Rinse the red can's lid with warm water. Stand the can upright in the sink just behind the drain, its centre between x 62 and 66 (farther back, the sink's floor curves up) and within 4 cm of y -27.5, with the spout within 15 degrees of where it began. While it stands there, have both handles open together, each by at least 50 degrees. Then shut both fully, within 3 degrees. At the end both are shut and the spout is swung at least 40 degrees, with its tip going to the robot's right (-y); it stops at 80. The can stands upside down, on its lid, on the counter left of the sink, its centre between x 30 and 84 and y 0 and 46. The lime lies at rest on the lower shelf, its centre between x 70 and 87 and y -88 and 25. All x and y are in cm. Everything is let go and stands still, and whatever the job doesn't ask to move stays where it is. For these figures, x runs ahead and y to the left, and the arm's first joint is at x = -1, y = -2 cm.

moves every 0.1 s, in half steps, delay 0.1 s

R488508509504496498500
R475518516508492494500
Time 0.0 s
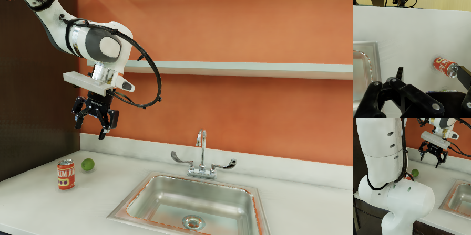C509 R431544401472596495407474526083e421435296

R440542538519482485500
R409566554529472478500
R384588565536462472500
R372598568540458470500
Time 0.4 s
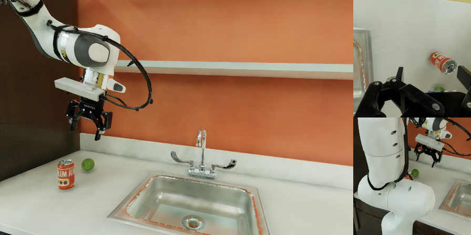C509 R423548408478598503404478516083e420435298

R378598567540458468500
R386594565538458470500
R415576551531468476500
R436558540523478483500
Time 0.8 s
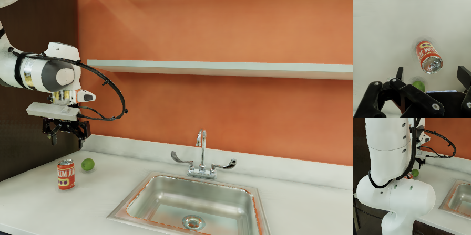C509 R406560417490598518401491494083e417436305

R469534524513488489500
R489516513508496494500
R498504504
R502496502
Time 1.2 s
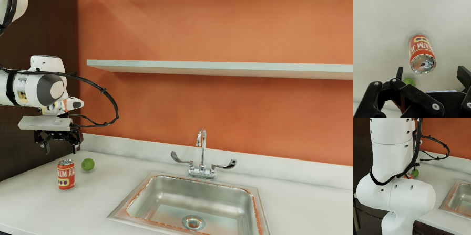C509 R398568422495596526401499483083e416437314

R502496500
R502496500
hold
hold
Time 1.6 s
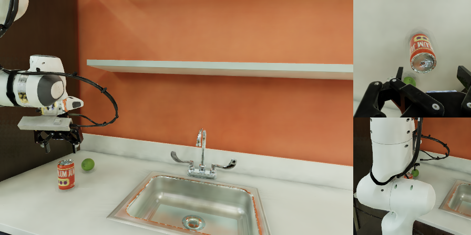C509 R398568423495596527401500483083e416438314

hold
R502498496
R502498496
R502498496
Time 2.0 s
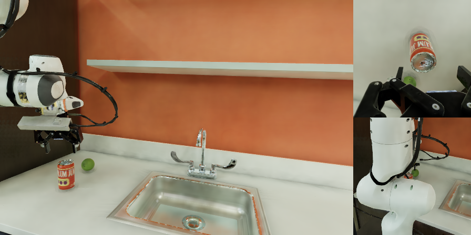C509 R398568423496596527401500484083e416438314

R502498496
R502500496
R502500496
hold
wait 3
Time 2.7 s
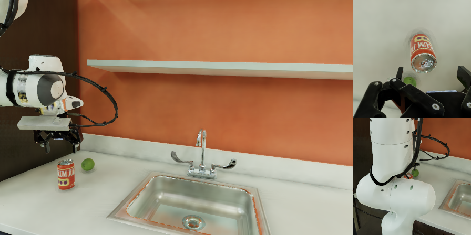C509 R398568422496596527401500484083e416437314

R500516506
R501530510
R499564518
R498596528
R498614534
R498622538
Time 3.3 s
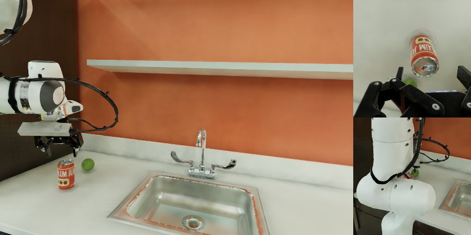C509 R398573423496596528401501483083e416439319

R500600540
R498576538
R496546534
R496526526
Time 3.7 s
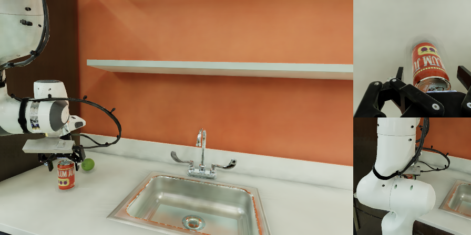C509 R398586425495596527401500483083e417444331

R497514522
R499510518
R499510516500502498460
R501512514498502498460
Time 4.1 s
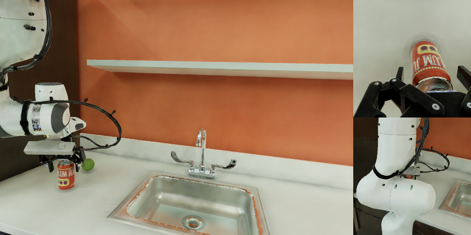C509 R398587427495596528401500484082e417445333

R499512512498500500460
R498510508498500500460
R500508506498500500460
R502504500498500500460
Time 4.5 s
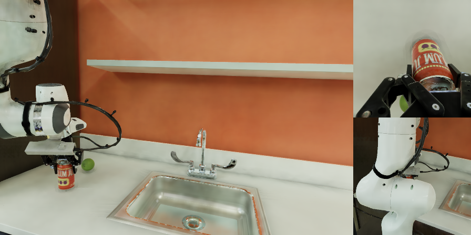C509 R398588428495596528401500484057e416446335

R502488498498500500460
R502472496498500500460
R512446495
R520420495498504500490
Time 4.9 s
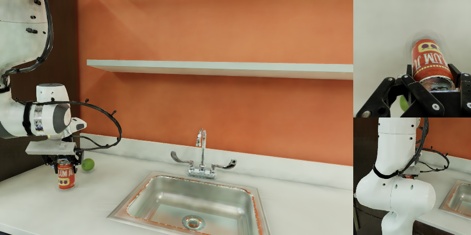C509 R398588429496596528401500484057e417445334

R560418492500510500490
R597426488500516498490
R641446484500522498490
R669466478498526498490
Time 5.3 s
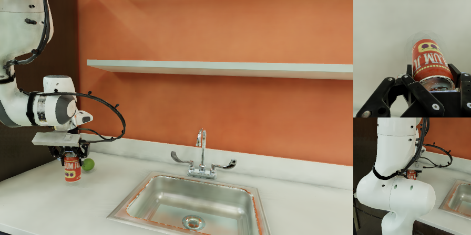C509 R405581431497596528400500491057e418443330

R683478475498528500490
R685482473498530500490
R679482475500530500490
R675482477500530500490
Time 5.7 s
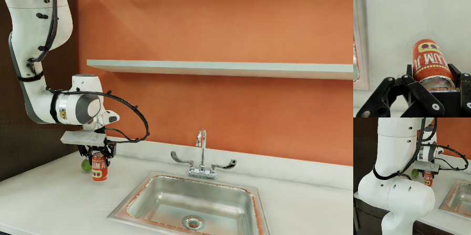C509 R433580430503596527400501508057e424442328

R671482484500530502490
R672484492500530502490
R674486498500528502490
R674490502500528502490
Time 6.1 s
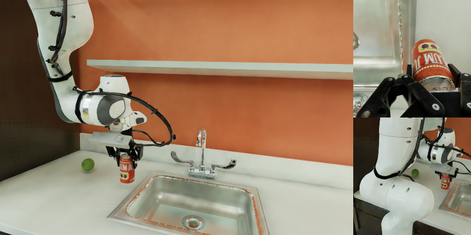C509 R457579428507596527403501523057e429443328

R675492504500530502490
R675494504500530504490
R675496506500530504490
R675496508500530504490
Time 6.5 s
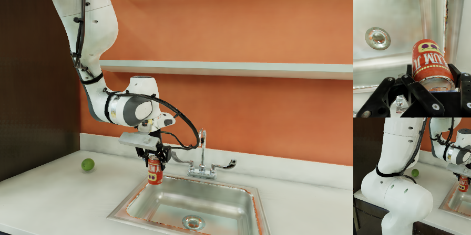C509 R487579427513596525409501541057e436446332

R667496508500528504490
R657496511500526504490
R625496511500520504490
R597494512500516504490
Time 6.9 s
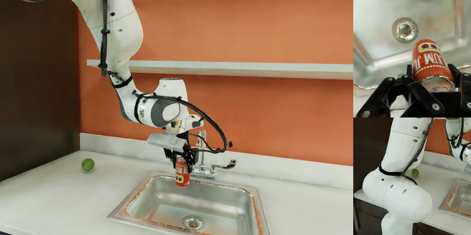C509 R513579426517596522417502555057e444451337

R553494513502508506490
R523492511502504506490
R502490508502502506490
R494488504
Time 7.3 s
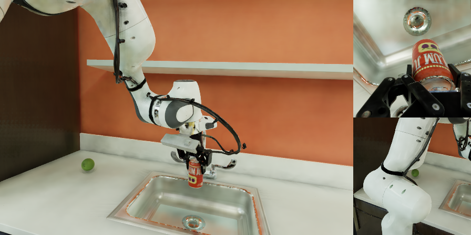C509 R523580427519596521420503559057e448455340

R492486502
R492486502
R492486502
R494488500
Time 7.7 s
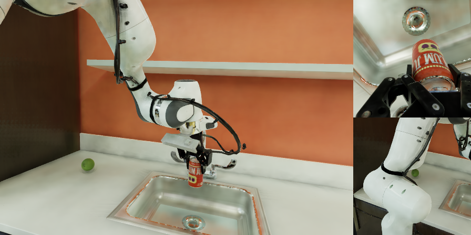C509 R523580428518596521420501560057e448455340

R494490496
R496492494
R498494494
R498498494
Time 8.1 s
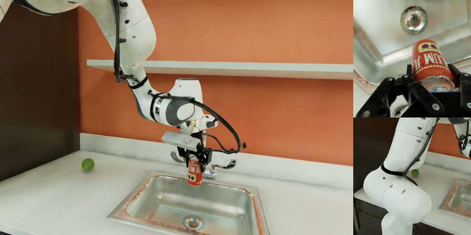C509 R523579428516596522420500560057e448455340

R496502494
R496504494
R496504496
R498502496
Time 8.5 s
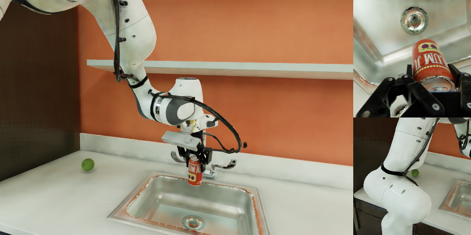C509 R523579428516596522420500559057e448454339

hold
hold
hold
hold
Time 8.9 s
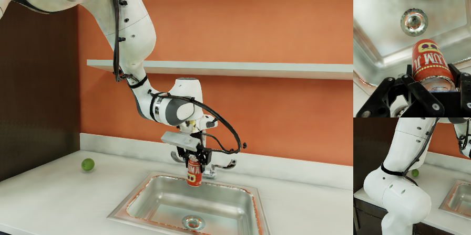C509 R522579427516596522420500559057e448454339

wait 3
R506516506
R509530510
R521572519
R532612530
R540646538
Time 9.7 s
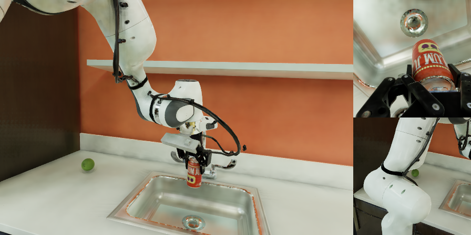C509 R522582427516596522420500560057e449456340

R547662545
R543648544
R534628538
R526602533
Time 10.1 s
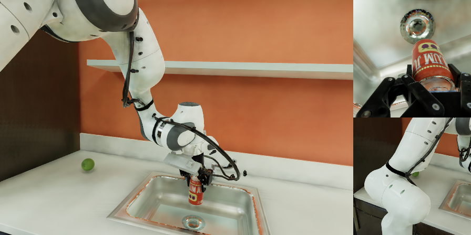C509 R525599429516597521420500560057e455466348

R520584529
R516562525
R515546521
R513536519
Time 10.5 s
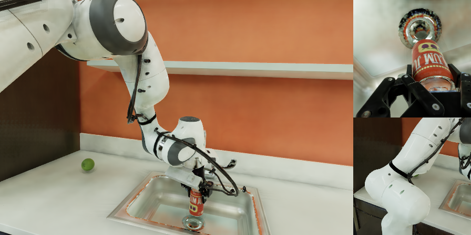C509 R526612430516596521420500560057e459475353

R513530517
R511530517
R509530515
R509528515
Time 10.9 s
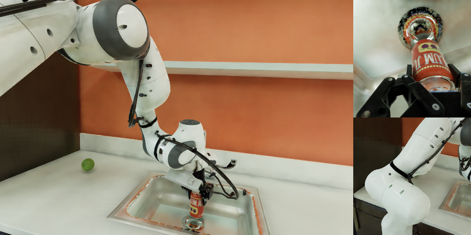C509 R527614431516596521420500560057e460477353

R509524513
R509522513
R509520513
R509518513502500500527
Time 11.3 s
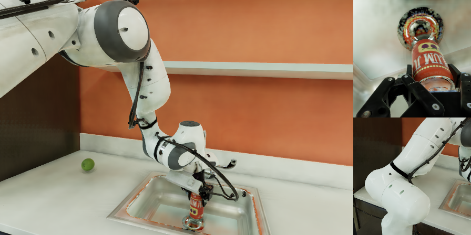C509 R527615431516596521420500560057e460478354

R509518513502500500527
R509516512502500500527
R504514506500500500520
R498496498500500500512
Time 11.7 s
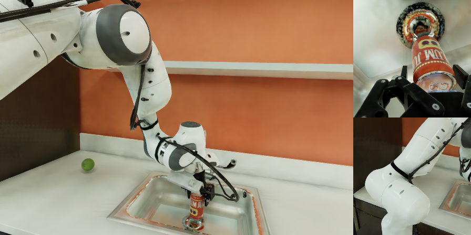C509 R528616433516596522420500560076e461479354

R494476492
R483424483500498498500
R472376472502498498500
R454332469512494491500
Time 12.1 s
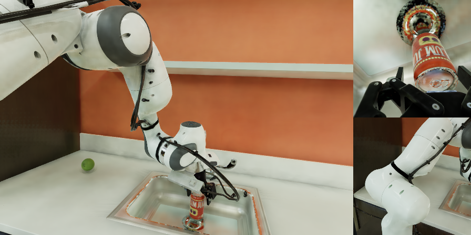C509 R529614434517596524420500560084e461478353

R434306464519490487500
R414298463527486482500
R401302460533484480500
R403314456533484480500
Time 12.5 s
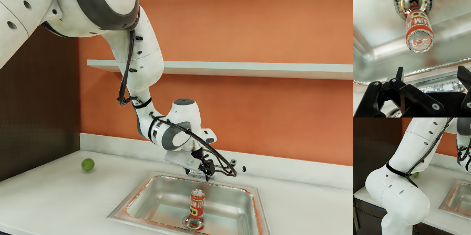C509 R525588437524590537417499556084e455463344

R411324451531484478500
R431362448523488481500
R445398449515490485500
R461446452505494490500
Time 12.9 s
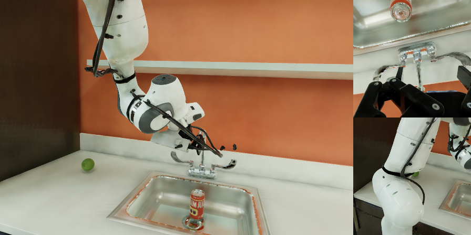C509 R516563437529578555413497550084e451450328

R474480460500496494500
R480498467496498496500
R480502475
R483500479
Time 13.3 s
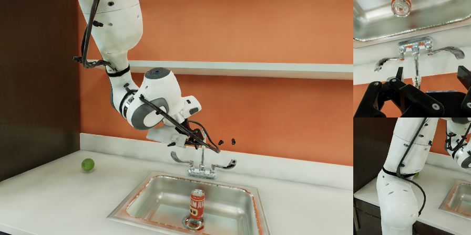C509 R514558434531576558413498549084e450447323

R483498481
R485496483
R489494487
R494494492
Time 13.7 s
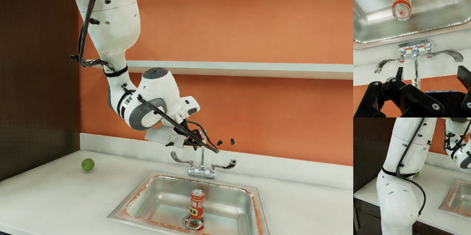C509 R512559432531576557412500548084e449446322

R496498496
R500500500
R502504502
R502504504
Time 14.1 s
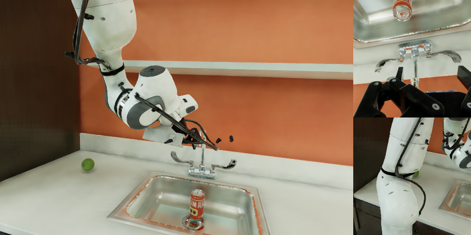C509 R511558431531576556412501548084e447445321

R502504504
R502502504
R500502504
R500502504
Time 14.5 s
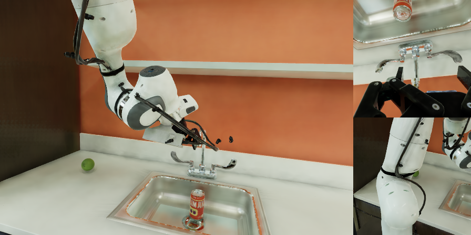C509 R511558431531576556412500548084e447445322

R502502504
R502502504
R502502504
R502502504
R502502504
R502502504
R502502504
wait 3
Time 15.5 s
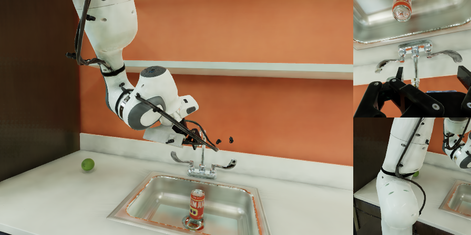C509 R512558431531577556412500548084e448445322

hold
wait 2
R497502514500498500493
R494504530498498500493
R486512575498498500477
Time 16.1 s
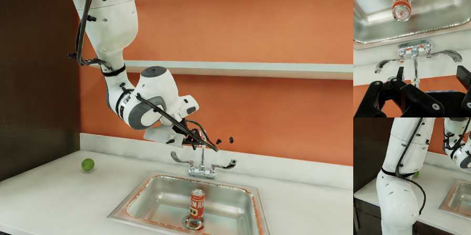C509 R512558432531577556412500548079e448446323

R479518613498498500482
R469524652500498502463
R466530676500498502472
R471534684500500502460
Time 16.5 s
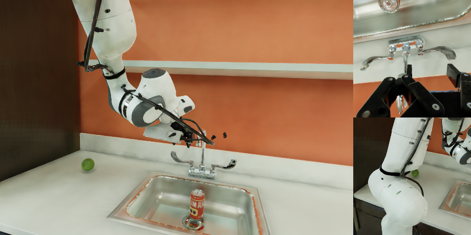C509 R508560446529578556411500545053e445449333

R479538686498500500468
R488542669498502500462
R493546655500502500471
R501562616502502498478
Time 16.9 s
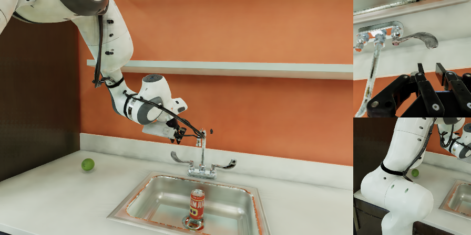C509 R502564470526579555410500544019e440460349

R507578584502502498486
R511582551502502498494
R510578533
R498550504
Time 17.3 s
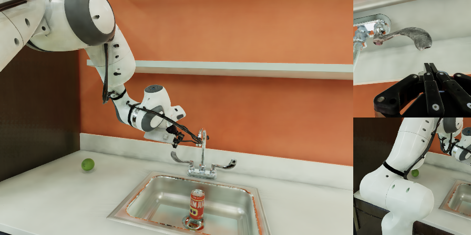C509 R502574481526580554410500544001e440470359

R489524481
R483504453506502500500
R480496429
R486492407
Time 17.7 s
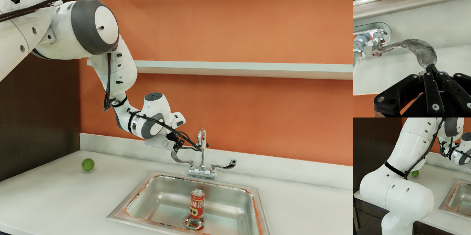C509 R503580480527580554410500545001e442473360

R494488394
R503488390
R509488389
R512490395
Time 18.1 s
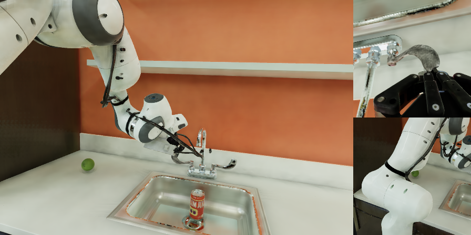C509 R505580469527579555411499546001e446468355

R510492403
R505494414
R497498424
R478488435
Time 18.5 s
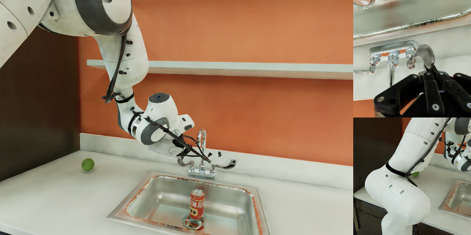C509 R511578459527579556411498546001e452464348

R458476442
R446460435
R441446425
R478456401
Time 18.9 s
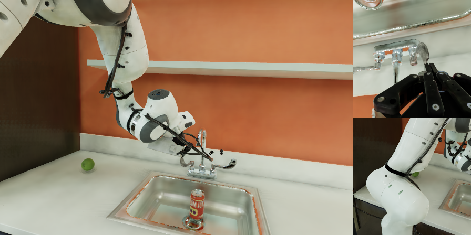C509 R509574455527578556411499545001e452460343

R519466383
R581482377496504498500
R627492380496504496500
R652500401496506496500
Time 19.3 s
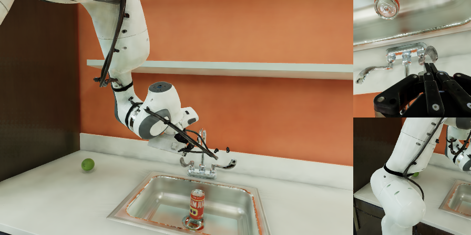C509 R515570443528579555411498546001e455454333

R658500424498506498500
R655500475
R651500519502502500500
R637498582
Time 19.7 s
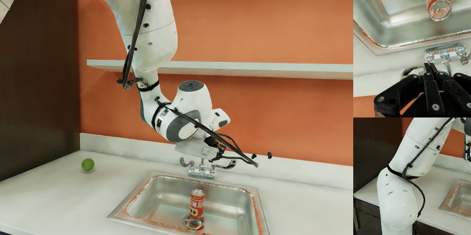C509 R540569429531580552414501551001e464456326

R626498627
R614500661
R607500680
R594512671
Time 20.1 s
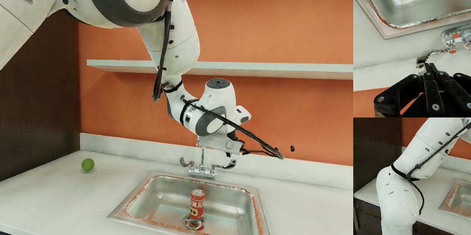C509 R558566442530580552414500551001e472467332

R585524653
R565554614
R549578583
R531586554
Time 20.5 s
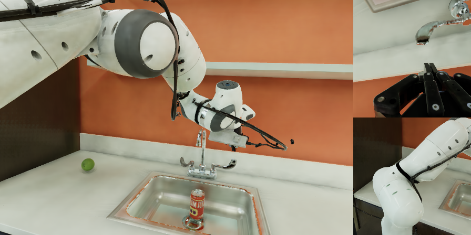C509 R569568460529580553413499550001e475483344

R518580535
R506552500
R498524470
R487504445
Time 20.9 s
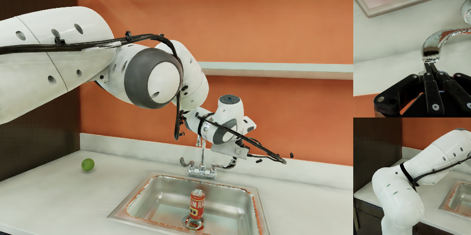C509 R572579462530580552414499551001e478494347

R473498423
R445496415
R421494413
R401494422
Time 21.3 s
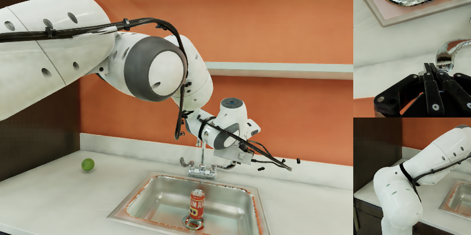C509 R573580454532578553414500552001e479489343

R388496431
R390498444
R397498454
R420498465
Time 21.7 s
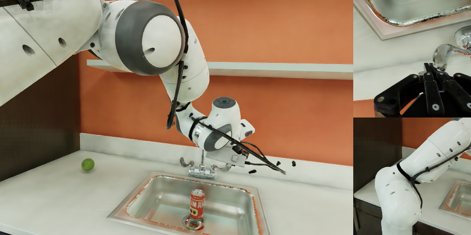C509 R564579447531579553414500551001e478479338

R442498471
R461498476
R471498482
R475500483
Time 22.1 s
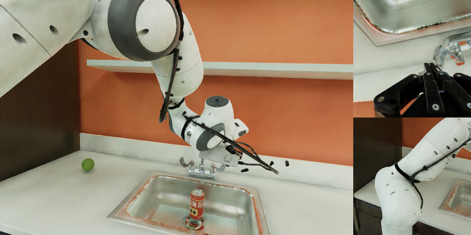C509 R558579445531579553414500550001e475475337

R477502487
R479506489
R486506493
R494506496
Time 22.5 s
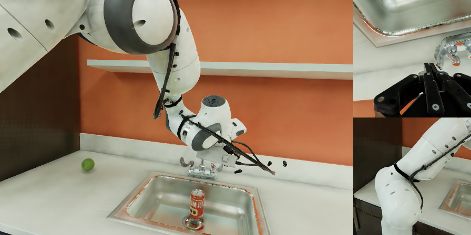C509 R556578444531579553414500551001e474473336

R500504500
R502502504
R504500504
R504500506
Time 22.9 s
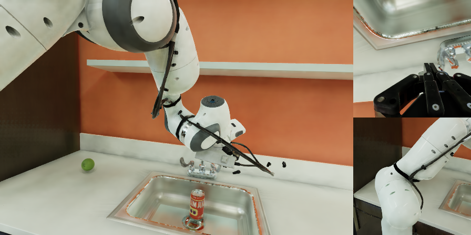C509 R555579443531579553414500550001e474472336

R504500506
R504500506
R504500506
R504500506
R504500506
R504500506
R504500504
R504502504
R504504502
R504504502
R502504502
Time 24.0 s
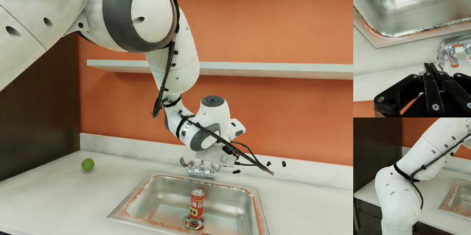C509 R555578443531579553414500550001e474472336

hold
R503504484
R504504466
R498504440
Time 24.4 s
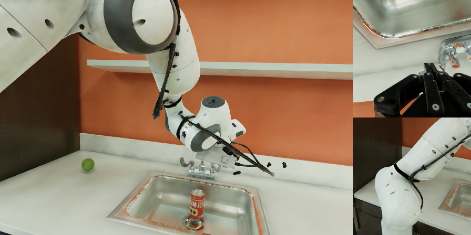C509 R556579443531579553414500551001e475473335

R489506419
R450506429
R411502445
R394496472
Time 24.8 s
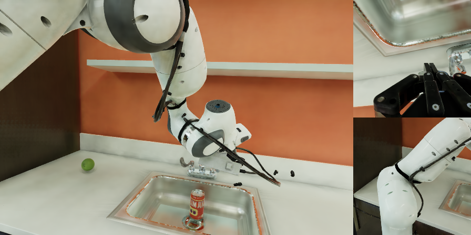C509 R556582435531579554414499551001e477472331

R393490492
R440486510
R485484523
R532484524498506498500
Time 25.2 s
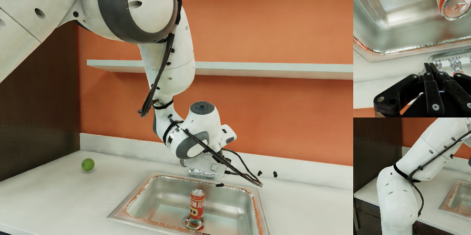C509 R544583437529579555412499548001e474469332

R562486528498508500500
R576494532498506502500
R584498535
R578502537
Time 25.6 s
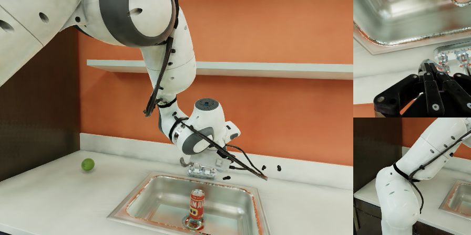C509 R550581440530579554413500549001e474470334

R573506540
R561506540
R550506539
R540506536
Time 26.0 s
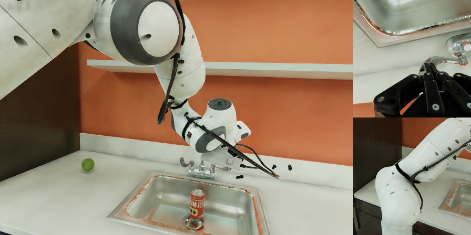C509 R561580445530578554414498550001e477477337

R532504530
R526504525
R521504521
R517504517
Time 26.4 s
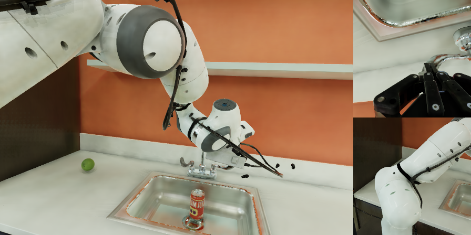C509 R565581449530578555414498550001e478481339

R517504517
R515504515
R515502517
R513500519
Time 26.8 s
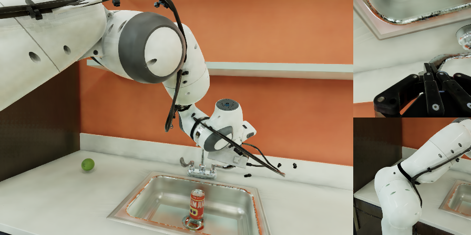C509 R566581450529579554413498550001e478483340

R513500519
R502498506
R494496494
R465488458
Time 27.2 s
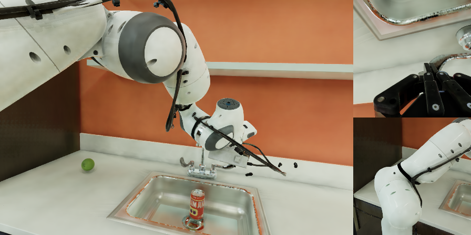C509 R567581450529579553413498550001e478483340

R439482421
R403476390
R378466367
R349458385494496498500
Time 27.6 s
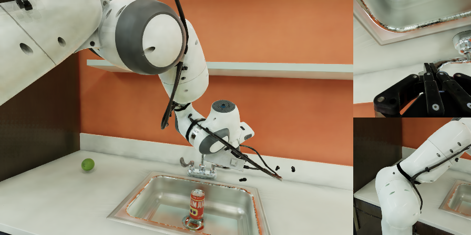C509 R562581444531578555414498551001e478478336

R328454410492494498500
R311454449492494498500
R302456480494492498500
R309456495496494498500
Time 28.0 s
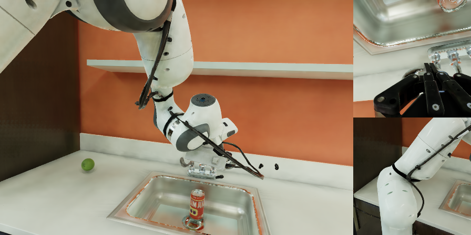C509 R541576437529578555412498547001e471464330

R320458503
R361462494498500498500
R401468486
R450474475
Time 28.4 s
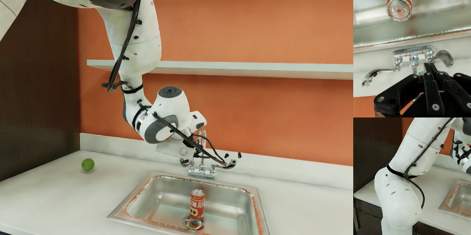C509 R516572443525578557409499542001e460456332

R484482467498506498500
R498486468498508498500
R500488472498508498500
R499488476498506498500
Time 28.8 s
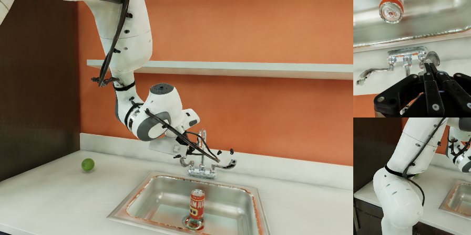C509 R512571442526579556409499542001e456454332

R493486480
R491486483
R493488486
R495492490
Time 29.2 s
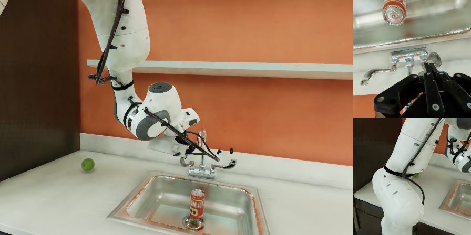C509 R512570440527579555410500544001e454453332

R500498496
hold
R502506504
R502506506
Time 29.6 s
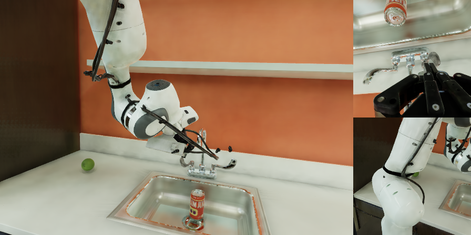C509 R511569438528579554411501545001e452451331

R502504506
R502504506
R502504506
R502504506
R502504506
R502504506
R502502506
R502500506
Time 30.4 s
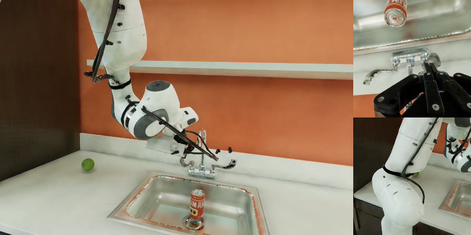C509 R511570438528579554411500545001e453452331

R502498506
R502498506
hold
hold
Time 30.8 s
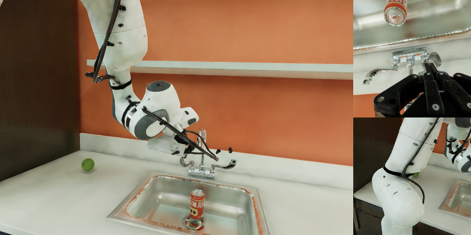C509 R512569439528579555411500545001e453452331

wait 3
R502516502
R508534506
R515558517
R520576529
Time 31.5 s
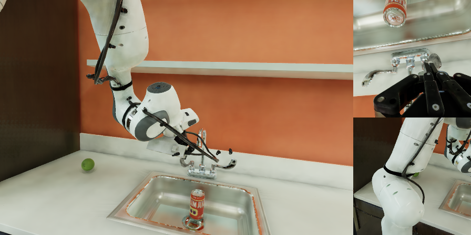C509 R512572439527579554411500545001e454453333

R507564548
R494546564
R472522574
R459504577
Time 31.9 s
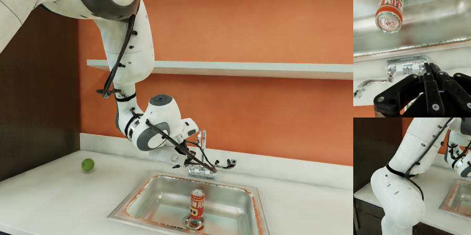C509 R511581445526580554410500544001e457459339

R454496575
R456496573
R468498566
R480502559500506504500
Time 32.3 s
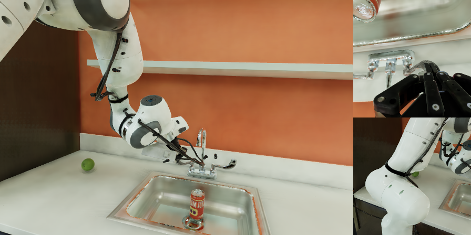C509 R504580456528578555410502543001e450462347

R489504549500506504500
R497504542498504506500
R502506532498504506500
R504506526498504506500
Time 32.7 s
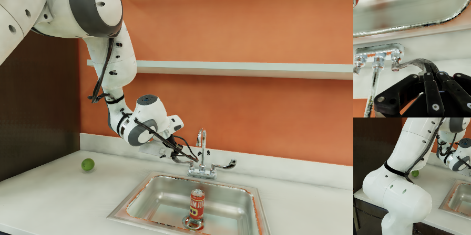C509 R501580463528578556410502543001e446465352

R505506522498504504500
R503506520498504504500
R501506520498504504500
R501506518498504504500
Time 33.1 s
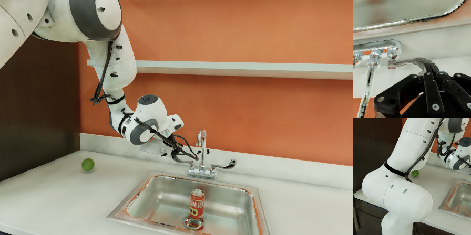C509 R501580467528578556410502543001e445466354

R501504520498504506500
R500504526498504506500
R500504526500504506500
R500502526
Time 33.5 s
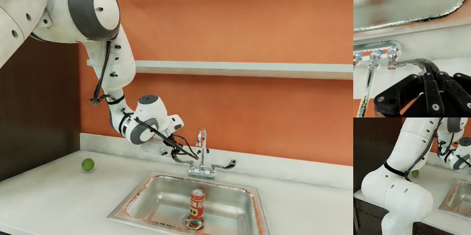C509 R501581467528579555410502543001e444466355

R498490508
R500480492
R514454467
R529426442502506504500
R559394420500506504500
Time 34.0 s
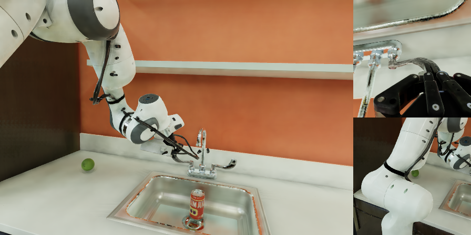C509 R502579467528578555410501544001e444465353

R578374401498506504500
R564390406494504504500
R545412415494502504500
R512452437494498504500
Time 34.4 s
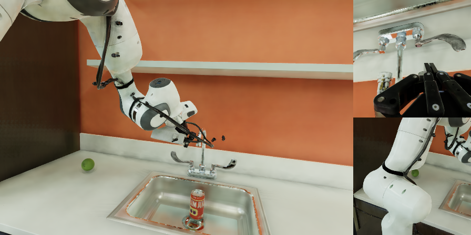C509 R515563459531577556413500549001e446458345

R493482454492498504500
R484502467492496504500
R482506475494496504500
R487504477494496504500
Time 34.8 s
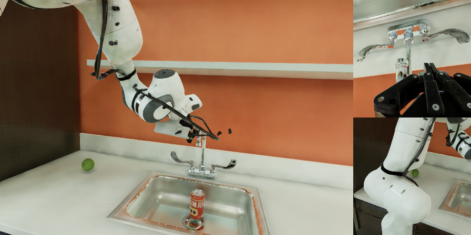C509 R517558455531577555413500549001e445454340

R487502477494498502500
R493498478
R495496482
R499496488
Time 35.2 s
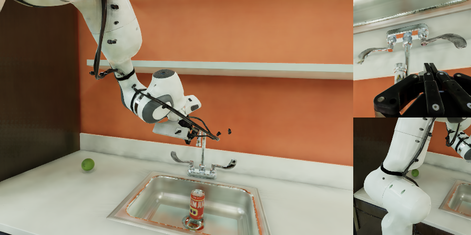C509 R516559453530579554412501547001e445453339

R500498494
hold
hold
R500502504
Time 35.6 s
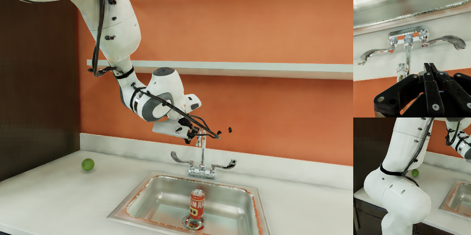C509 R516558451530579554412501548001e444452338

R500502506
R500502506
R500502506
R502502506
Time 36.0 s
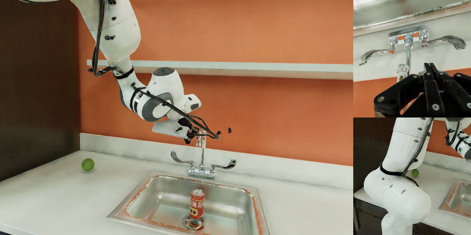C509 R515558451530579553412500548001e444452338

R502502504
R504502504
R504502504
R504502504
R502502504
R502500504
R502500504
R502500506
R502498506
R520498497
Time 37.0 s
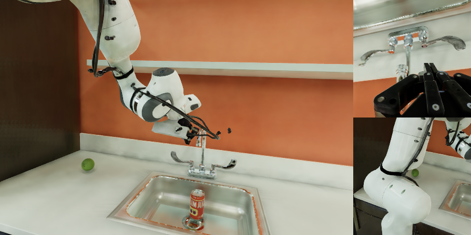C509 R515559451530579553412500548001e444452338

R537500490
R563500474
R580500465
R590500465
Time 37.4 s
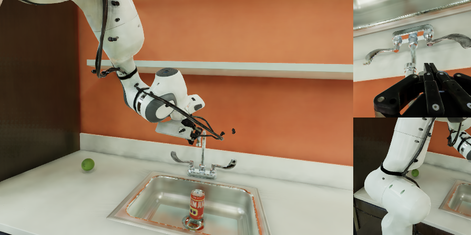C509 R521559450531579553413501549001e446453338

R592500470
R593500482
R592500494
R583502509
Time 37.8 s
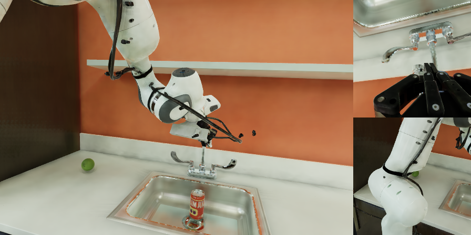C509 R534558445531579553413501550001e453455336

R577504519
R568504526
R562504526
R545504519
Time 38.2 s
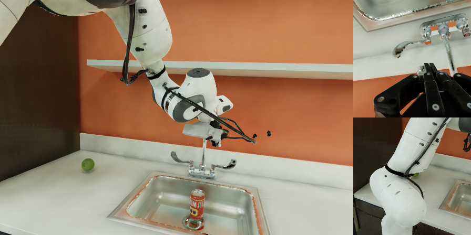C509 R544558447531579553413500550001e458458337

R531504510
R507506490
R490508471
R458514432
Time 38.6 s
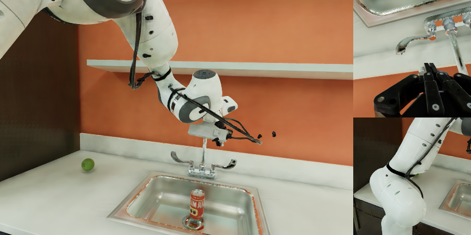C509 R548559449531579554413500550001e460461338

R430518398
R411538383496498502515
R401554380490502505515
R402590400483508509540
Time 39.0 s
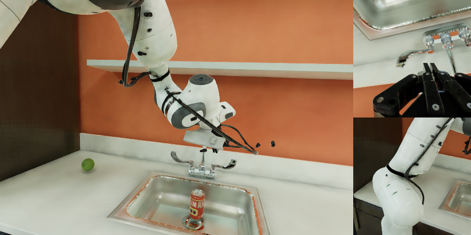C509 R542565440529580553413499549007e461458334

R403620420479512511535
R412636439477518511540
R421642455477520511540
R442614467482518507540
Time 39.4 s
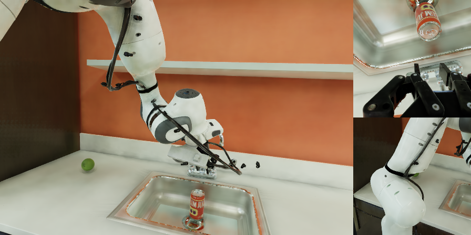C509 R529583429525587542415498553038e457458336

R463586476486514505540
R483546483494510502533
R499516486498508500525
R506498492502506500517
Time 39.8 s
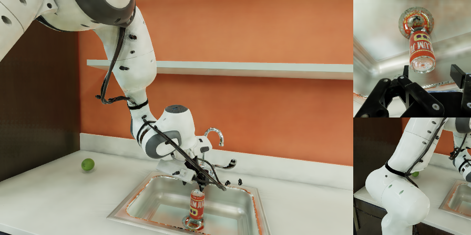C509 R522597426524591534418500557071e454462345

R506490494502506498509
R502492498
R500492498
R498494498
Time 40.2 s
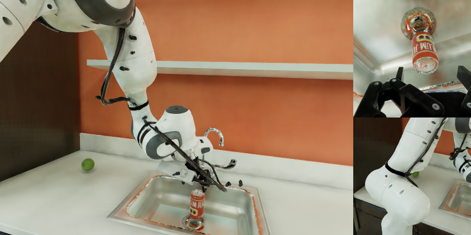C509 R523597425525591533419500559084e454462345

R498494498
R498496496
R498496494
R498498494
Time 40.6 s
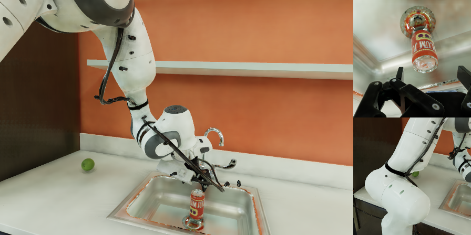C509 R523597426525591534420500560084e453462345

R498498494
R496498494
R496498496
R496498496
R498498498
hold
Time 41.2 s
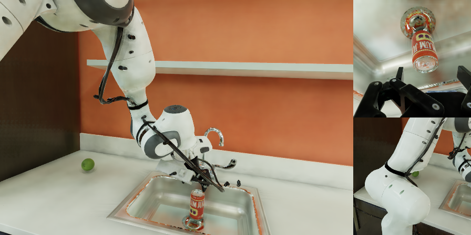C509 R522597425525591534420500560084e453462345

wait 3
R504516506
R509530510
R517562523
R526592535
R533608546
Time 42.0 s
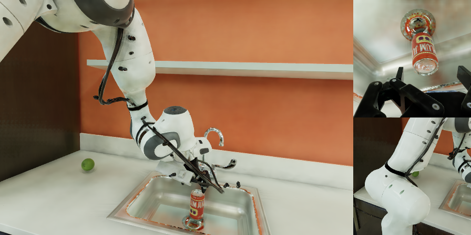C509 R522599425525591533420500560084e454464346

R539616554
R537598550
R535576544
R528548536
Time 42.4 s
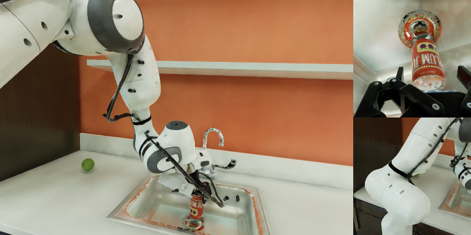C509 R524612428526591532420502560084e458473352

R522528529
R517516523
R513514519
R511514517504498502460
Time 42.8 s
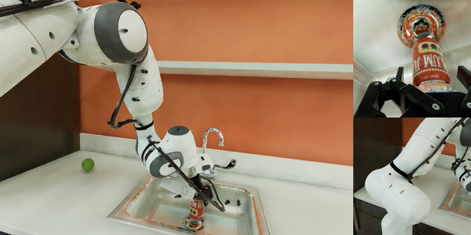C509 R526615430526591532420502560084e459477354

R511516515504498502460
R511514511502498502460
R510512507502498500460
R504508504500498500460
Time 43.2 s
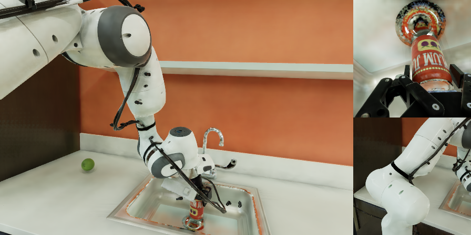C509 R527616432525591534420500560061e461479354

R498504502500500500460
R494486498500500500460
R492468496500500500460
R486418495
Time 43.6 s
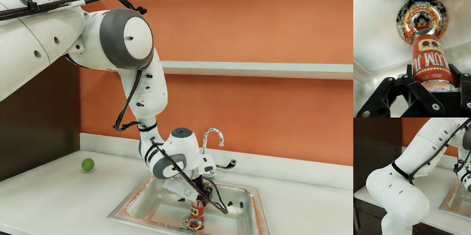C509 R528616433525591534420500559057e462479353

R481368491
R467322484496500502490
R450296473490500507490
R413318459477498513490
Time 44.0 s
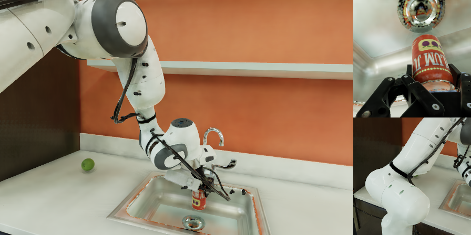C509 R529604435527590535418502558057e457473352

R381348449463496518490
R344402441447492525490
R324440438436492528490
R316466439428490528490
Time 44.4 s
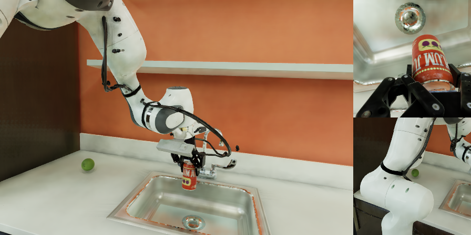C509 R518585433520595522415505552057e442459348

R322474443425488527490
R335472452425488527490
R343468459425488525490
R348470465423486523490
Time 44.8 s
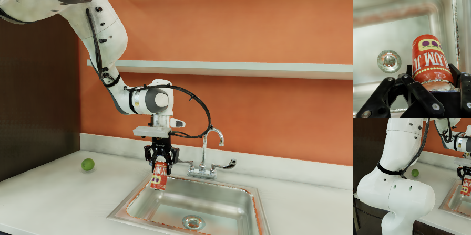C509 R486584424502598482408509538057e432457349

R348476473423484523490
R346480477421484521490
R346480479421482521490
R347480481421482519490
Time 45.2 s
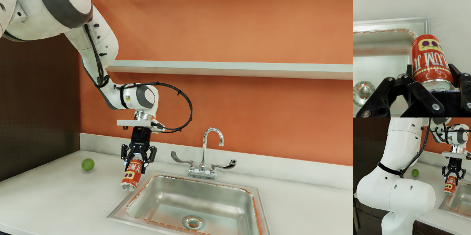C509 R462582418492584446403507525057e428466358

R347478483421480519490
R361486488429482516490
R375496493437484514490
R410522501454490509490
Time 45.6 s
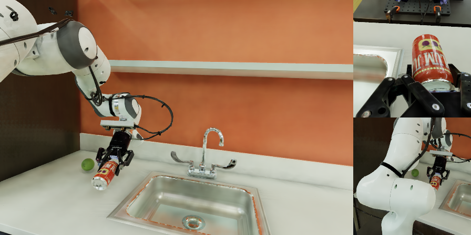C509 R439582414491557418401501512057e424485370

R438542506470494504490
R462550508482500499490
R475548510490502499490
R479526509494504498490
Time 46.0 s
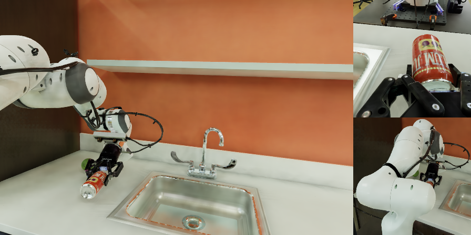C509 R431593413495544410400499506057e422504376

R479508509496506498490
R478492507496506498490
R480498507498506498490
R478502505498506498490
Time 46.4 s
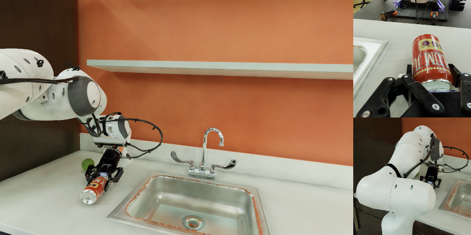C509 R431597414495542410400499505057e423512376

R478508505500506498490
R478508505500506498490
R478508505500506498490
R478508505500506498490
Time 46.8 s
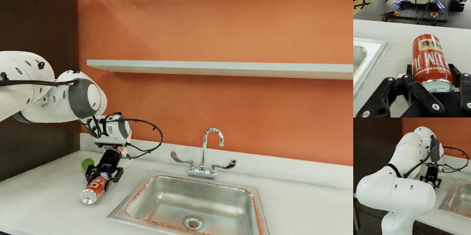C509 R431597414495542409400499505057e423513377

R478508505500506498490
R478508505502506498490
R478508505502506498490
R478508505502506498490
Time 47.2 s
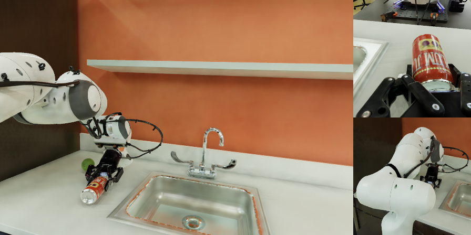C509 R431596414495541409400499505057e423514377

R478508505502506498490
R490504503502506498526
R500500500502506498527
R500500500502506498527
R498498498500506498520
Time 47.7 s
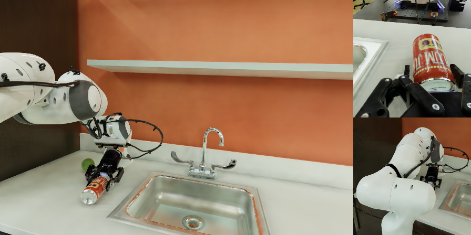C509 R432597414495542409400499505068e423514377

R492492500508506498512
R486488503516504497500
R482482503534504496500
R480468497548504495500
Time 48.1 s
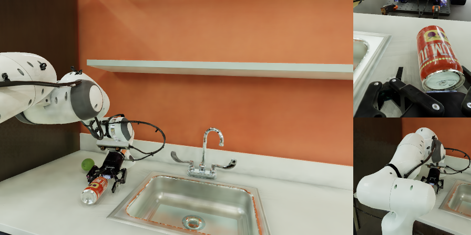C509 R434600415494545411400499506084e424514376

R477454489564504494500
R474448471570504494500
R473454419564506496500
R477484381564508496500e467244346
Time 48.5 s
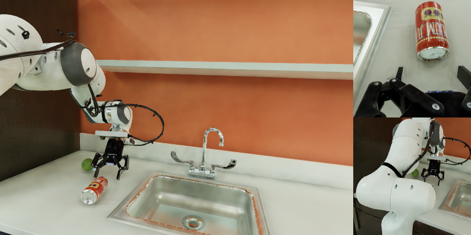C509 R434595431497575434400500505084e422489371

R480508359568508496500e474262327
R481516349574508498500e481278313
R479514343580508497500e488296302
R476510335584508499500e494316298
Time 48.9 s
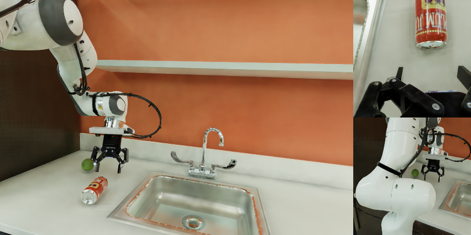C509 R435593436500592462400502504084e419468360

R476508327586508499500e498340304
R473510319586506499500e501368322
R475516313582506499500e509400353
R479518315576506499500e536432392
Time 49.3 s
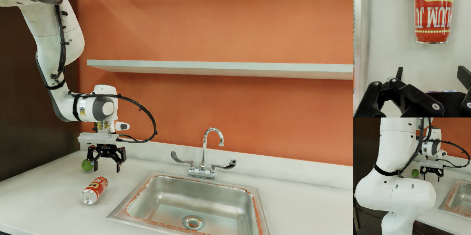C509 R434592435502600504400502505084e419452345

R487512343560504498500
R502488396550504497500
R516470439532504496500
R520468465516506497500
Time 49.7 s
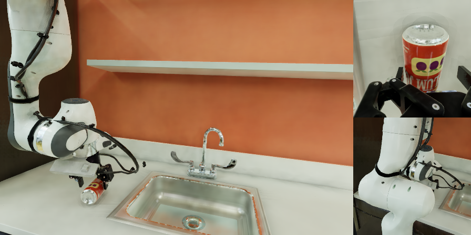C509 R429597417501594533400499506084e425447337

R515472479506504498500
R507474484
R505478482
R507480480
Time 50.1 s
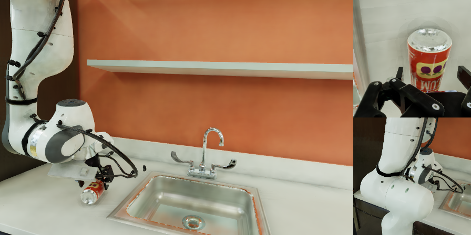C509 R430596416502593537400499507084e428447336

R509482481
R507486484
R503492490
R502498496
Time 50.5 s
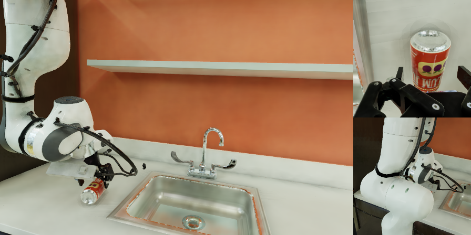C509 R431594414503593538400500508084e427445334

hold
R498506502
R498506504
R498506504
R498506504
R498506504
R498506504
R498504504
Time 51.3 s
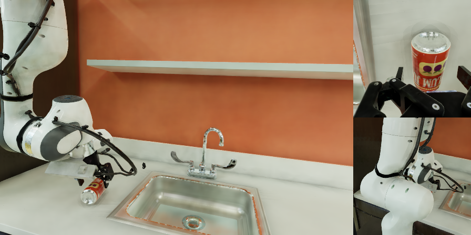C509 R432593413503593538400500508084e426445332

R498504504
R498504506
R498502504
hold
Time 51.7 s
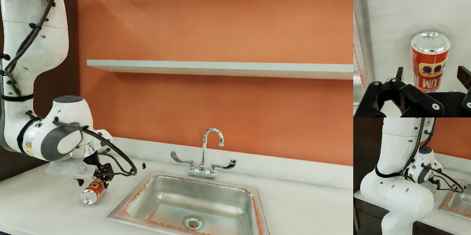C509 R431593413503593537400500508084e426445333

hold
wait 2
R500512500
R502524500
R502532504
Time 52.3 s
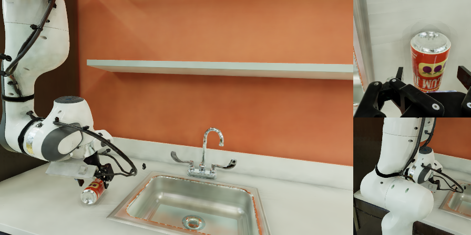C509 R431594413503593537400500508084e427445334

R503534510
R505524512
R507514512
R509506510
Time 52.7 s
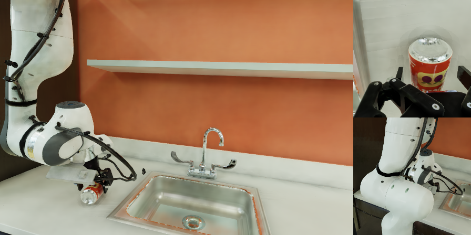C509 R431598413502594535400499508084e428447337

R508500508506500498500
R508496506506500498460
R508498502504500498460
R506498500502500498460
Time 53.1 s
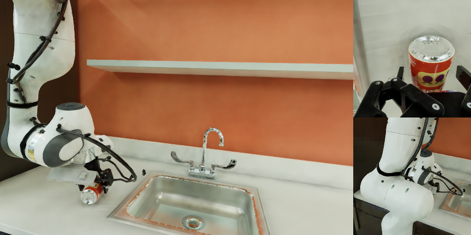C509 R431599414502593537400499508077e428448338

R504500498502500498460
R502500496500500500460
R498500496500500500460
R498482496492500500460
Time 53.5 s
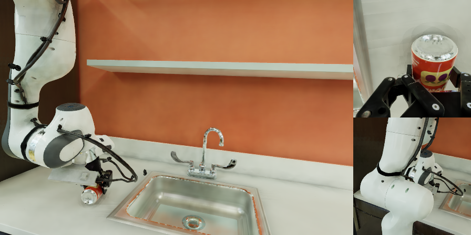C509 R432599415503593537400500508057e428448338

R498466494486500501460
R496446492472500502490
R494424492462500504490
R488416493446500507490e453454411
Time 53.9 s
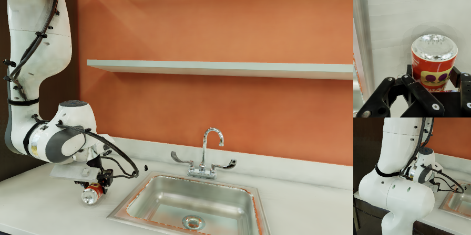C509 R433598413504595530400502507057e425447336

R480412493434504510490e474466433
R481420491424506511490
R493432488420506507490
R501450490418506505490
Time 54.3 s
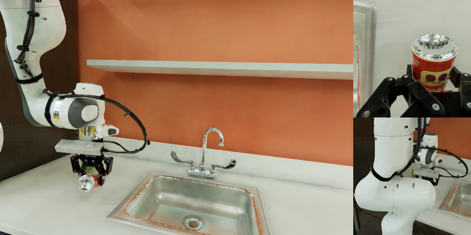C509 R430589411499600499400499506057e419443329

R504468492416504501490
R504484496414502499490
R504492500414502499490
R504496504412502499490
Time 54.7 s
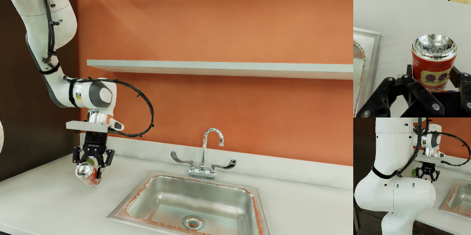C509 R428582407495592460400497506057e417448339

R504494504412504499490
R502494506412504501490
R496496506412504503490
R495502510422504505490
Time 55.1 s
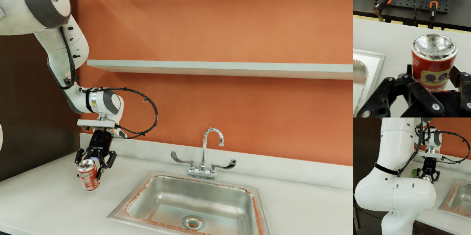C509 R429581404495567426400500506057e415466358

R493510512432504504490
R495528514454504503490
R495540516470504502490
R495530514484504501490
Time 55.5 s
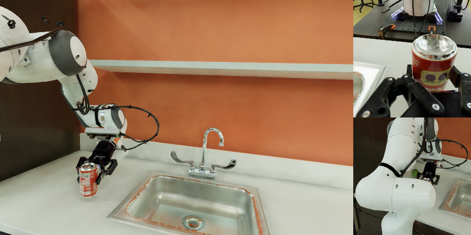C509 R429586403495542410400501506057e417488371

R495514512490506503490
R492498508492506502490
R492496508496508502490
R492500506496508502490
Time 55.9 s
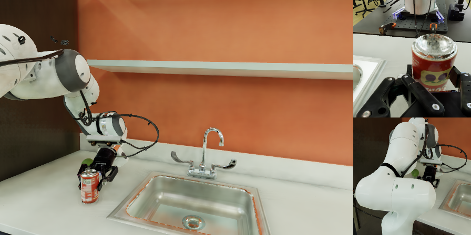C509 R429591404496539408400501505057e417497374

R492504502496508502490
R490504503496508502490
R490504503496508502490
R490504503496508502490
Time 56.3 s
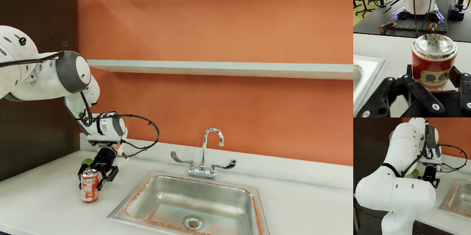C509 R429591405496539408400501505057e417498374

R490504503496508502490
R490504503496508502490
R490504503498508502490
R490504503498506502490
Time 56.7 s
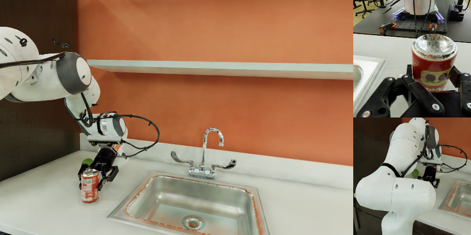C509 R429591405495538408400501505057e418499375

R492504500
R492504500
R492504500
R492504500
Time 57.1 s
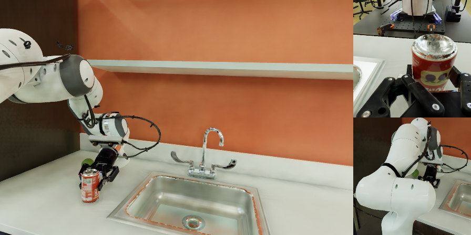C509 R429591405493537407400500507057e420500375

R492504500
R492504498
R494504498
R496504498
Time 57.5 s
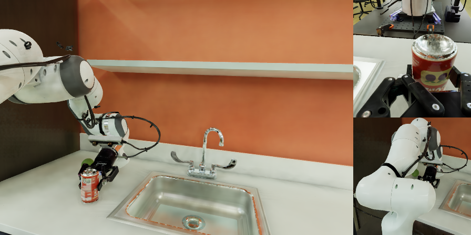C509 R429591405493537407400500508057e420500375

R498504498
R498504498
R502502498500500500527
R506502498500500500527
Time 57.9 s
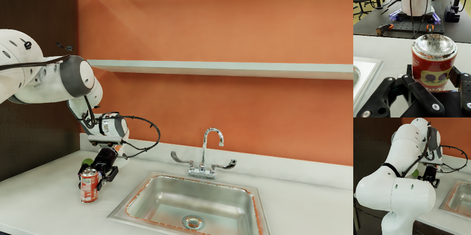C509 R428591405493537407400500508057e419500375

R506502498500500500527
R508500500500500500520
R510478507510500497512
R511458515518500497500
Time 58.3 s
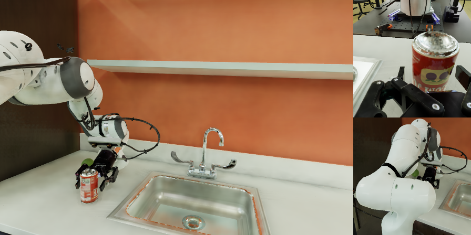C509 R428592404492536407400500508082e419500375

R512420525534500496500
R512384527546500495500
R505374522562500494500
R499374510572500492500
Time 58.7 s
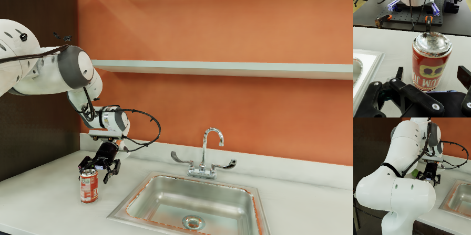C509 R428587412492550414400499508084e419491372

R492398492578500491500
R486422475580498491500
R482446459578498491500
R481468447578498491500
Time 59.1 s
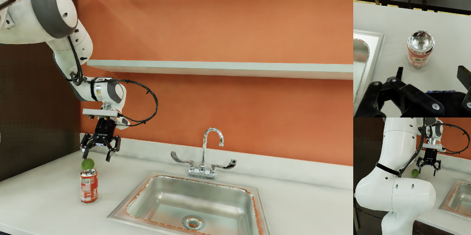C509 R427574423494581442400499509084e417464357

R477484451576496491500
R476488465578492491500
R464490504574486494500
R452490539570482494500
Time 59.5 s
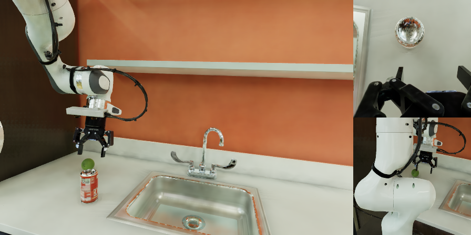C509 R422572426496598478401498510084e416448338

R436494576566476494500
R426502605564474496500
R421506619562472496500
R423512625560472496500
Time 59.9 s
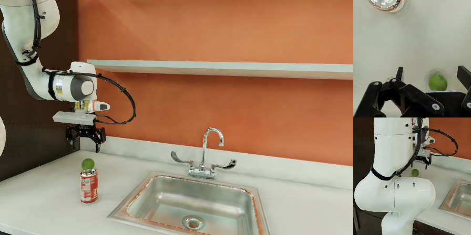C509 R411572441497599513400497502084e414445333

R444514600546474495500
R461512576534478494500
R483504545520482493500
R496494526512486493500
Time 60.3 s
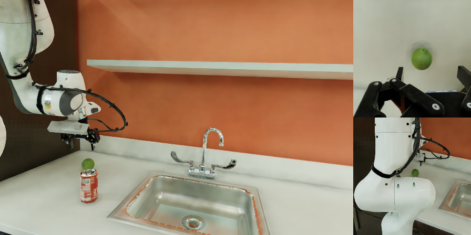C509 R401575456495593535400497495084e411449339

R503488510506488494500
R504486504504488494500
R504486500504488494500
R506488498504488494500
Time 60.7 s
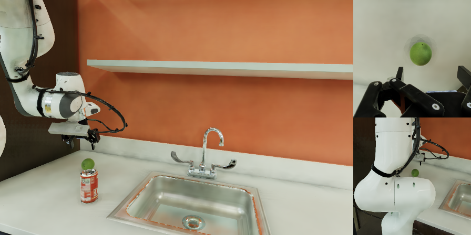C509 R400575458496592538400498494084e410450341

R506490496502490496500
R506492494502494496500
R504492492
R502492492
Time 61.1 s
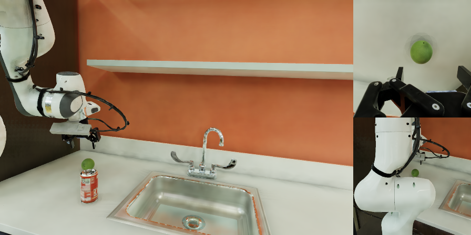C509 R401574459496592539401500489084e410450341

R499494490
R499498490
R501500490
R502502494
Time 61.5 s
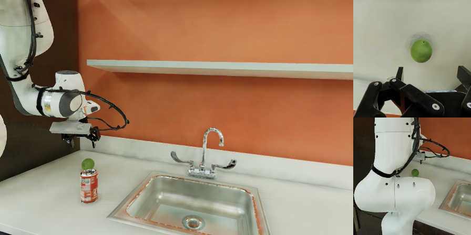C509 R401573458496592539401500489084e410450340

hold
hold
hold
hold
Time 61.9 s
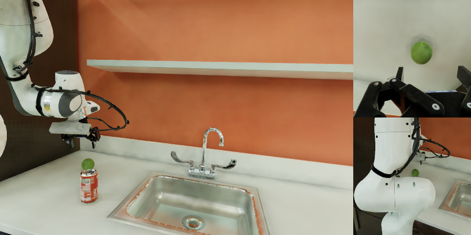C509 R401574458496592539401500489084e410450340

R500512508
R499526512
R500554526
R498584538
R497606550
R496618562
R496614566
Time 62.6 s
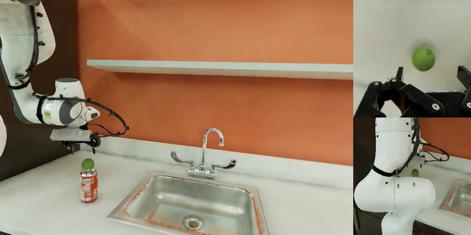C509 R401582459497592539401502489084e409454345

R496606566
R495582558
R493562551
R492540539
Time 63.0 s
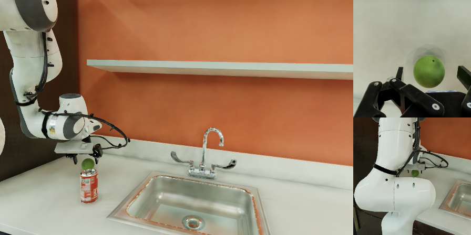C509 R402595464498592539401503489084e408462355

R494524530
R493516524
R495512520
R495512516500500506460
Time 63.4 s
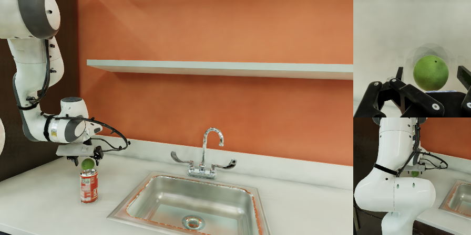C509 R401597467498592539401503489084e408465357

R497514514498500506460
R499514512498500504460
R501510510498500502460
R498506506498500502460
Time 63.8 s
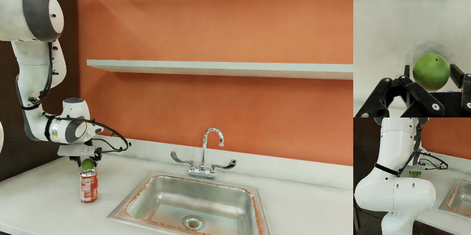C509 R401598468496592539401501489060e409466358

R496502500498500500460
R497490490498500500460
R499474482498500500460
R500430464498500500460
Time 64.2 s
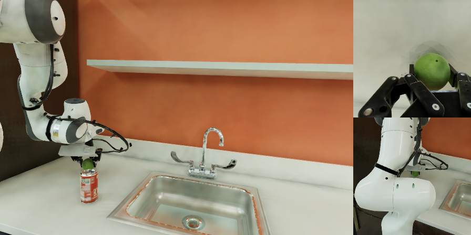C509 R401599469496592540401500489050e409467359

R499386448
R500340430
R501308414
R515294411498506498490
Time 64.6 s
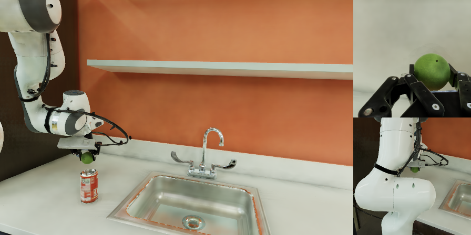C509 R400591469495591540401500489050e410462355

R527294410498512498490
R545302419498520498490
R558312426500526500490
R564320436502528500490
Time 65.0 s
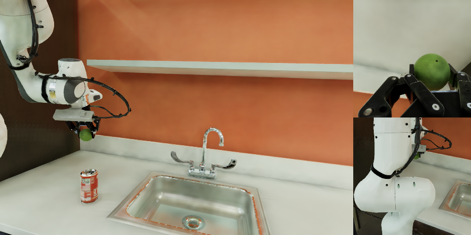C509 R403558463497591541400501492050e412446335

R567324442502530500490
R565328446502530500490
R565328452502530500490
R564324460504530500490
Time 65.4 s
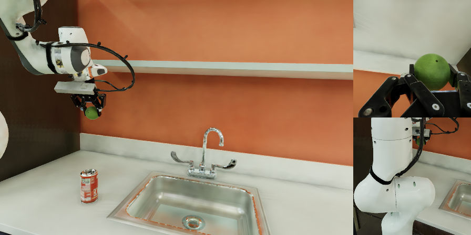C509 R413533459503590543400501504050e417439319

R566322466504532500490
R568324470504532498490
R572324472504532498490
R577326475506532498490
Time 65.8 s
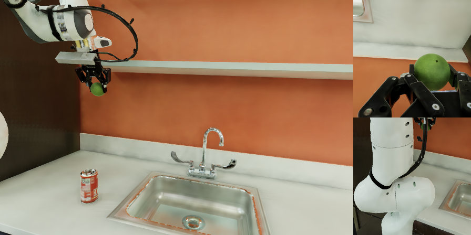C509 R419510456507590544401500515050e421437309

R579328477506534498490
R579328477506534496490
R579328479506534496490
R575336481504534496490
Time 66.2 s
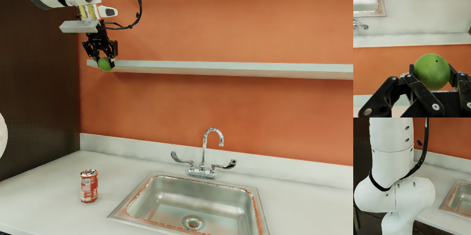C509 R429484454512588545404499527050e423436304

R571342486504532496490
R562376490504528496490
R552406497504526496490
R540448504502520494490
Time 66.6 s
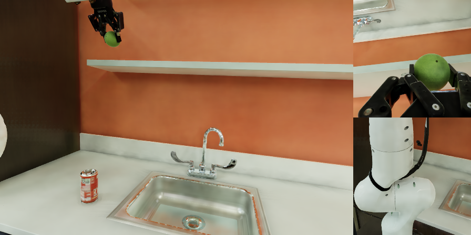C509 R437459451517587546407498537050e423436304

R530476506500518494490
R526492504500514494490
R524496503500514496490
R524496499500512496490
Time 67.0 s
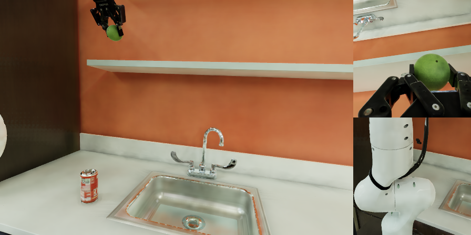C509 R438455452519587546408499540050e423436307

R524494495500512496490
R520494495500510498490
R512496495500506498490
R506498498
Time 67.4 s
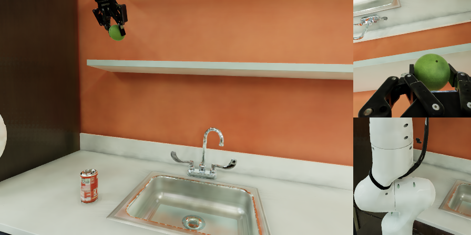C509 R441454451522587545410500543050e423436308

hold
hold
R496502500
R496502500
hold
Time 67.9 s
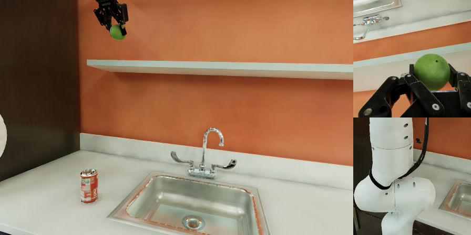C509 R442454451523587544411500545050e423436308

hold
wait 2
R505502514
R508504528
R520510571
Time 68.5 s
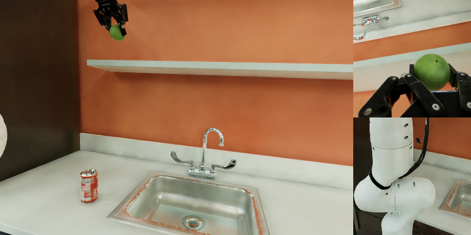C509 R442454451523587544411501545050e422437309

R529514608
R537520646
R544524672
R544538664
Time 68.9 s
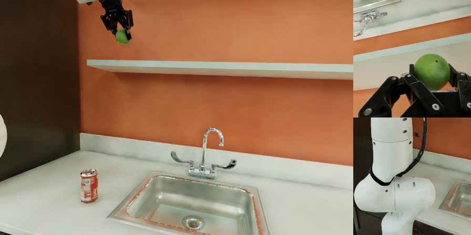C509 R445456463523587544411500546050e421440320

R541550644
R528558604
R520560569
R512542537502494504490
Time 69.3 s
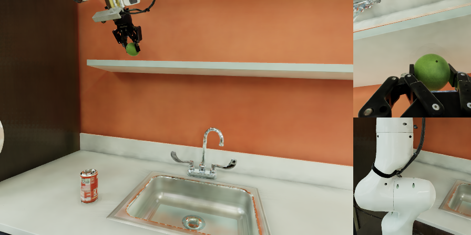C509 R450465481525587543412502547050e419448340

R509526521504494504490
R509514513506494506490
R510512507506494506490
R510516505504494506490
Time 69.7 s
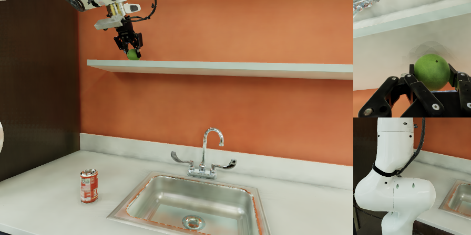C509 R450470484526587542412503547050e419451343

R508520504504494506490
R506516504504494506490
R506512502504494506490
R506508500504494506490
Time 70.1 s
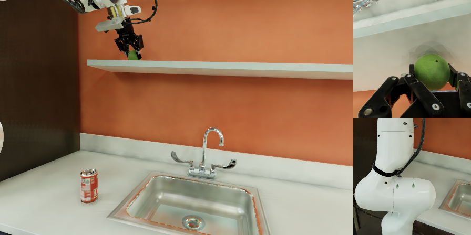C509 R451471485526587542412503547050e419451343

R506508500504494506490
R506506500504494506534
R506506500504494506534
R504506498502496506534
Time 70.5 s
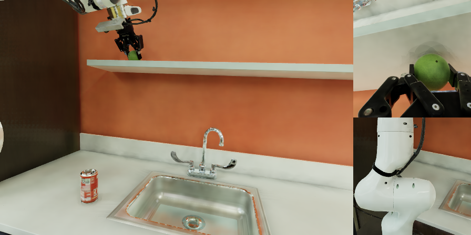C509 R451471486525586543411503546053e419451343

R504506494500496506527
R497498488500498504519
R491488485500498502511
R482462467
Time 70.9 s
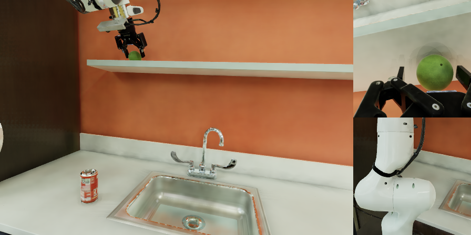C509 R452471485523586545411501545082e419449341

R471438450
R464420434
R463414420
R472430430494500498500
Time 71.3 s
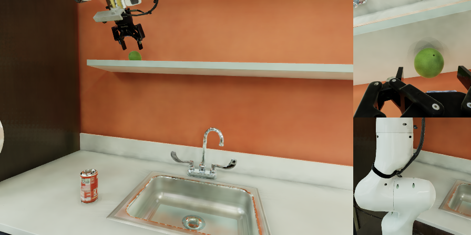C509 R449461480521585547410498544084e419447337

R481450443492502498500
R490478465492504496500
R497498482492504496500
R500506492494504494500
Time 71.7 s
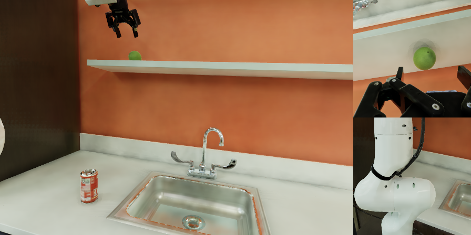C509 R446452473520586547410497543084e419444331

R500508496494504494500
R500508496494504494500
R500508496494504494500
R498506498496504496500
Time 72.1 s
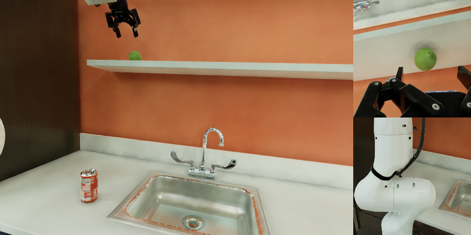C509 R446453472520586546410498543084e419444331

hold
hold
R500496502
R500496502
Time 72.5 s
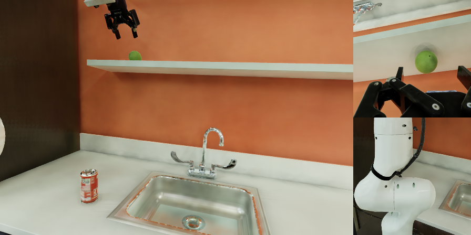C509 R446454472522587545410500544084e419444332

R502496502
hold
hold
hold
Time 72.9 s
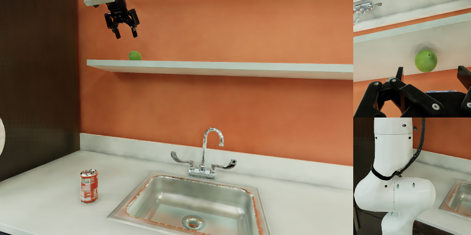C509 R446453472522587545410500545084e419444332

hold
hold
hold
hold
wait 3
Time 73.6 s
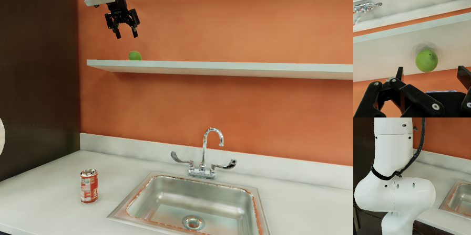C509 R446453472523587545411500545084e419444332

hold
hold
hold
hold
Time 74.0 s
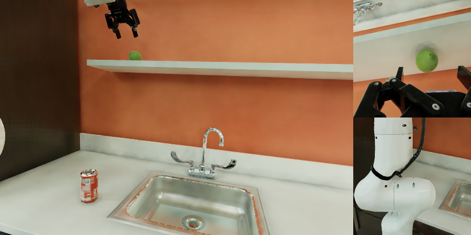C509 R446453472523587545411500545084e419444332

done
